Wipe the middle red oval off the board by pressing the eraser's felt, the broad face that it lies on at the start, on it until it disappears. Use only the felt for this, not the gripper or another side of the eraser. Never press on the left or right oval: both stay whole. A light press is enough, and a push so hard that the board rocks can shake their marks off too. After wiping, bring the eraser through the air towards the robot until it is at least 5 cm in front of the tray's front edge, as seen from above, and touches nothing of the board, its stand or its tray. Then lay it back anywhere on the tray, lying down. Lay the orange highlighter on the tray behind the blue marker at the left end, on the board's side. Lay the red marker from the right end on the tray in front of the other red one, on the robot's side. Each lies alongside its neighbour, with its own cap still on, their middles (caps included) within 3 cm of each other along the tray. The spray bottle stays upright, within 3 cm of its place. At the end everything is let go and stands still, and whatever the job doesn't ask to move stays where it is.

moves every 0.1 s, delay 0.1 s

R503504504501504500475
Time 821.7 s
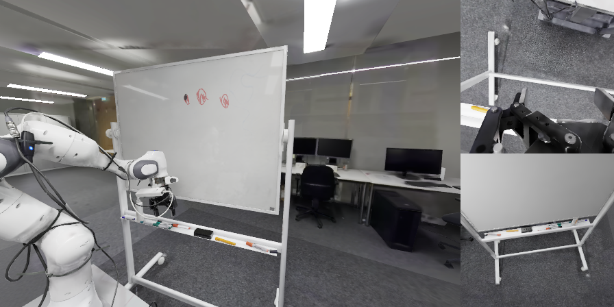C509 R414617444512599492403513520088e341518355

R507507508502509501475
R513513516504516501477
R518517522505521502488
R523520526505525502500
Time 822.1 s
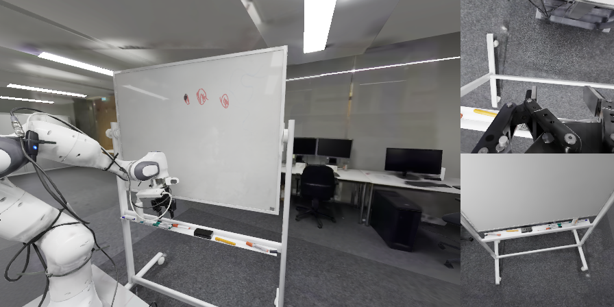C509 R415619447511599493406512531063e343517358

R526521528505527503500
R528521530505527503500
R528521530506528503500
R529520530506528503500
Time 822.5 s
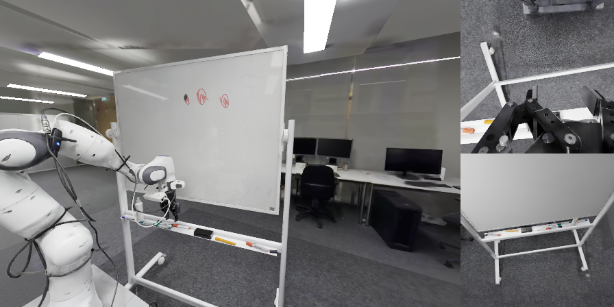C509 R420626454507600497417508555063e348514369

R528520530506528502500
R528520530505528502500
R528520530505528502500
R528521530506528503500
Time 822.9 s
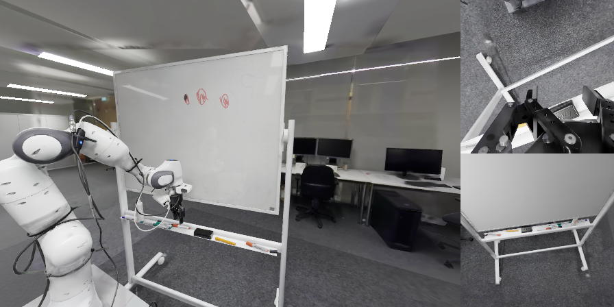C509 R426632462505600501435502576063e355513379

R528521530506528503500
R529521529506527502500
R529521529505527502500
R529521530505528502500
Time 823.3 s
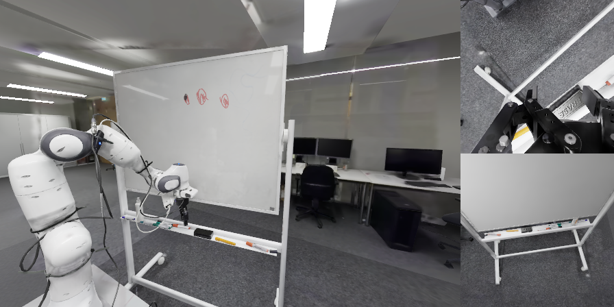C509 R432638469503600506458496591063e362514389

R528521530506528502500
R529521530506528502500
R529521529506528502500
R529521529506528502500
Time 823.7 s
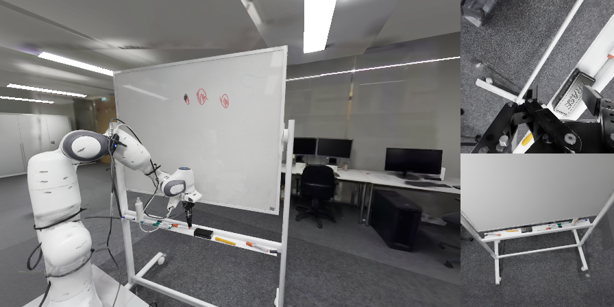C509 R438644477503599511484490598063e368516398

R528520528506526502500
R522515522504519502500
R520513520504517502500
R518510518504516501500
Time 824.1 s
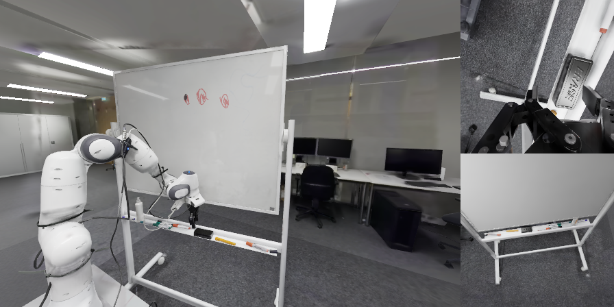C509 R444650483504599514506486599063e373520405

R517509517504515501500
R515508516503513501500
R512506513502510501500
R511505513502508500500
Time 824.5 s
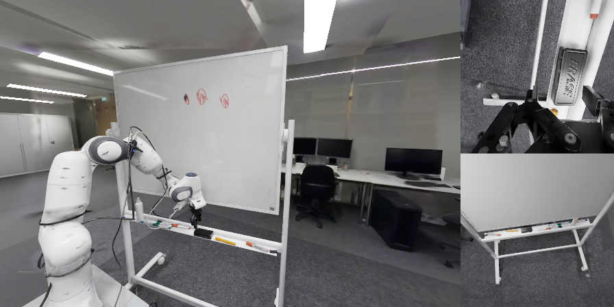C509 R447653486504599516518484597063e375522409

R510504512503508500500
R510504512503508500500
R509505512503508500500
R508504512502507500500
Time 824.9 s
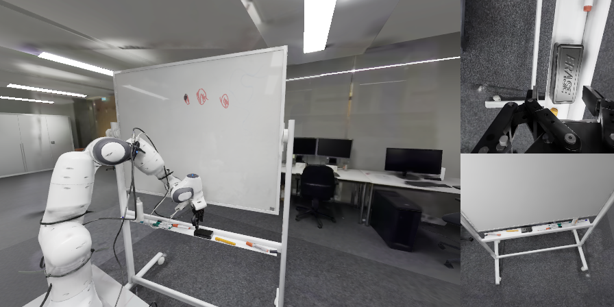C509 R449654487505598517524482595063e377523411

R506502510502505500500
R505501509502504500500
R504500508
R503499507
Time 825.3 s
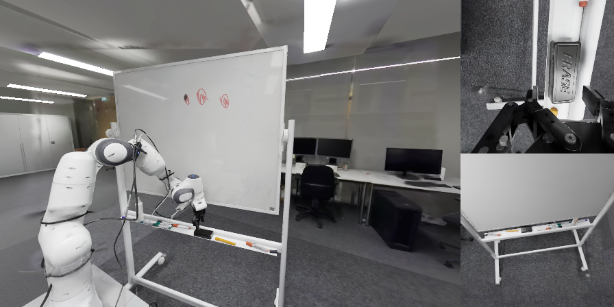C509 R449655488506598517527482595063e377523412

R503499507
R502499505
R502500504
R501501502
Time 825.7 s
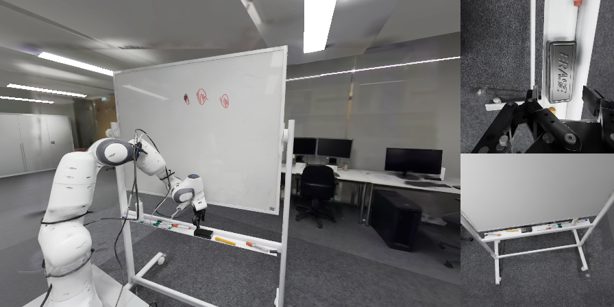C509 R450654490506598518529481594063e378524412

hold
hold
hold
hold
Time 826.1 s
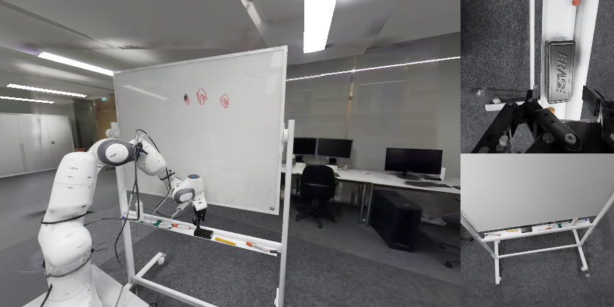C509 R450655490506598518529481594063e378525414

hold
R501509503499499500500
R502520507
R503530511499498500500
R504536513
R504532512
R504527511500497500500
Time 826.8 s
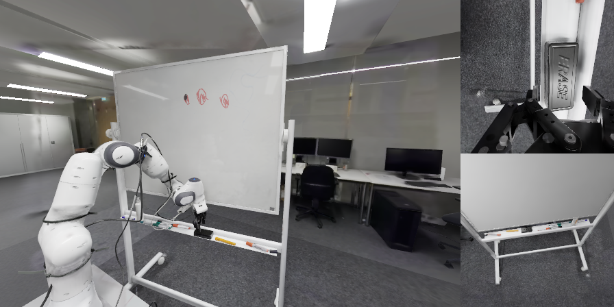C509 R450664493506598517529482594063e381528418

R504522509500496500500
R503514507501497500500
R503512506501497500500
R503510504501497500500
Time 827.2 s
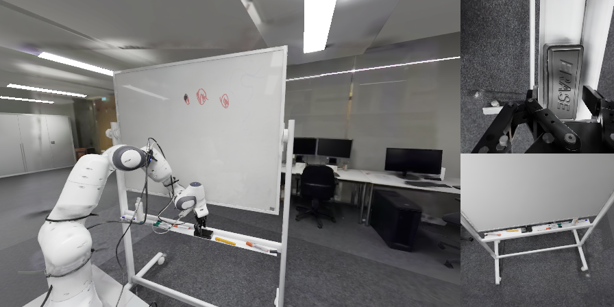C509 R451669495506598517529482594063e383532422

R502510503501497501500
R502507502
R502507502
R503507502
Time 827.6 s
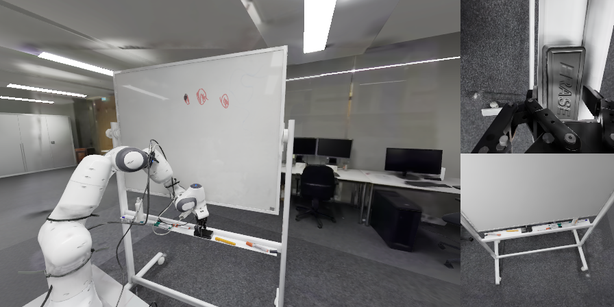C509 R451672496506598517528482594063e385533424

R503509502
R503509502
R502507501
R502504501
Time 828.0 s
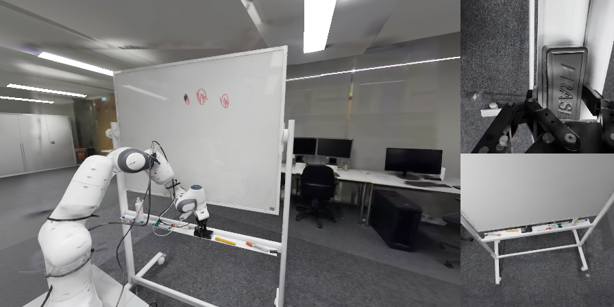C509 R451674496506598517528482594063e385535425

R502501500
hold
hold
hold
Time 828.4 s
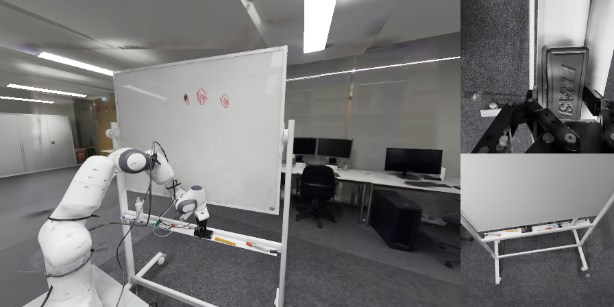C509 R452675496506598517528482594063e386535425

hold
hold
hold
hold
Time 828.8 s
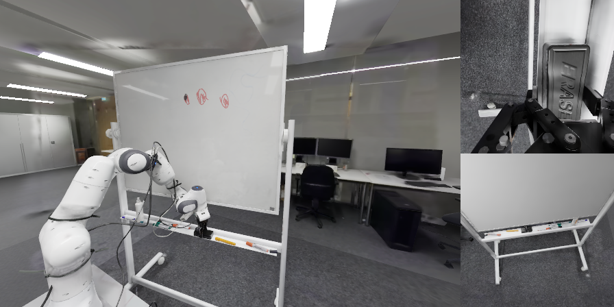C509 R452675496505598518526481595063e387535424

hold
hold
hold
hold
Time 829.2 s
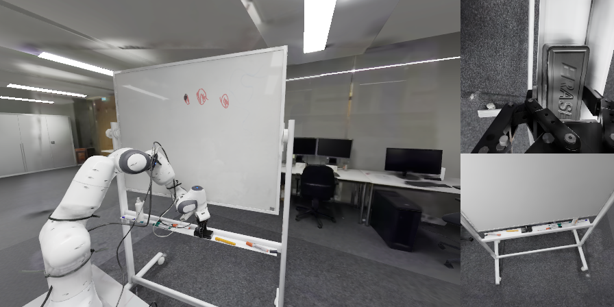C509 R452675496505598518526481595063e387535424

hold
R500500500500500499460
R500500500500500499460
R500500500499500500460
R499500499499500500460
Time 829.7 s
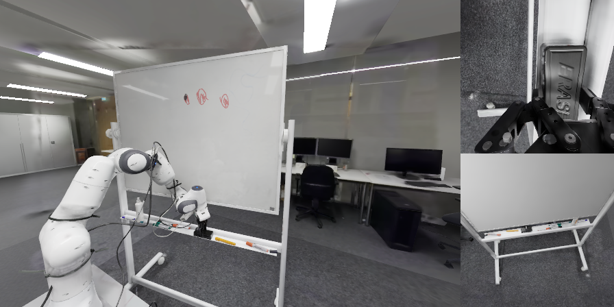C509 R452675496505598518526481595047e387535424

R499500499499500500460
R499500499499500500460
R499500499499500500460
hold
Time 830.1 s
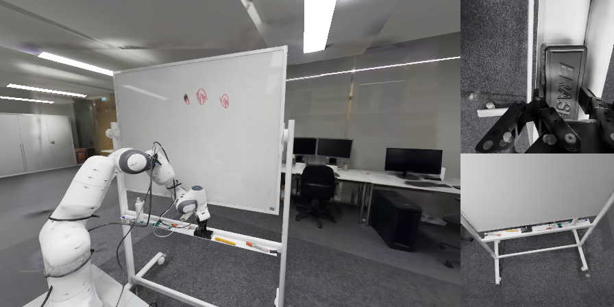C509 R452675497505598518526481595047e387535424

hold
hold
hold
R499487496
R498475493
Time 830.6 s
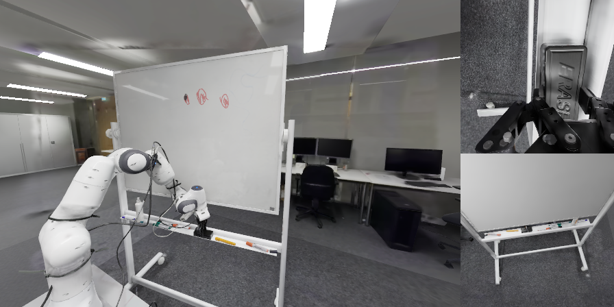C509 R452674496506598518526481595047e386534424

R495454486503501499490
R491436479506501499490
R485426468510501498490
R480421461513500498490
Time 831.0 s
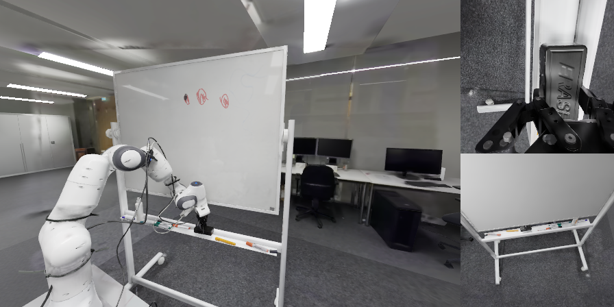C509 R453662494508597522527477594047e381528417

R481442466510499498490
R480443464511499497490
R479443465512499497490
R480435464514499496490
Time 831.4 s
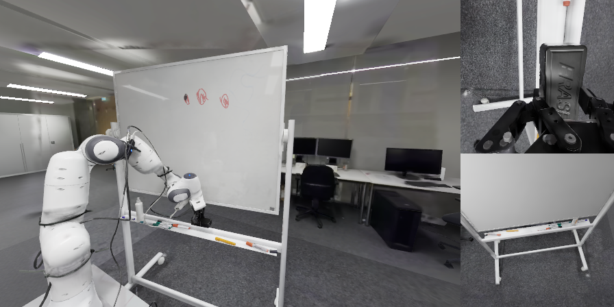C509 R450644486510594532527467590047e371519402

R482427463516499494490
R482422465516498494490
R482420467516498494490
R483419471516499494490
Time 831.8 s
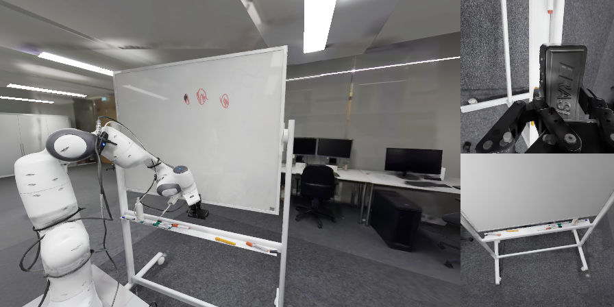C509 R447623478514588546525452584047e359514385

R485420475517499494490
R487420480516499495490
R489421484516499495490
R491421489516499494490
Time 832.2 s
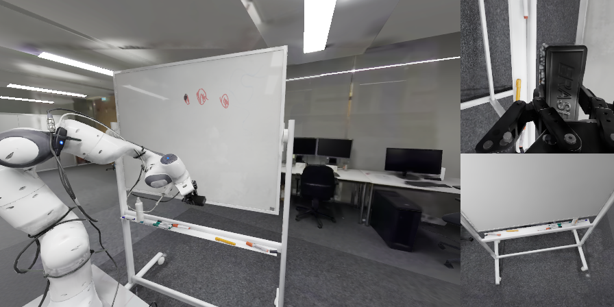C509 R445598474518578559523438575047e346514368

R493422492516499494490
R494423494515499494490
R495422495515499495490
R497420497515499495490
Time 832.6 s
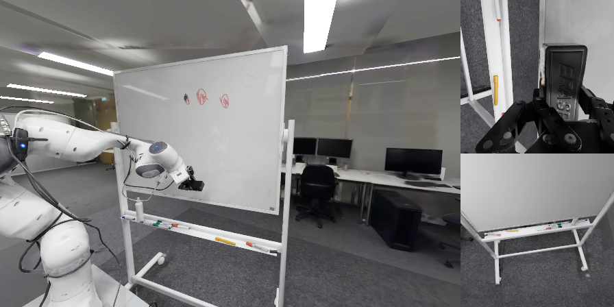C509 R443576473522567570519426565047e338518357

R498418499516500495490
R499418500516500495490
R498419501516500495490
R498419502516500496490
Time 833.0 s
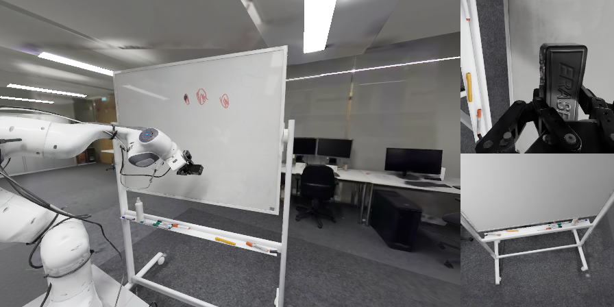C509 R443552472526554580515416552047e333521350

R497419503516499496490
R498418503516499496490
R498418503516500496490
R499418504516500496490
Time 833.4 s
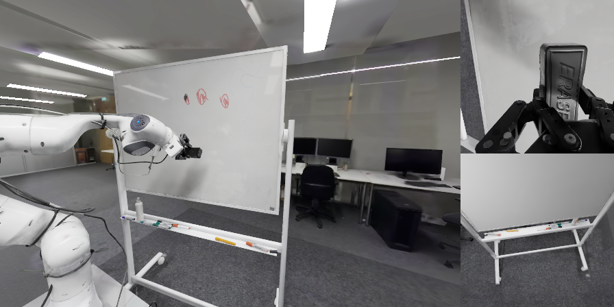C509 R442528472528540587510408539047e332523346

R499418504516500496490
R500417504516500496490
R502417504516501496490
R503416504516501496490
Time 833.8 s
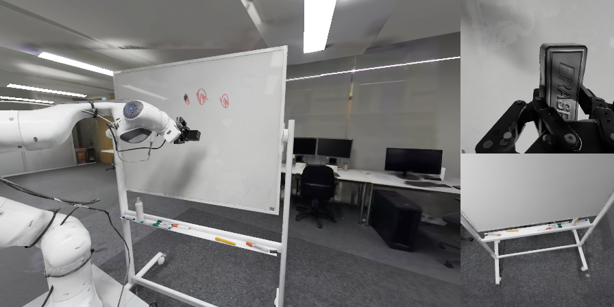C509 R441505472529525592506403525047e334523345

R504416505516502496490
R505416507516502496490
R506416508516502496490
R506416508516502496490
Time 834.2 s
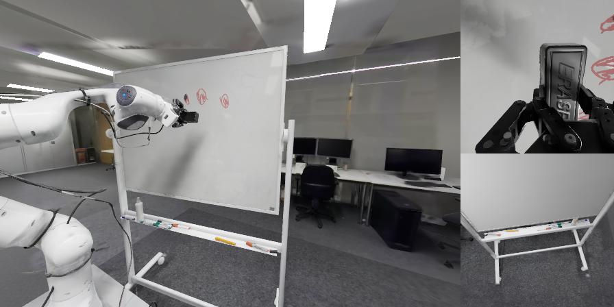C509 R439481471529510595502400510047e337522345

R507415508516502496490
R507415508516502496490
R507415508516502495490
R507425508515502496490
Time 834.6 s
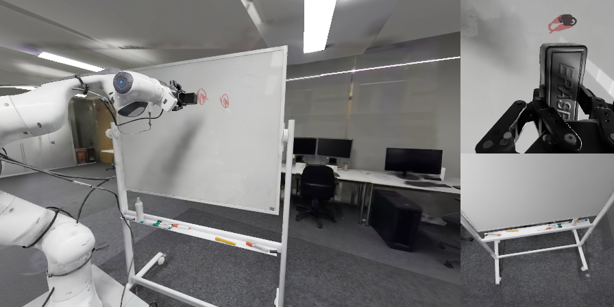C509 R439458471530494595498400495047e342520348

R507434508513502496490
R507456508509502497490
R507472507506502498490
R507484506504502499490
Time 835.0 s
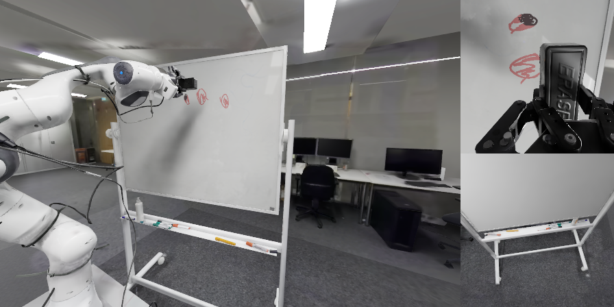C509 R439444472530485594496401486047e346518352

R506489505503501499490
R505491504
R504491503
R503493503
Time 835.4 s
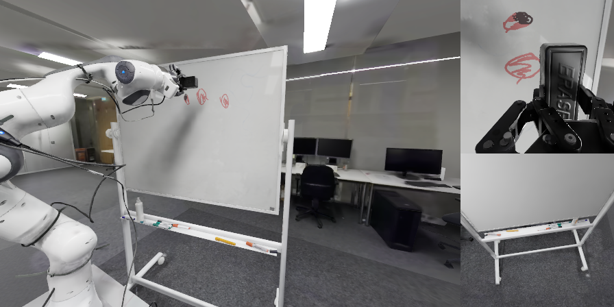C509 R440443473530484594496401484047e347518353

R502495503
R501497502
hold
hold
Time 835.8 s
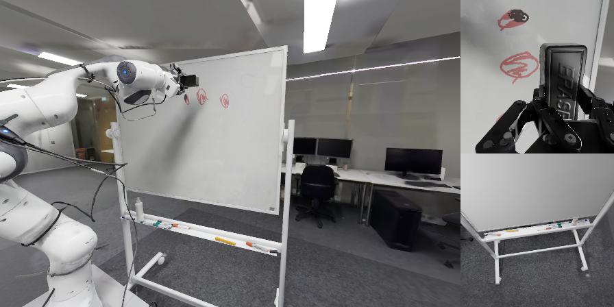C509 R441441474531483594495402483047e347517354

hold
R499501499
R499501499
R499501499
R499501499
R499501499
R499501499
R499501499
R503504510
R508506520499500500490
R514509532
R519510541498501501490
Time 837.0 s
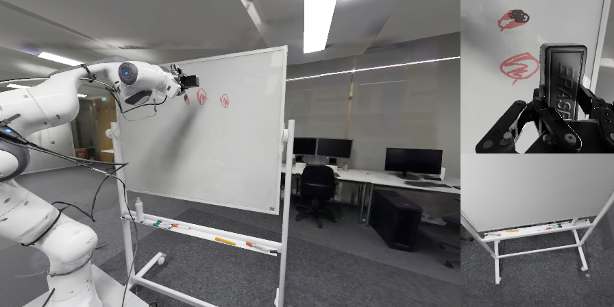C509 R441443477530483594495401484047e349516357

R523508545
R525505546
R525503545499501500490
R525502544
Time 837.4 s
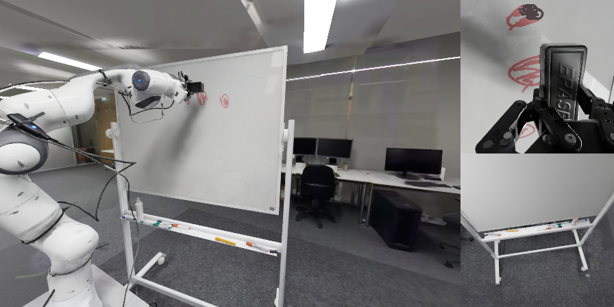C509 R447447490531486594496401486047e353514365

R523501541499500500490
R522500538
R518498529
R513497522
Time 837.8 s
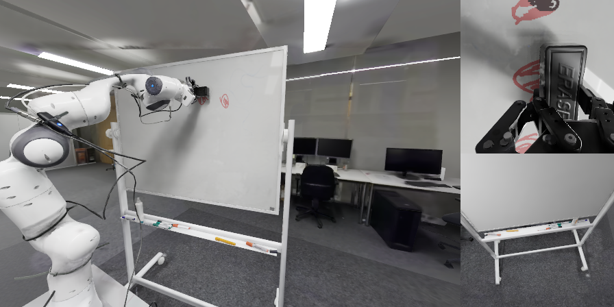C509 R452450501531487594497401487047e358513374

R510496517
R508496514
R507500511
R506504510
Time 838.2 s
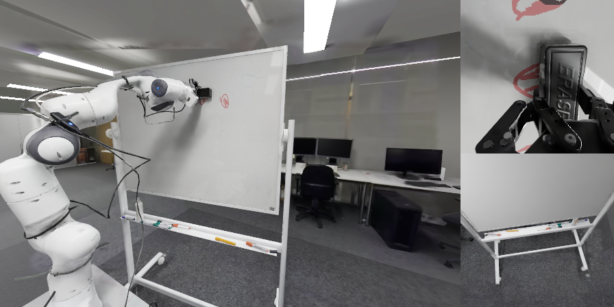C509 R454450505531487594497401487047e359513378

R505510507
R505515505
R504522504
R504528503
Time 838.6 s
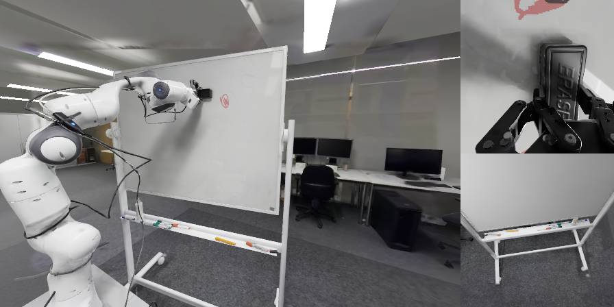C509 R454451506530485594496401485047e360513379

R502531500
R499533498
R496529493
R494525490
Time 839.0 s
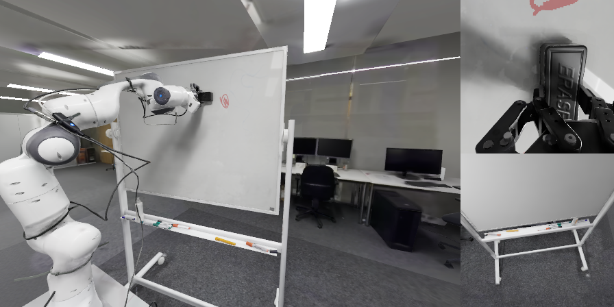C509 R455457505531485594496401485047e359513376

R493519487
R494513488
R493509487
R493508488
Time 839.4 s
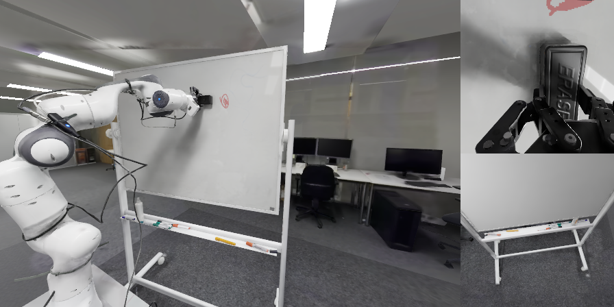C509 R454460503531486594496401487047e358513373

R493508488
R493508488
R492508487
R493507490
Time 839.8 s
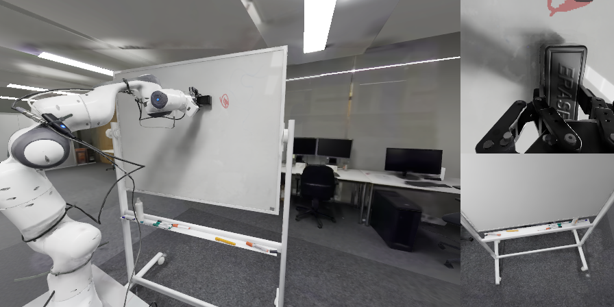C509 R454461501531486594496401487047e358514370

R493506493
R494506495
R495505497
R496505498
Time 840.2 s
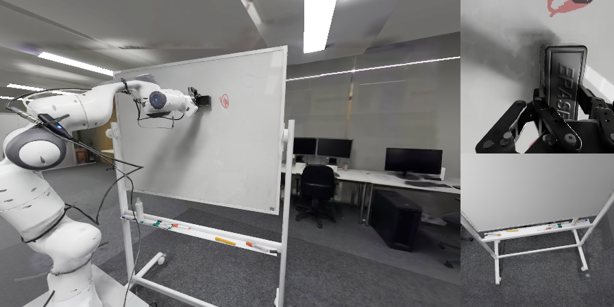C509 R453462499531486594496401487047e357514368

R496504498
R496503498
R497502498
R498501498
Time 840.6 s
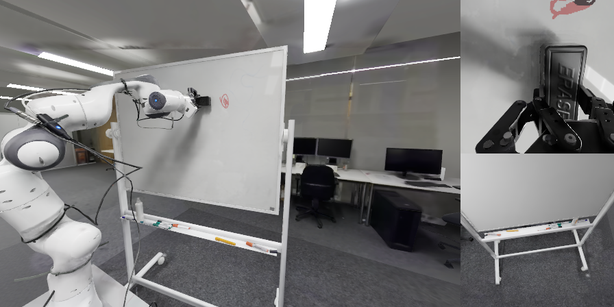C509 R452462499531486594496401487047e357514368

hold
hold
hold
hold
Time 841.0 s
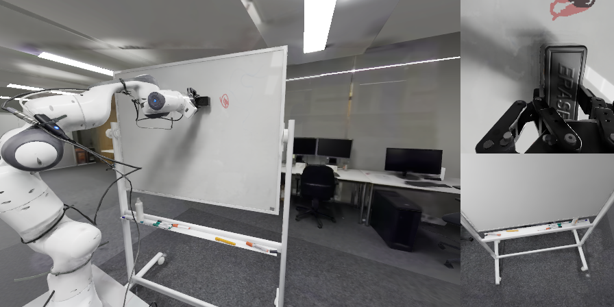C509 R452463498530486594496401487047e357514366

hold
R498510495497501500490
R496521489495501501490
R493533482492500502490
R492540476491500504490
R491543471490500505490
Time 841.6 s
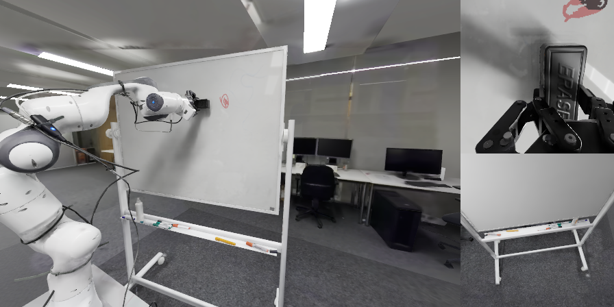C509 R451469496532492595496400492047e355515363

R488545470489499505490
R486547471489499506490
R486548471489498506490
R486549472489498506490
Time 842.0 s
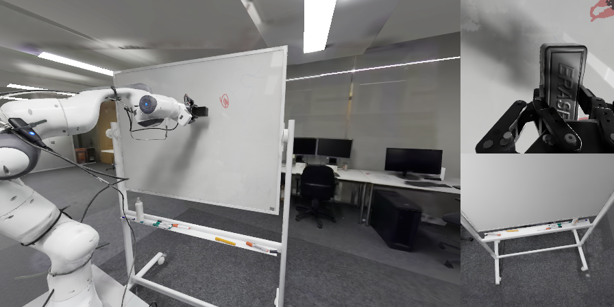C509 R449481488532502595499400502047e349517355

R487549472489499506490
R488549473489499507490
R488549474488499507490
R489550476488500507490
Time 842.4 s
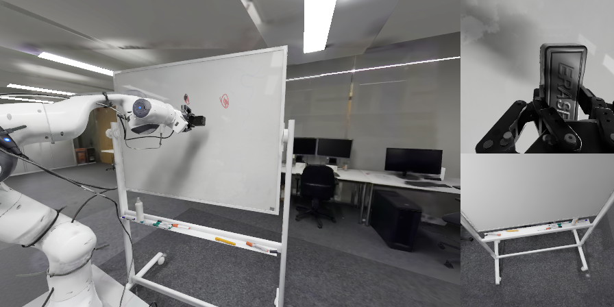C509 R446495481531512594502401512047e343519349

R490550476488500506490
R491551478489500506490
R491551478489500507490
R492551479489501507490
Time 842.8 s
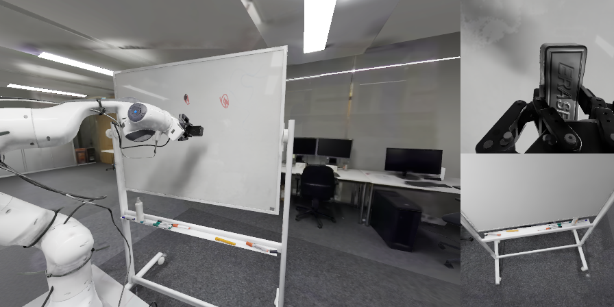C509 R444509476530523592505403523047e337522346

R493551480488501507490
R493551482488501507490
R494551483488501507490
R495552484488501507490
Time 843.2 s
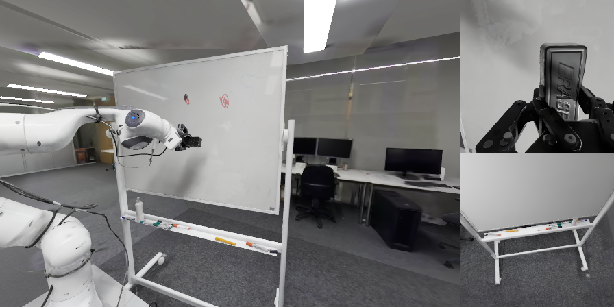C509 R442523472529534589508406533047e333524344

R496552485488501507490
R496552486488502507490
R497551487489502507490
R497551488489502507490
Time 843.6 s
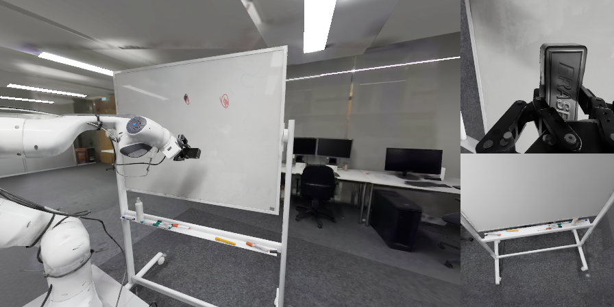C509 R441538469528544585511410543047e330524345

R498551489489502506490
R499551490488502506490
R500551491488502507490
R501552493488502507490
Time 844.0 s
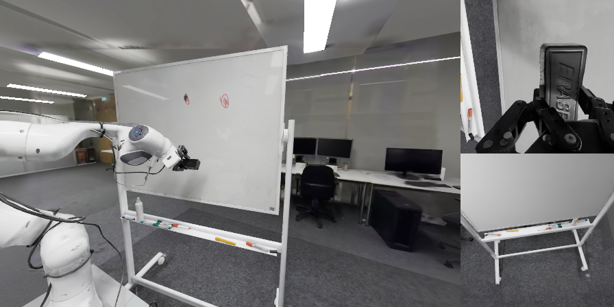C509 R439553468526553580514415551047e329524346

R503552494488502507490
R504553495488503507490
R505552496488503507490
R506552497488503506490
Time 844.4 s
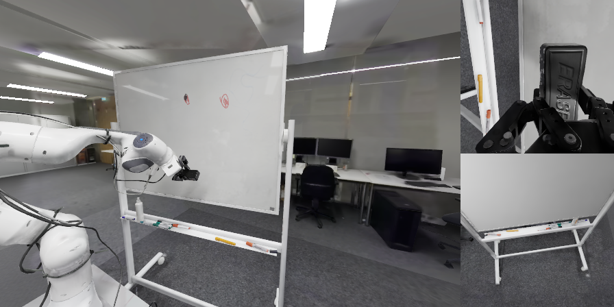C509 R438568467524562575517422560047e330523349

R508551498488503506490
R510551499488504505490
R511551500488504505490
R511551502488504505490
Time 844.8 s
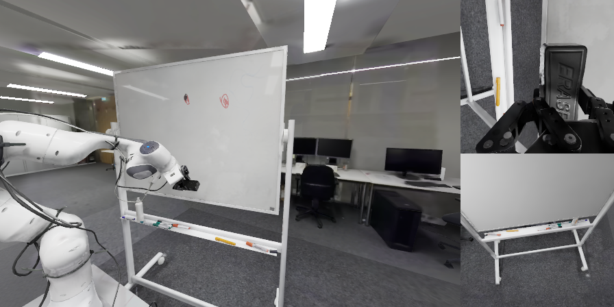C509 R438583468521570568519429568047e333520354

R512551503488504505490
R512551505487504505490
R513551506487504505490
R514551507488504505490
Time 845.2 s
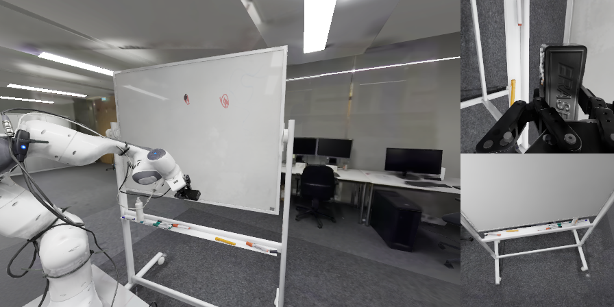C509 R438597470518578560521438575047e339516362

R515550509488504505490
R516549511488504505490
R517548514488504505490
R519547517488504505490
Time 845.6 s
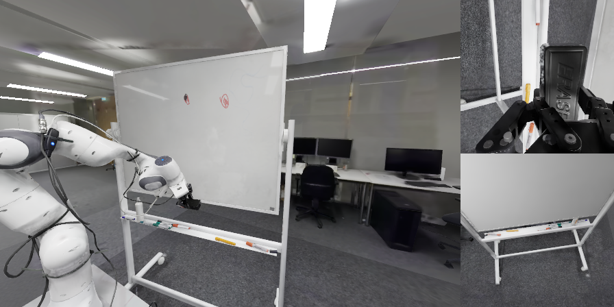C509 R439612472516585550523447582046e346514371

R520547518489504505490
R521546520489504505490
R521547521489504505490
R521547522489504505490
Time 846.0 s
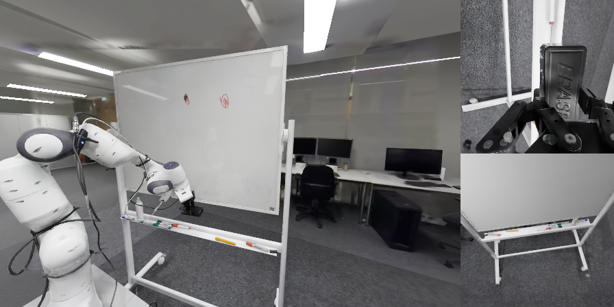C509 R440625477514590541525457587046e355513383

R522547523489504505490
R522547523489504505490
R522547523489504505490
R522548523489505505490
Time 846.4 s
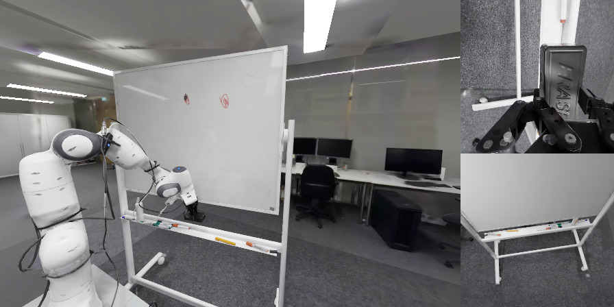C509 R443638484511594531526467591046e366516395

R521548523489505505490
R520549523490504505490
R518550523491504505490
R516550522492504505490
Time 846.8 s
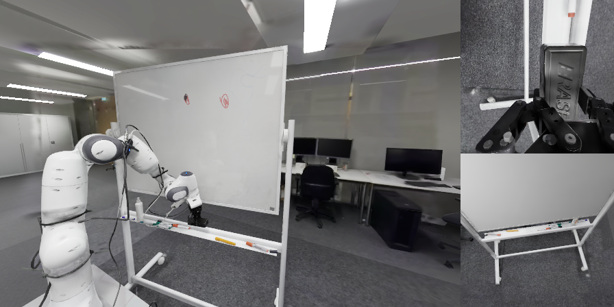C509 R446651490509597523527476593046e375521406

R516548518494504504490
R515537513495504503490
R515532509496504502490
R515527507498504501490
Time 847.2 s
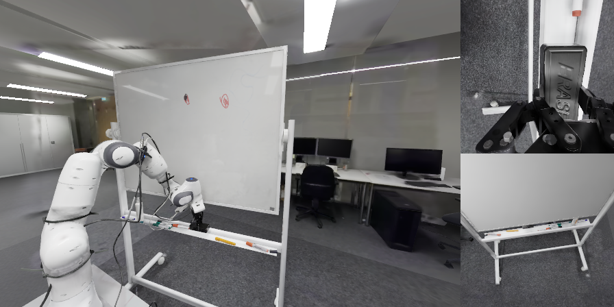C509 R446662495506598518528481594046e382527415

R514522504498504500490
R513521503498504500490
R512519502498504501490
R512517502499504501490
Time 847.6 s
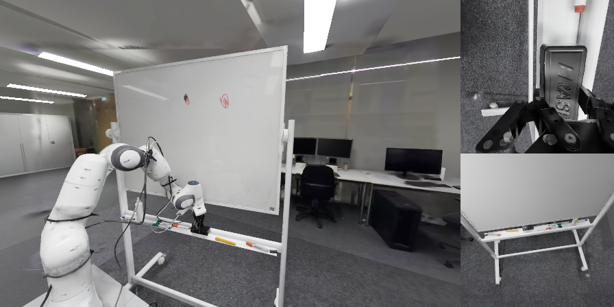C509 R447668496506598518528481594046e385530418

R511513500499504500490
R511512500499504500490
R510512500499503501490
R509513500499503501490
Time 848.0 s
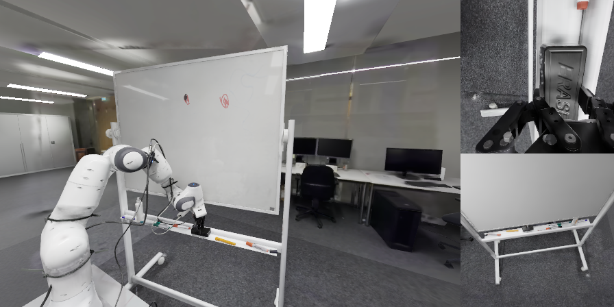C509 R448670497506598518528481594046e386532420

R509513500499503501490
R509511500499503501490
R509510500499503501490
R509508500499503501524
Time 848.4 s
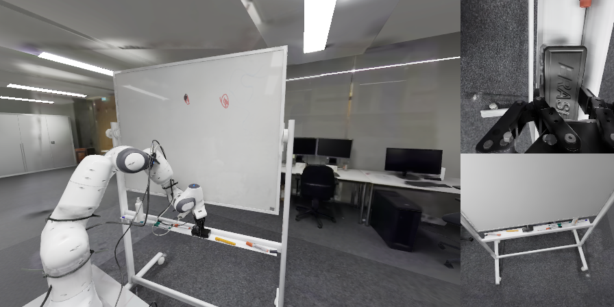C509 R448672497506598518528481594046e387533421

R508506500499503501524
R508506500499503501524
R508505499499503501517
R508505499499503501507
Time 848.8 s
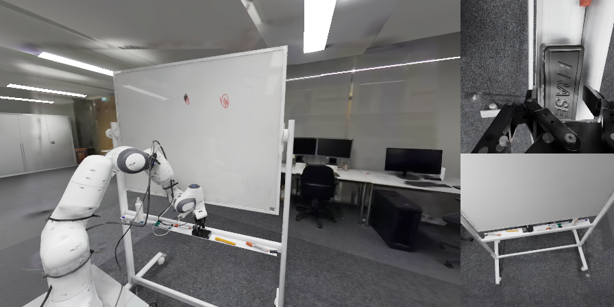C509 R449672497506598518528481594071e387533421

R507505498499503501500
R506504498
R503502498
R501500498
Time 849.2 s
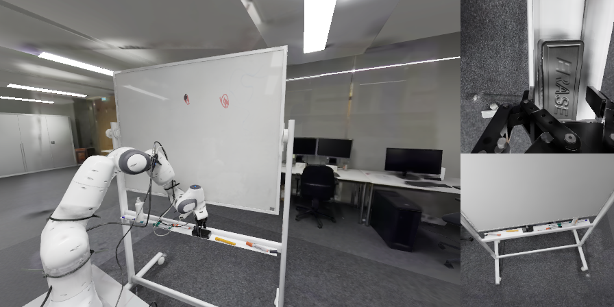C509 R451674497507598517531482593071e388534422

R499499498
R499498498
R499498498
R499499498
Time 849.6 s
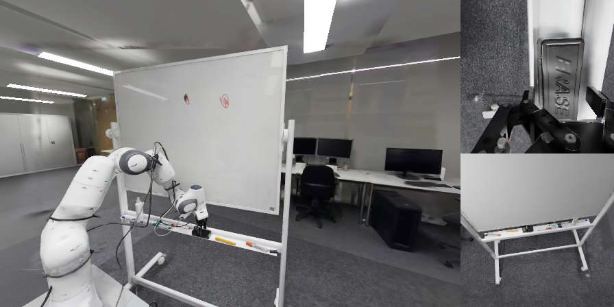C509 R451674497506598517531482593071e389535422

R499499498
R499499499
R499498499
R499498499
R499498499
R499498499
R499498500
R498499500
R498499500
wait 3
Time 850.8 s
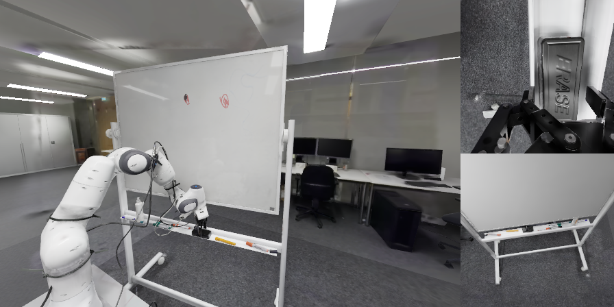C509 R451674497506598517531482593071e388534422

R498487497
R497474494
R505463488
R513458482501501499500
R525467476502502499500
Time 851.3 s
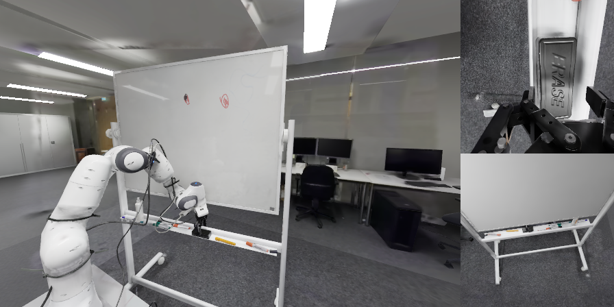C509 R452666496506598517531482593071e387531419

R534480473502502498500
R539491472
R540499474503500499500
R541500478503500500500
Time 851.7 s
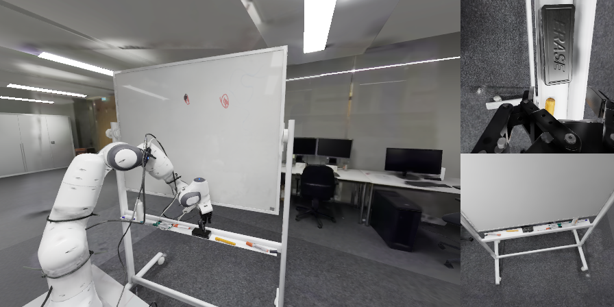C509 R462660487508598518534480592071e387528413

R543500483504501500500
R546500487504501499500
R547502489504501499500
R549504490503501500462
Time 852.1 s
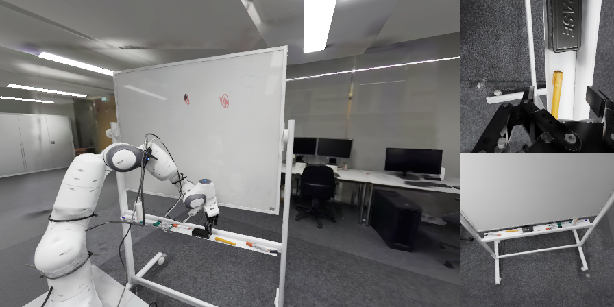C509 R474657480510597520536477590071e390529410

R550506490503501500462
R551506491503501500465
R552507491503501500476
R553507492502501500486
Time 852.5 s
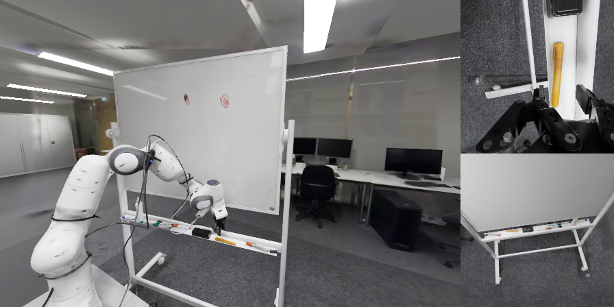C509 R487657474511597522539476589037e395531409

R553507492502501500500
R554507493502501500500
R554508493503501500500
R555508493503501499500
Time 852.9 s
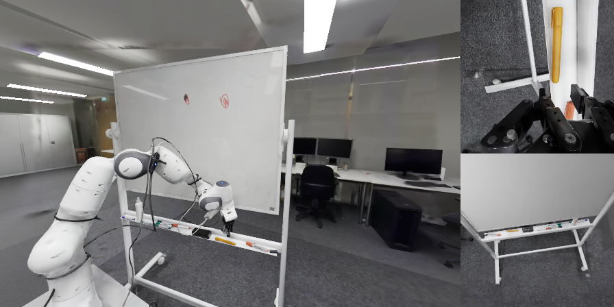C509 R500656469511597522542476588033e401535409

R555509493502501499500
R555509493502501499500
R554509495502501500500
R542509499
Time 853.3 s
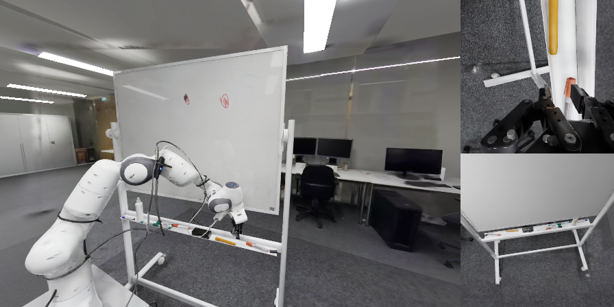C509 R513656464513597522545475586033e408541409

R539509500502500500500
R536509501
R534509501502500499500
R530509502
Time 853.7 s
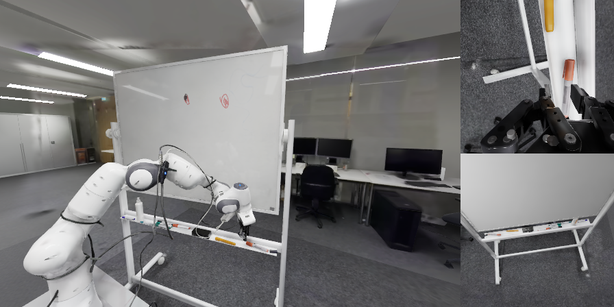C509 R522656462513597522547475585033e412546408

R526509502
R523509503
R521508504
R520508504502499499500
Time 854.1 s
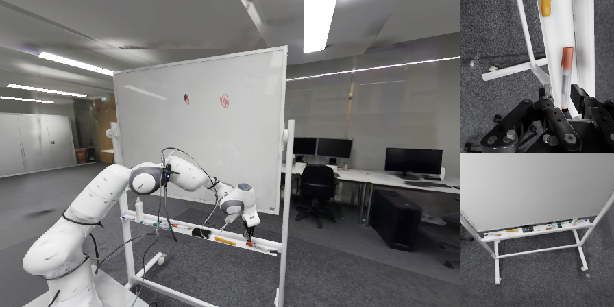C509 R527656460513597522547474584033e415549408

R519508504
R518508503
R518508503
R515508504
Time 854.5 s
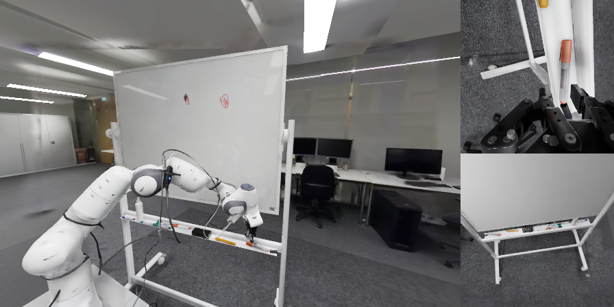C509 R530656460514597522548474584033e416551408

R512508505
R510508506
R508508507
R508508507
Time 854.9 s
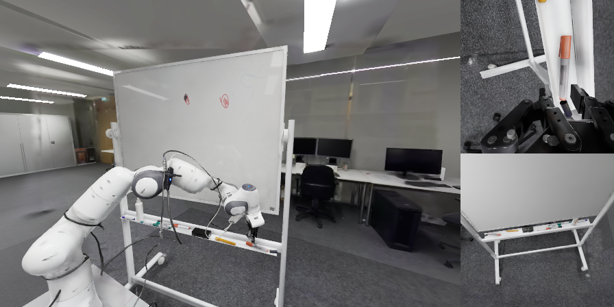C509 R531656459514597522548474584033e417552408

R507508506
R507507505
R505506504
R503503503
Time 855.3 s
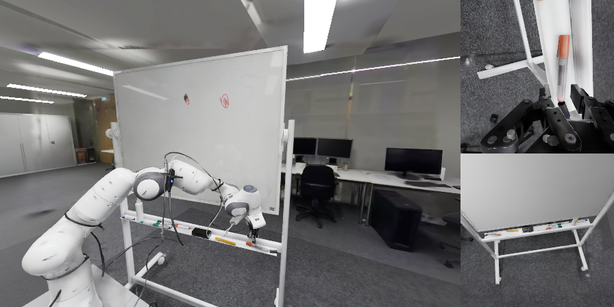C509 R533658460514596524547473584033e418554409

R501500502
R499498501
R498498500
R498498499
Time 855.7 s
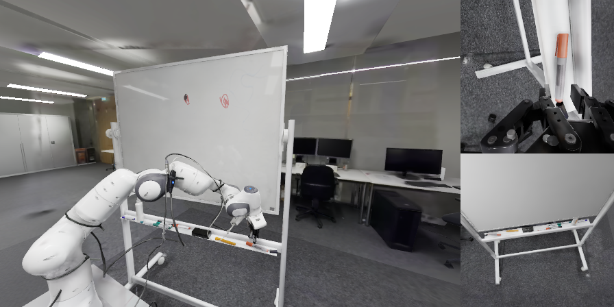C509 R534658461514596524546472584033e419556409

R498499498
R498499498
R498499499
R498499499
R498499499
R498499499
R500509505
R501519510
R504529516
R507535519
R511532518
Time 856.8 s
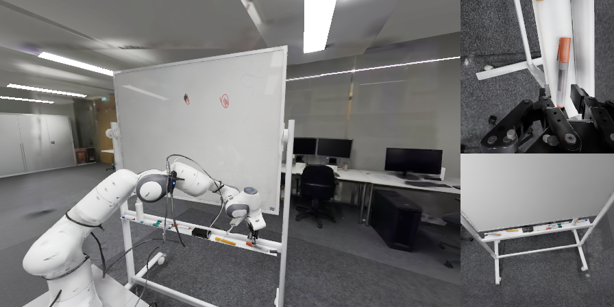C509 R532663463512597523546474585033e420558411

R514529516
R515524514501503498500
R515518511501503498500
R514516510501503498500
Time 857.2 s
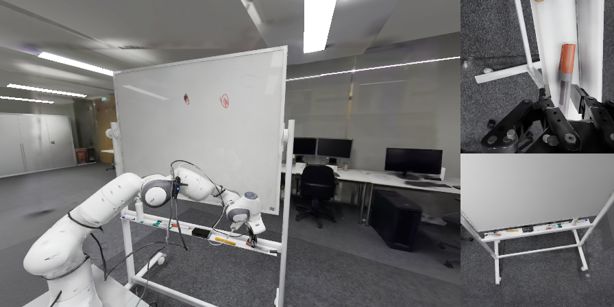C509 R532670466511597523546475585033e422564412

R513514509501502498500
R512514509501502498500
R511514508501502498500
R511514508501502498500
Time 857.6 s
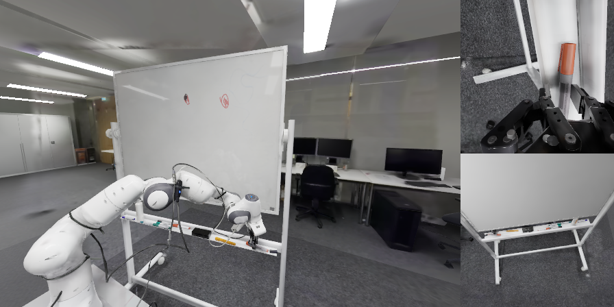C509 R533673467511597523545475585033e423567413

R511514508501503498500
R510513507501503498500
R510510507501503498500
R509508505501502498500
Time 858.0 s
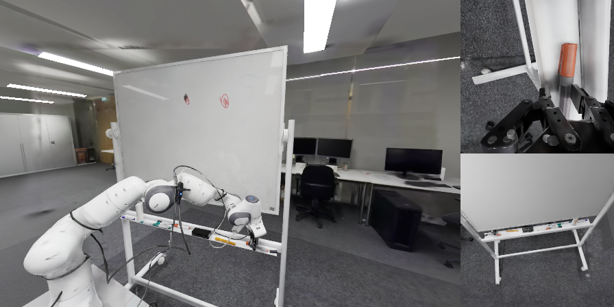C509 R534675468511597523546475585033e423569414

R508507504501502498500
R508507503501502498500
R508507503501502498500
R507506503501502498500
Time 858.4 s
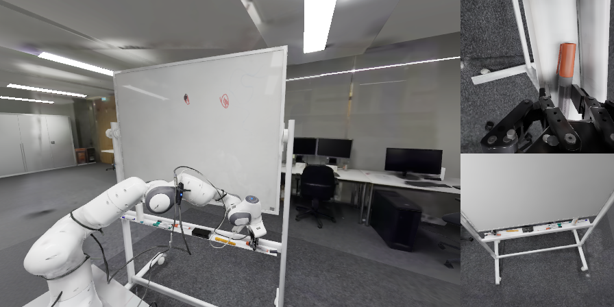C509 R535676469512597523546474585033e424570414

R505505502
R503503501
hold
hold
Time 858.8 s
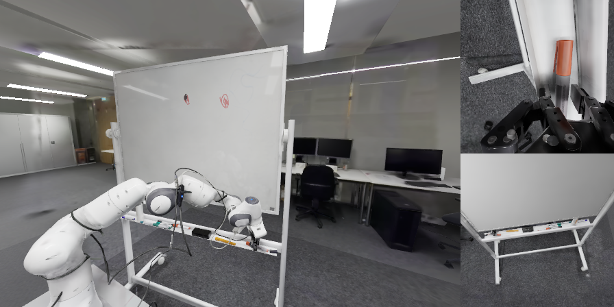C509 R536677469513596523547473584033e424572414

hold
hold
hold
hold
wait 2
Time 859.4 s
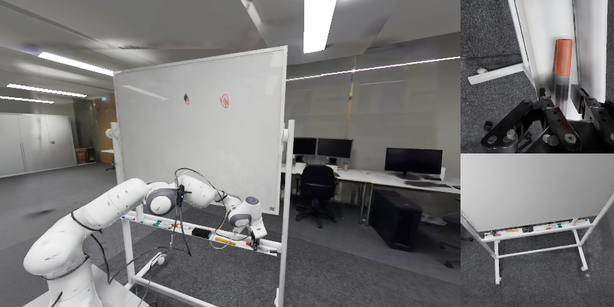C509 R536677469514596524547473584033e424572414

hold
hold
R499501499500500500468
R499501499500500500468
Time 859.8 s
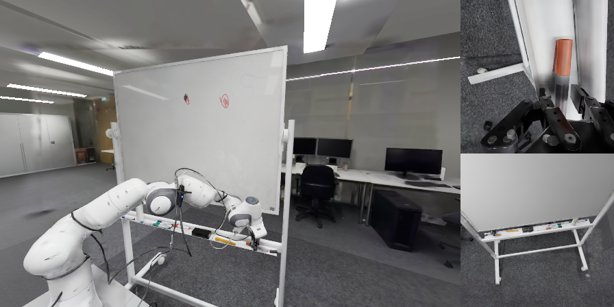C509 R536677469514596524547473584030e424572414

R499501499500500500471
R499500500500500500481
R498498500500500500484
R498498500500500500484
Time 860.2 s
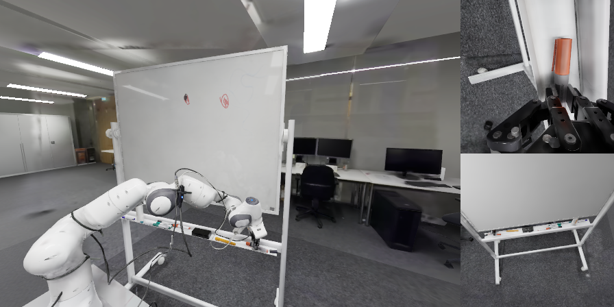C509 R536677469514596524547473584017e424571414

R498498500500500500484
R498498500
R498498500
R498498500
R498498500
R497485497
R495473494
R485463493500499501490
R475454494499497501490
R462458498499496501490
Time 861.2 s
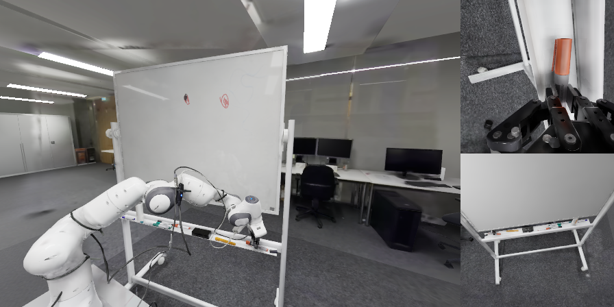C509 R535672468514596524547472584017e422567413

R452466502499494501490
R445475505498493501490
R442481506498493501490
R442483505498493501490
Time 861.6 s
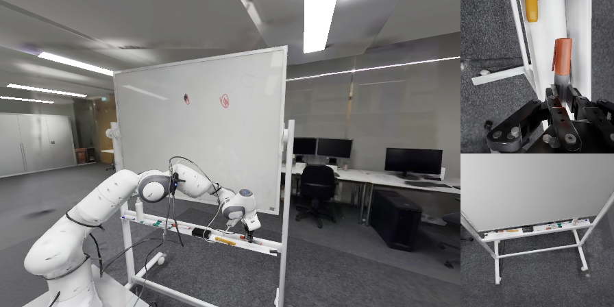C509 R524666471512596524543473586017e417555413

R444482504498494501490
R446482503498494501490
R447481503498495500490
R448482504498496500490
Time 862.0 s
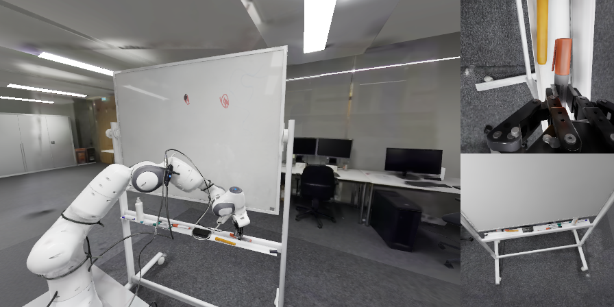C509 R509665475510597523539475589017e410547414

R448483504498496500490
R449484505499497500490
R449485505
R450486505499500500490
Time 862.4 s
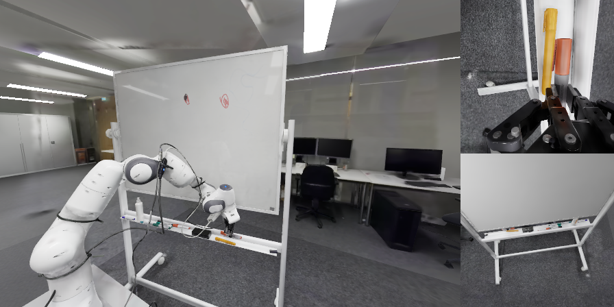C509 R494664479508597522534477591017e403540415

R451486506
R452486506499501500490
R452487507
R453487507499501500490
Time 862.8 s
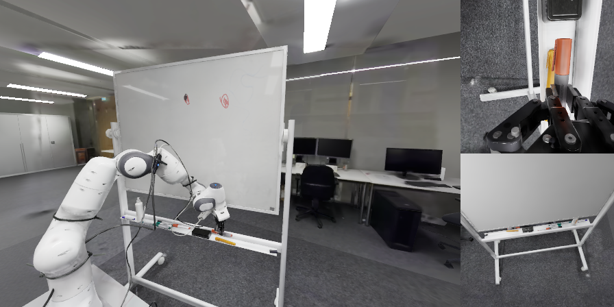C509 R480663483508597521533478592017e396535415

R453487507
R454487507499501500490
R454487507
R455488507499501500490
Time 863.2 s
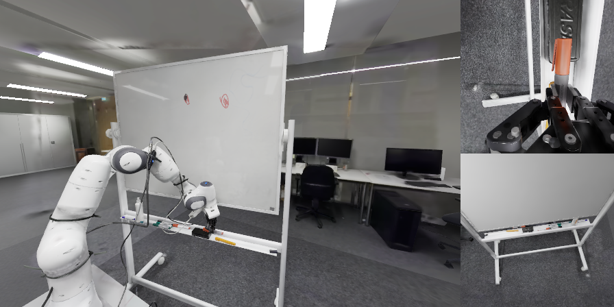C509 R466663487507598520532479592017e389531415

R455488507
R456488507
R456488508499501500490
R457488508
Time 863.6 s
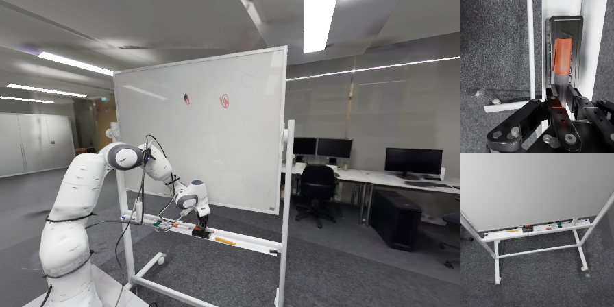C509 R452663491507598519531480593017e383528415

R457488508
R457489508
R457490508500502500490
R458490508
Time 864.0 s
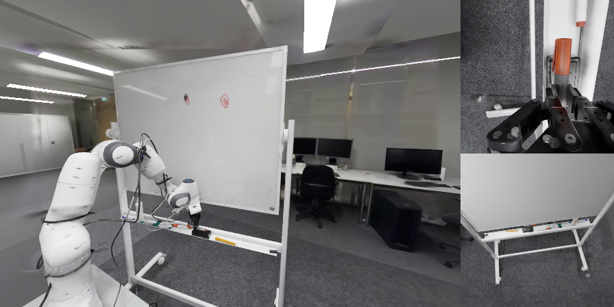C509 R438663495507598518531481593017e378526415

R458490509500502501490
R458491509
R459491509499502500490
R472491505
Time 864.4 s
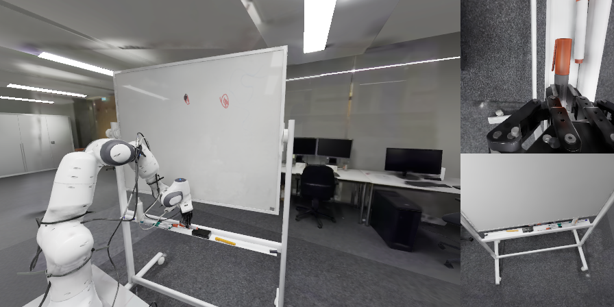C509 R424663499506598517530482594017e373524415

R476491504
R481492503
R482492503
R486492502500502500490
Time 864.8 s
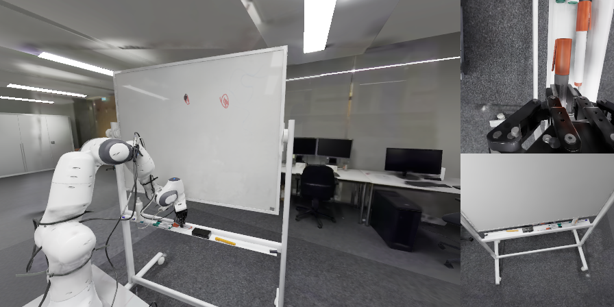C509 R416664501506599516530483594017e371524416

R488491502
R491491502
R492491501
R493491501
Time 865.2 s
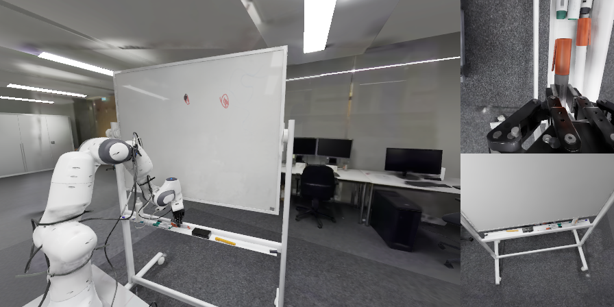C509 R411664502506599516530483594017e369523416

R493491501
R494491501
R494491501
R496491500
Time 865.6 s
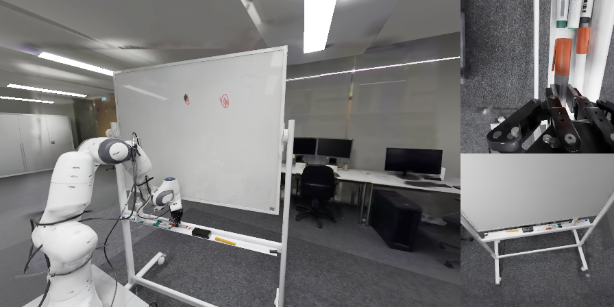C509 R408664503506599516530483594017e368523416

R499490499
R501490499
R503490498
R503490498
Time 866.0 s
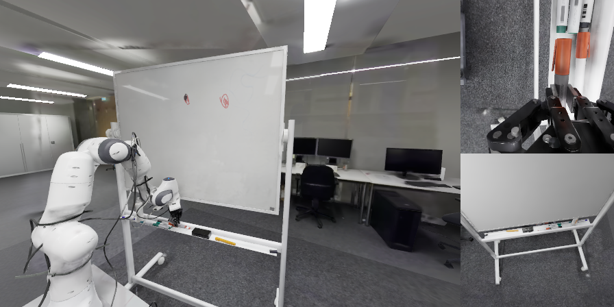C509 R407664503506599516530483594017e368523416

R503490498
R503492498
R502494498
R501497498
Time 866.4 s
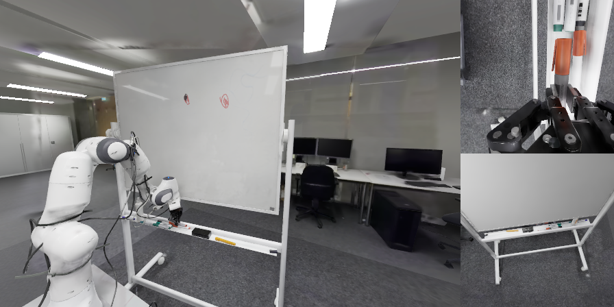C509 R408662503506598517531482593017e367522415

hold
R499501498
R499502499
hold
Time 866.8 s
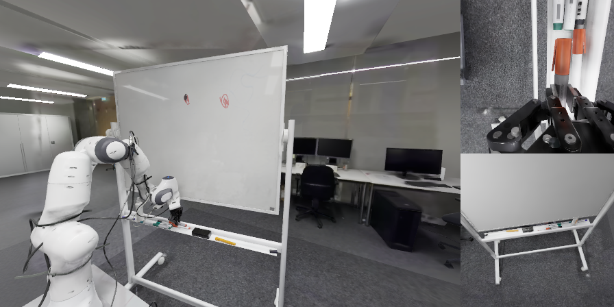C509 R408662502506598516532482593017e367522414

hold
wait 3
R502509507
R504518512
R504518513500499501490
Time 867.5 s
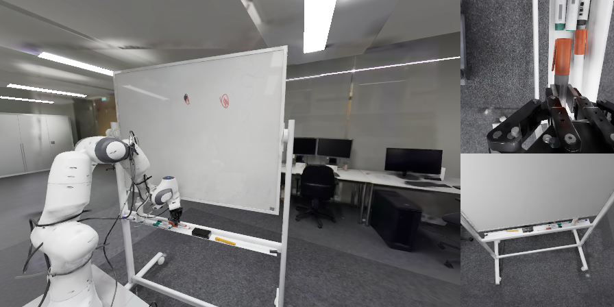C509 R408662502506599516532483593016e367523415

R505523516
R506525518
R505524518
R505522517
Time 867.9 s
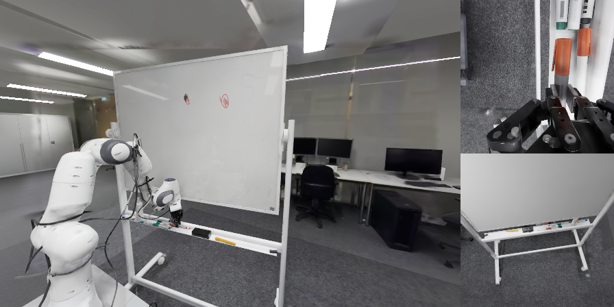C509 R409668504505599514532485594016e369525419

R504520516
R503518515
R502516514503498500490
R502516513503498500490
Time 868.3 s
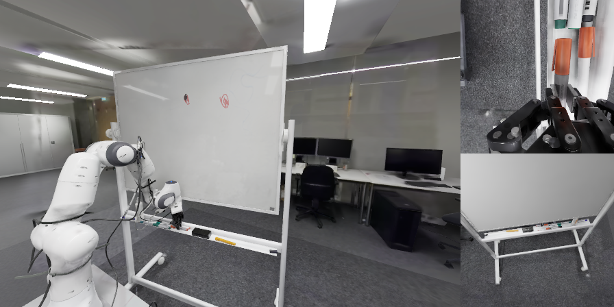C509 R409672505505599514532485594016e370528423

R502515512503498500490
R502513511
R502510511
R502509511
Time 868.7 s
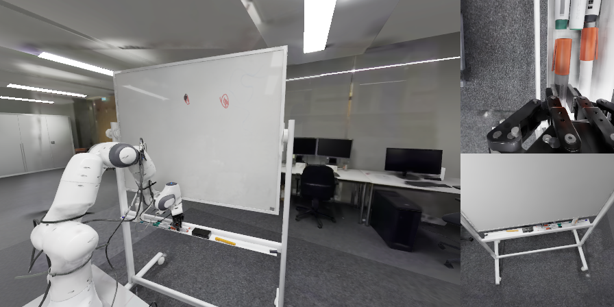C509 R409674506505599514532485594016e371529425

R502507510503499500514
R502506510503499500512
R502506510502499500512
R502506509
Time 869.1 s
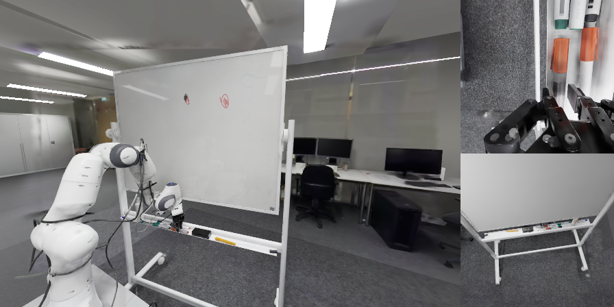C509 R409675506506599514532485594029e371530425

R502506508
R501505505
R501503503
hold
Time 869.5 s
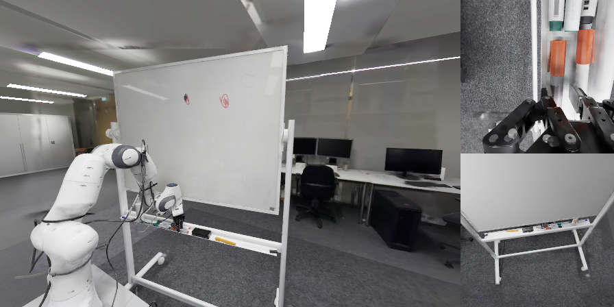C509 R409676508505599515531484594028e372531427

R501498500
R501498499
R501498498
R500498498
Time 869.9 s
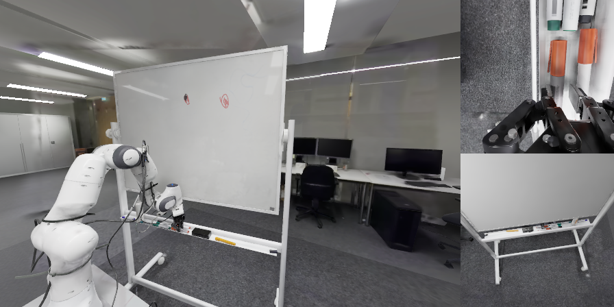C509 R410676509505599516531483594028e372531427

R499498498
R499498499
R499498499
R499498498
R499498498
R499498498
R499498498
R499499498
R499499498
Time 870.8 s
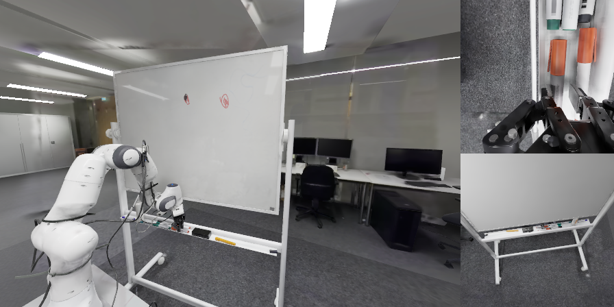C509 R410676509505599516531483594028e372531427

R499500498
R499500497
R499500497
R499500498
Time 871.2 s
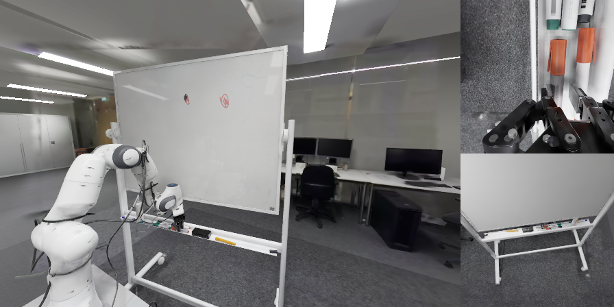C509 R410676509505599516531483594028e372531427

hold
R499486497
R499473495
R506462489501500500500
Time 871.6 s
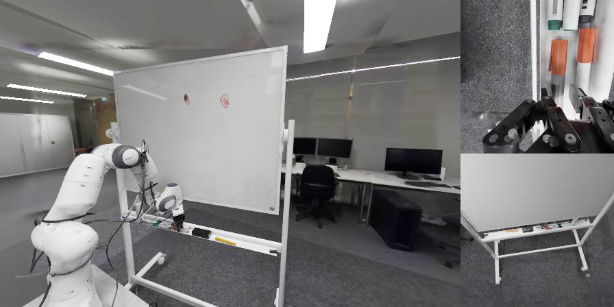C509 R410674508505599516531483594028e372529425

R515456483
R527465477502501499500
R536475473502501499500
R540486472503501499500
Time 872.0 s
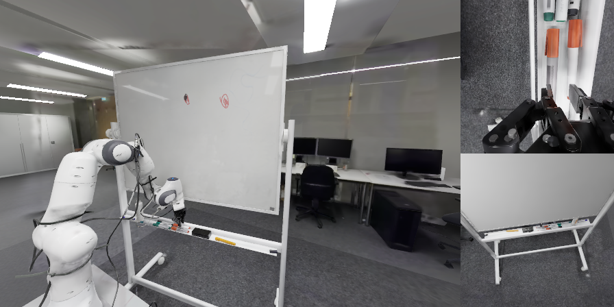C509 R416662504506598518531481593028e371524417

R541492474503501499500
R542495477503501499500
R542495480503501498500
R543495482503501498500
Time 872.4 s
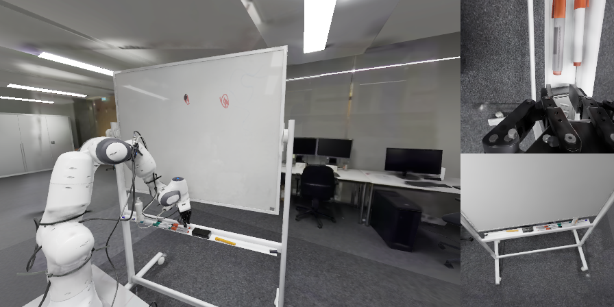C509 R428660496506598520532479592028e373523412

R543495483503502498500
R545495485502502498500
R546496487
R548496488
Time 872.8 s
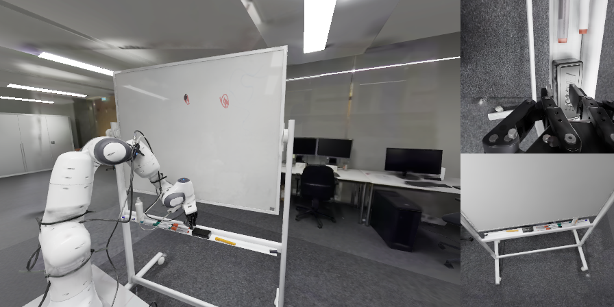C509 R440658489508597522534477591028e376522410

R549498489501501500500
R551500490500502501500
R552503490
R553506492499502501500
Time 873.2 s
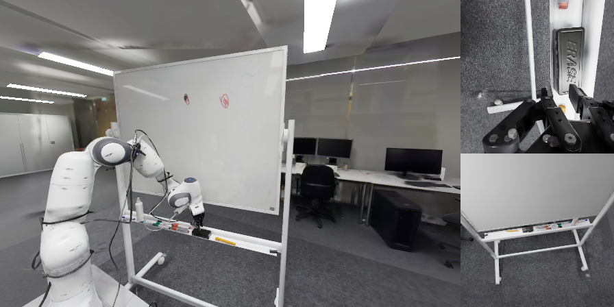C509 R453656483509597522535476591028e379523409

R554507492
R554508493499502501500
R554508493
R541508497499501501500
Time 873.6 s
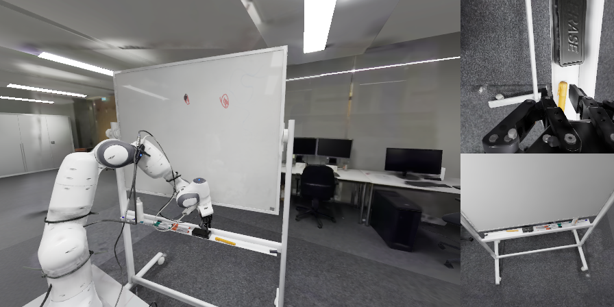C509 R466655478509597521537477590028e384525409

R538509498499501500500
R535508499498501500500
R534508499
R530507499
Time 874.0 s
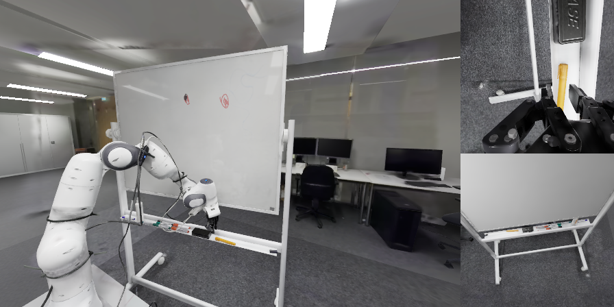C509 R474656476509597520538478590028e388527410

R528508499
R525508499499501500500
R523508500
R522507500
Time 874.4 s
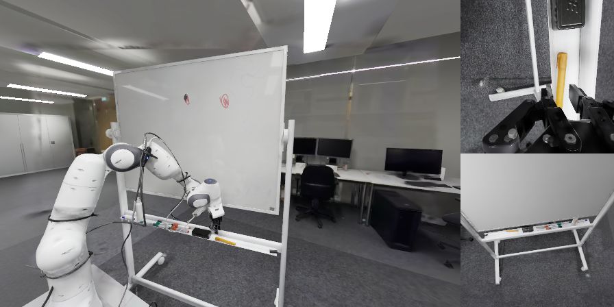C509 R479656475509598520539478589028e390529411

R521507500
R520507500
R520507500
R518508501
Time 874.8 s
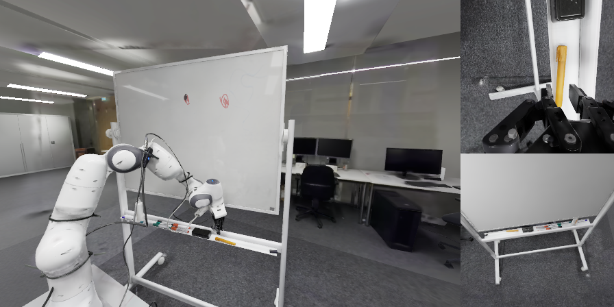C509 R482656474509598520539478589028e391529411

R515508502
R513508502
R511507503
R511507503
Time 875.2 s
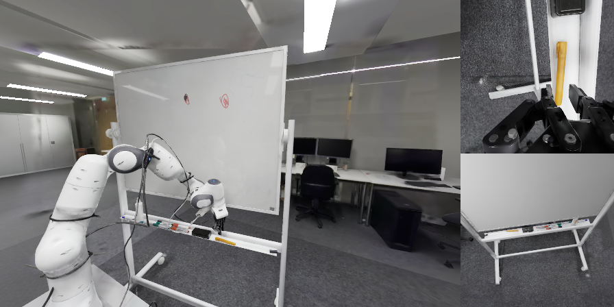C509 R483656474509598520539478589028e392530411

R510507503
R509507502
R506505502
R503503502
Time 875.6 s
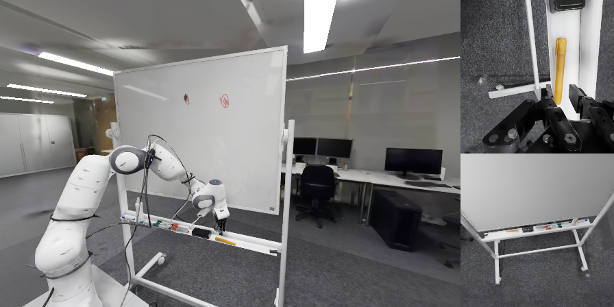C509 R486657474509598519539479590028e394531412

hold
R499498501
R498498500
R498498500
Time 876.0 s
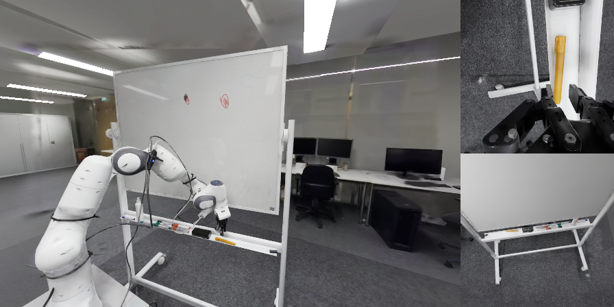C509 R486658475509598519539479589028e395532413

R498498500
R498499499
R498499499
R498499499
R498499499
R498499499
R500508504499500501500
R503518510
R506529516
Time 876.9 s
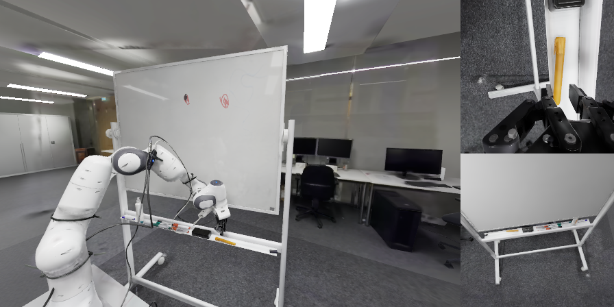C509 R486658475508598519539479590028e395533414

R510535520
R512534520
R513531519
R514527517501502498500
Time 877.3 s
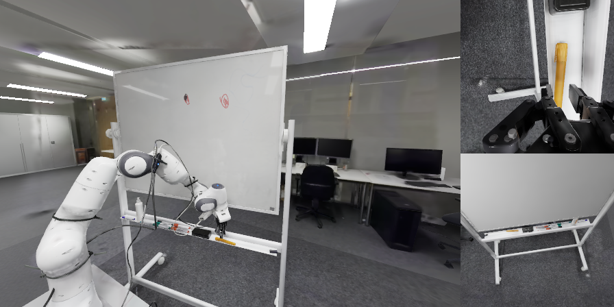C509 R486667479506598518538481591028e398537417

R513521514501503498500
R511518512502503498500
R510517511502502498500
R509516510502502498500
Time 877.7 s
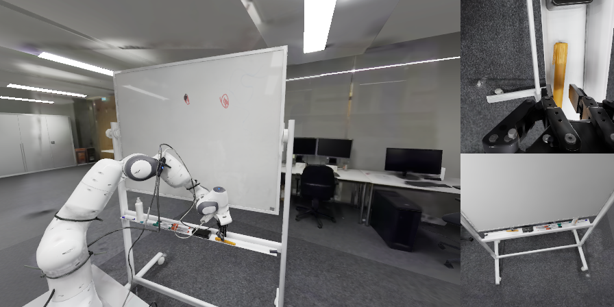C509 R487671480506598518539481590028e400541420

R508515510501502498500
R508515510501502498500
R508515510502502498500
R508514509502502498500
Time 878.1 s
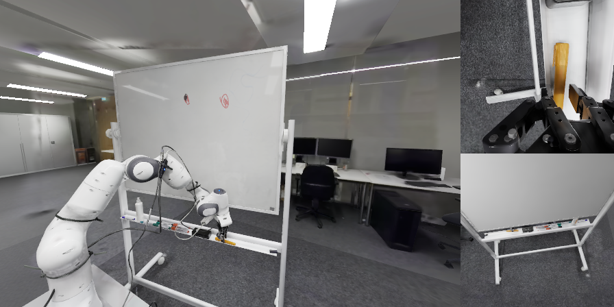C509 R487674481506598517539482590028e401543421

R508512508502502498500
R508509508502502498500
R507509507
R507509507
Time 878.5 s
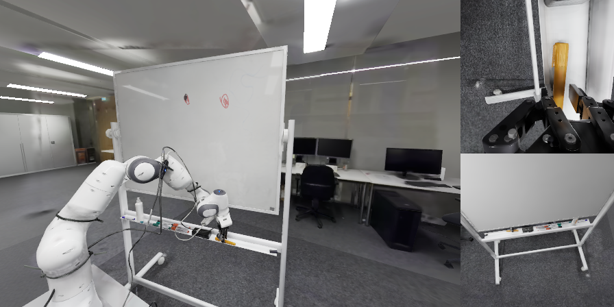C509 R488675481507598518539481590028e402544422

R506509507
R506509507
R505508505
R504505503
R503502500
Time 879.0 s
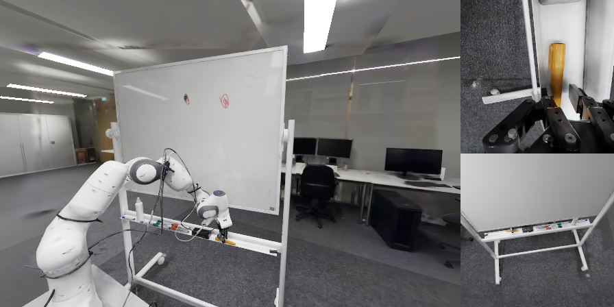C509 R489677484509598519539479590028e402545422

R500500500
hold
hold
hold
R499500500500500500473
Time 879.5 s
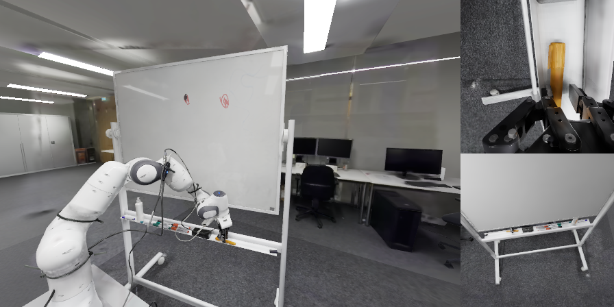C509 R489677484509598519540479589028e403545422

R499500500500500500473
R499500500500499500476
R500499500500499500486
R500499500500499500486
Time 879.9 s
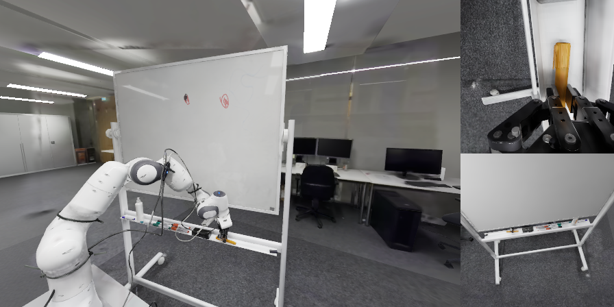C509 R489677484509598519540479589015e403545422

R500499500500499500486
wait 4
R499486497
R498473494
R492457491
R484445487
R468452487499498501490
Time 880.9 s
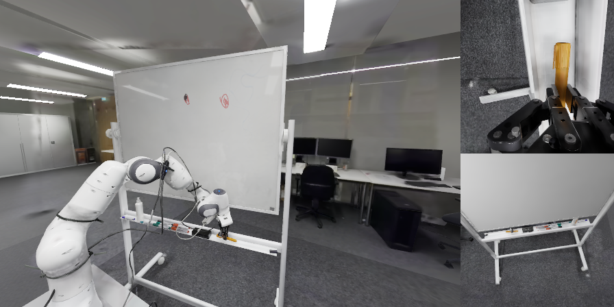C509 R490670485510597521539477589015e400542421

R453464487499497501490
R442479488498496501490
R437488491498496500490
R438491493499496499490
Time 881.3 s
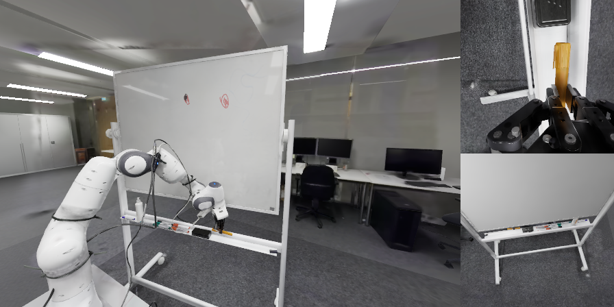C509 R479662485508597522536477590015e394534417

R440491494500497499490
R441490494500498499490
R442489494501498499490
R443489495
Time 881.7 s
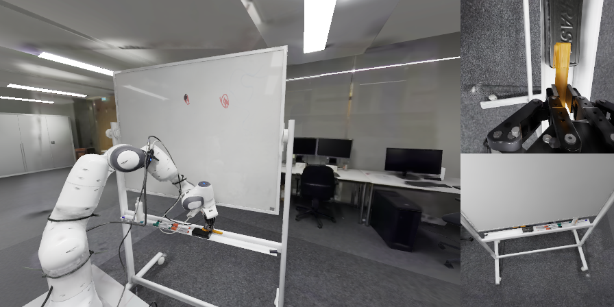C509 R464662486508597522531476592015e387529415

R443490496
R443490496501501499490
R443491497501501499490
R443491497
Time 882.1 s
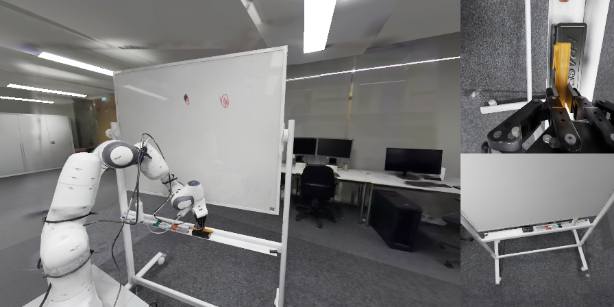C509 R449661488508597523529475593015e380525413

R444492497501501500490
R445492498
R446492498
R447492498
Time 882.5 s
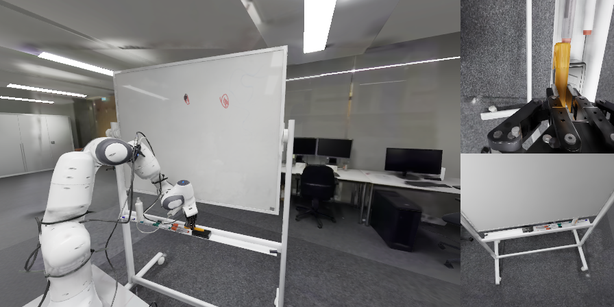C509 R434661491507597524528475593015e374522411

R447493498
R447493498500501500490
R448494497
R449494497
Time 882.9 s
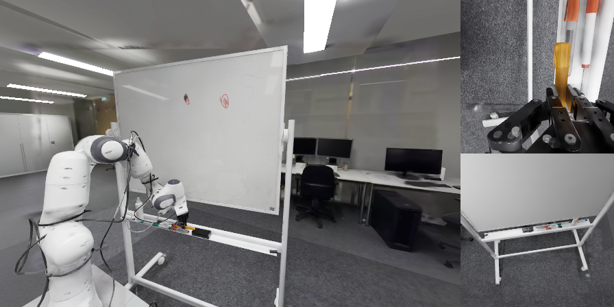C509 R419661493506597524528475593015e369520410

R449494498
R449494498
R449494498
R450494498
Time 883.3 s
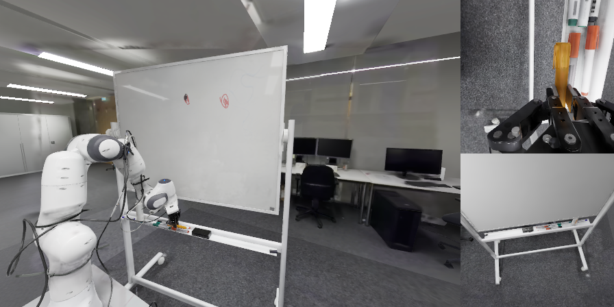C509 R404661496506597524527475593015e365519408

R450494498
R451494498500501500490
R451495499
R451495500
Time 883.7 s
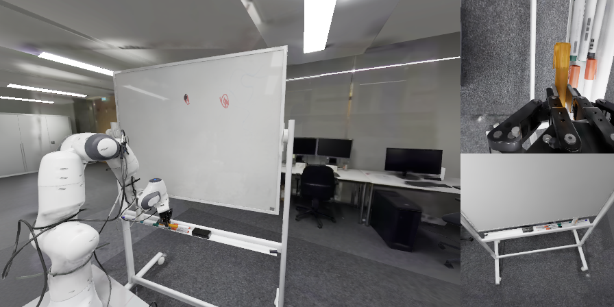C509 R390660498506597524527476593015e361518408

R451495500
R452495500
R452495500501502501490
R453496501
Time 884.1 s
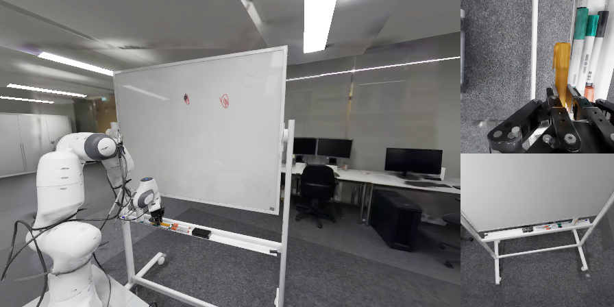C509 R375660501506597524527476593015e358518407

R453496501
R454496503
R454496504
R454496507
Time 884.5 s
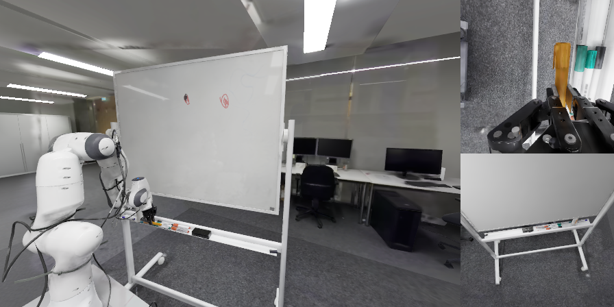C509 R361660503505597524527475593015e355518408

R455496508
R455498509499501500490
R456500509
R456502510
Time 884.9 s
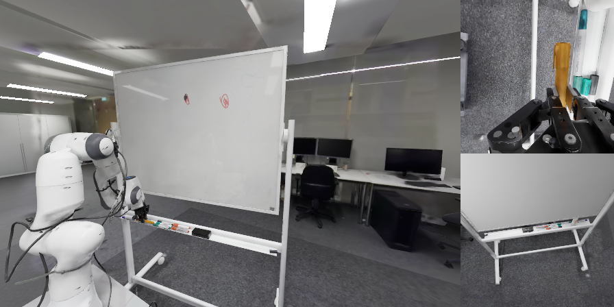C509 R346659507504596526526474593015e353519409

R457503511
R457503512
R457503512
R457503513
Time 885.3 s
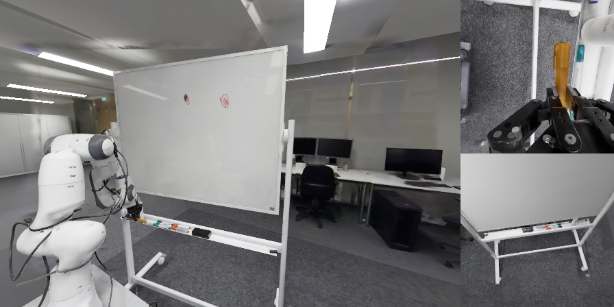C509 R332659510503597526526474593015e350520412

R457503513499502499490
R458503514
R458503514
R458503514
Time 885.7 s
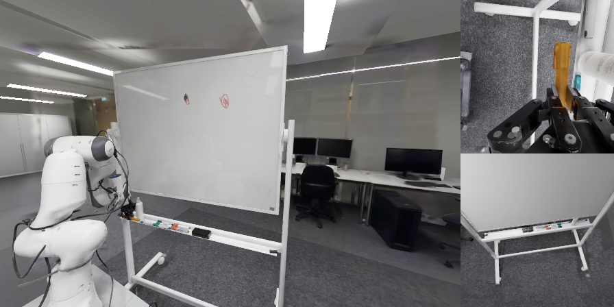C509 R318659514502597526526474593015e346522416

R458503515498501499490
R458503515
R458503515
R459503518499502498490
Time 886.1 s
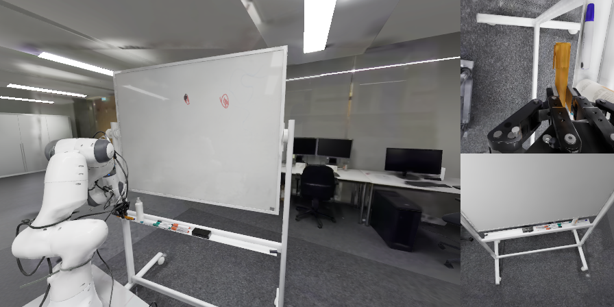C509 R305659519501597526525475593015e342525421

R460504521499502498490
R469506530
R479508538
R490508531499502498490
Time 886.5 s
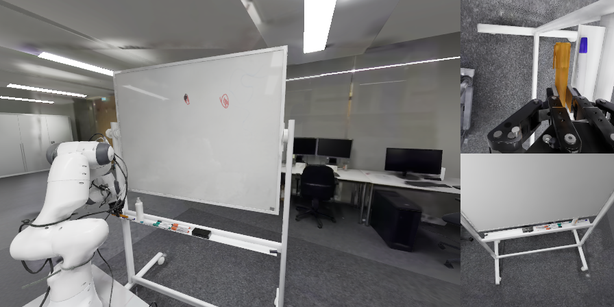C509 R293659526501597525525475594015e338529426

R500509530
R505508527
R509506526
R509505522
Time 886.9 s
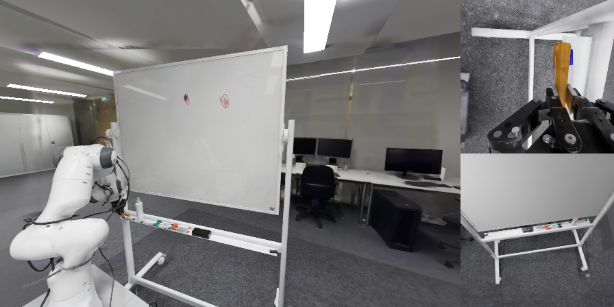C509 R293661534501597526527475593015e337534431

R509504518
R507504514
R507503511
R506503510
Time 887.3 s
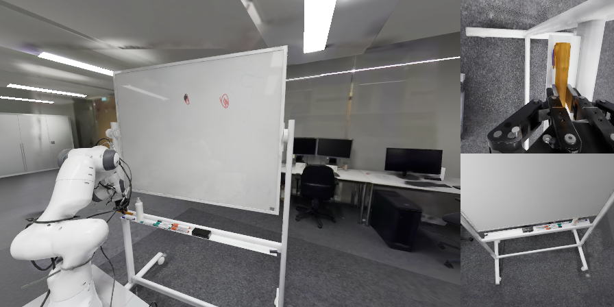C509 R294662539501597526527475593015e337537435

R506502509
R507502509
R507502508
R506502506
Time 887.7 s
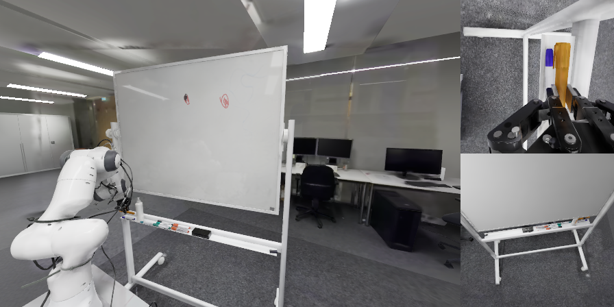C509 R295662542501597526527475593015e338539436

R505502503
R503501500
R503501499
R503500498
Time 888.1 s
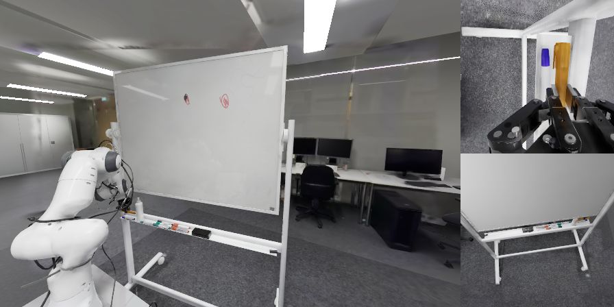C509 R296663543502597526527475593015e338539437

R502500499
hold
hold
hold
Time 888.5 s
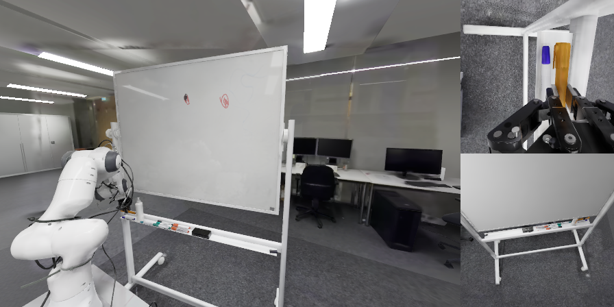C509 R297663543503597524527476593015e337539437

hold
hold
hold
R501508506
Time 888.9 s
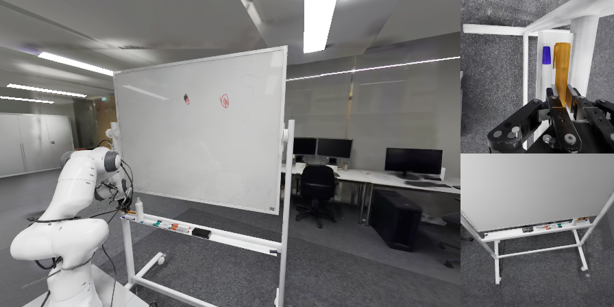C509 R296663543503597524526476593015e337540437

R501516512
R501516511
R500519513
R499519513
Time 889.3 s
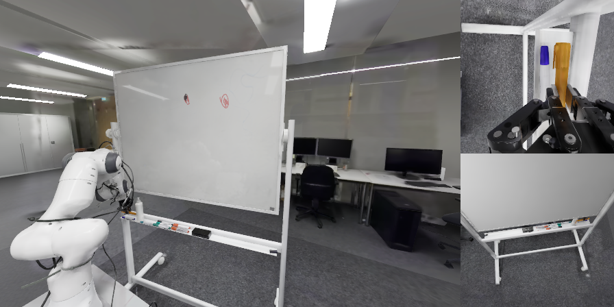C509 R297667545504597524527476593015e336542439

R498516512
R498514511
R498512509
R498510508
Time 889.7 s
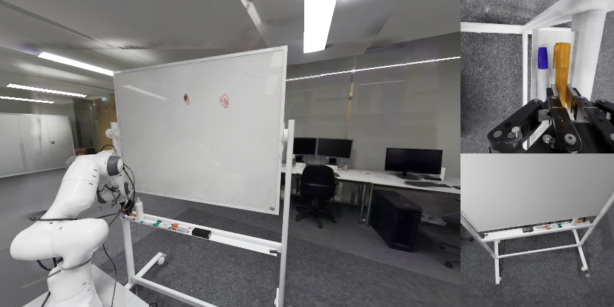C509 R298672547504597523527477594015e336546442

R498510507
R498509507502500502490
R498509507503500502490
R498507507503500502490
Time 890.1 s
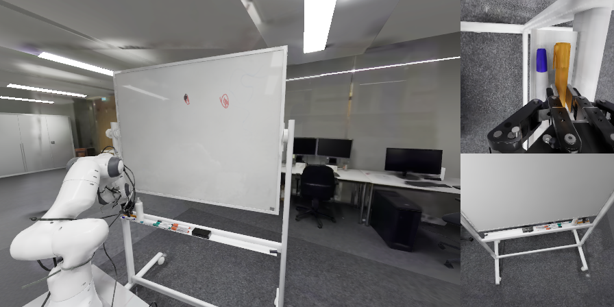C509 R298674548504597523527477594015e335548444

R498506506
R498503505
R497501504
R497500504502499501514
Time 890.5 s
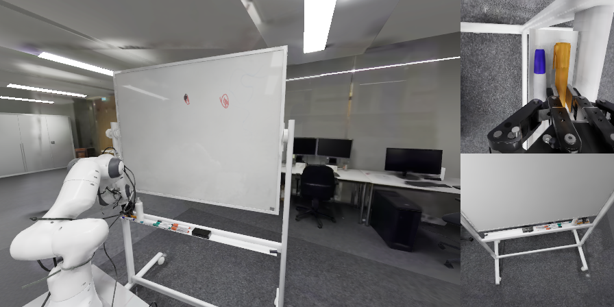C509 R298676549504597523527477593015e335549444

R497500504502499501508
R498500503502499501508
R499501503
hold
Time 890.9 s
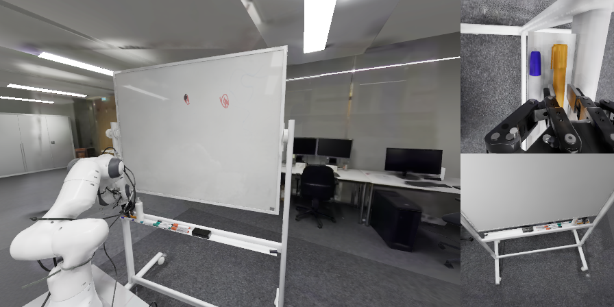C509 R297675549503597524527476593022e335549444

hold
hold
hold
hold
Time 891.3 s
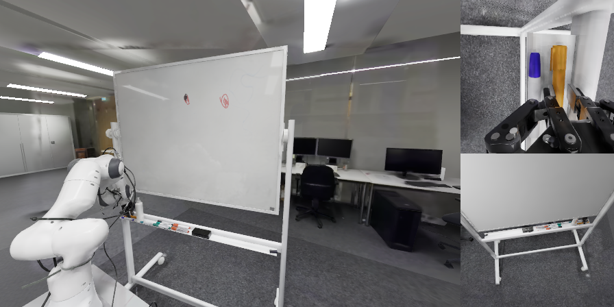C509 R297676550502597525527476593022e335550445

hold
hold
hold
hold
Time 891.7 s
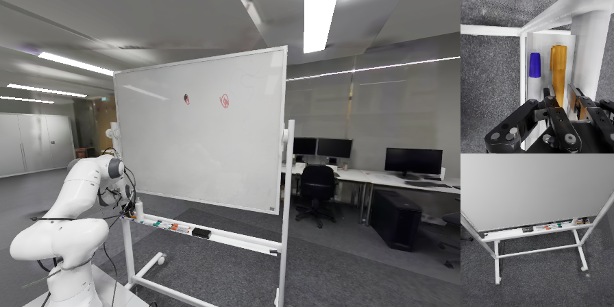C509 R297676550503597525526475593022e335550445

hold
hold
R499487496
R498474493
R496461484
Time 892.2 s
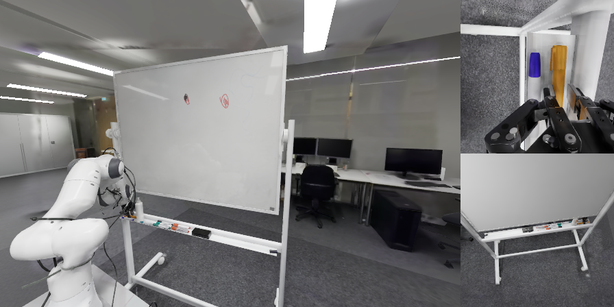C509 R297675550503597526526475593023e335548443

R493453474
R492453462
R491455455497501500500
R491458451497502500540
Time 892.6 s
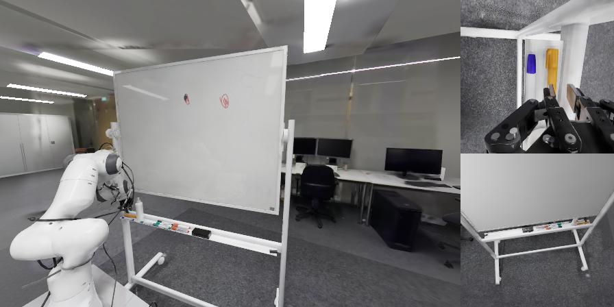C509 R294662547502596528524473593023e336541438

R492460450496503500540
R493463452496503500540
R494465454496503500540
R497476464497503500540
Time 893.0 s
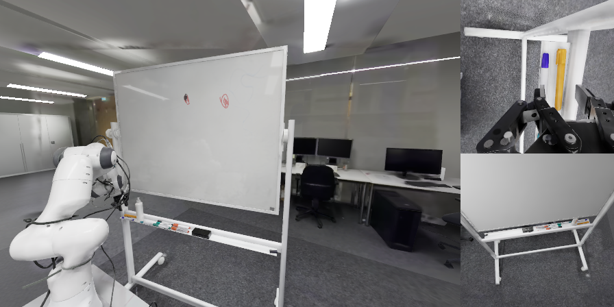C509 R291651538502596528524473593055e337533430

R499486472497504500534
R501494479497504500524
R501499484497503500514
R501499487497503501500
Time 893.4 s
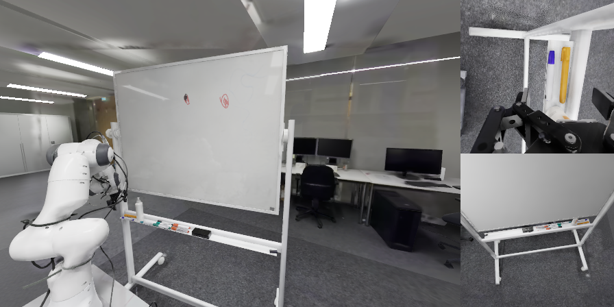C509 R291648534502596527524473593088e337529425

R500499488497503501500
R500497490497503501500
R499497492
R499497495
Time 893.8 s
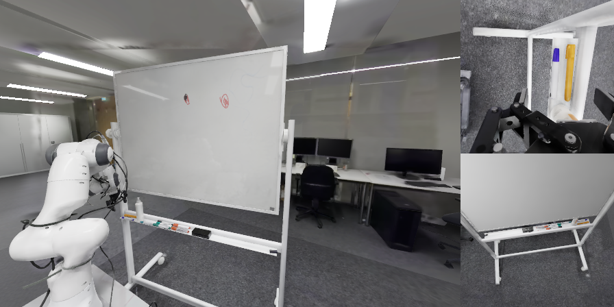C509 R291648531502597525527475593088e337529424

R499499498
hold
hold
hold
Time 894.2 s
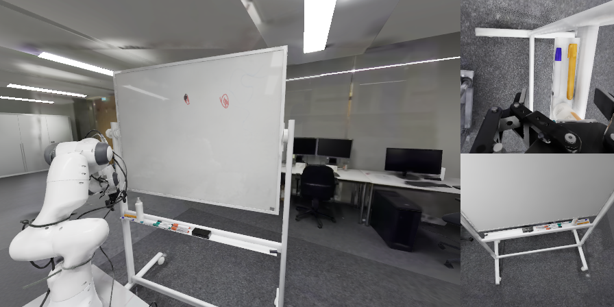C509 R291648531502597524527476593088e338528424

hold
R500501502
R500501502
R500501502
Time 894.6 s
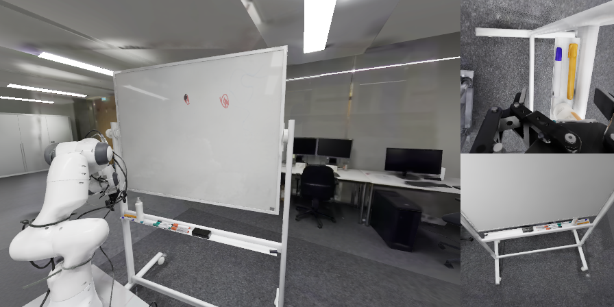C509 R291648530502597524527476593088e338528424

R500501502
R500501502
R500501502
R500501502
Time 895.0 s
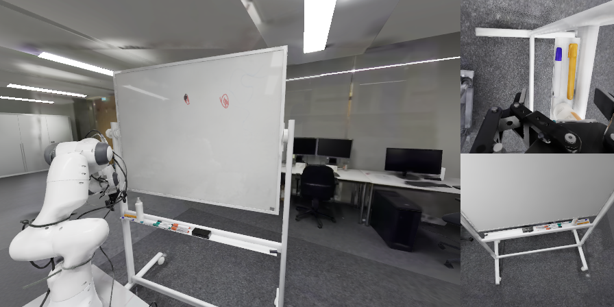C509 R291648530502597524527476593088e338528424

R500501502
R500501502
R500501502
hold
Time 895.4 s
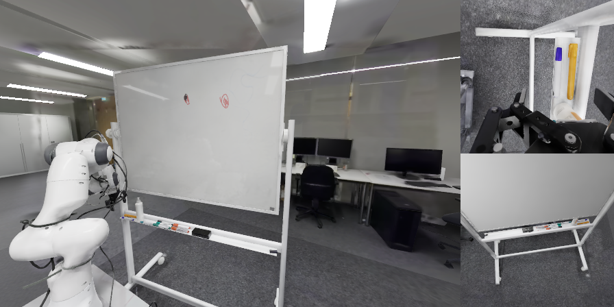C509 R291648530502597524527476593088e338528424

R499500502
R499500502
R499500502
R499500502
done
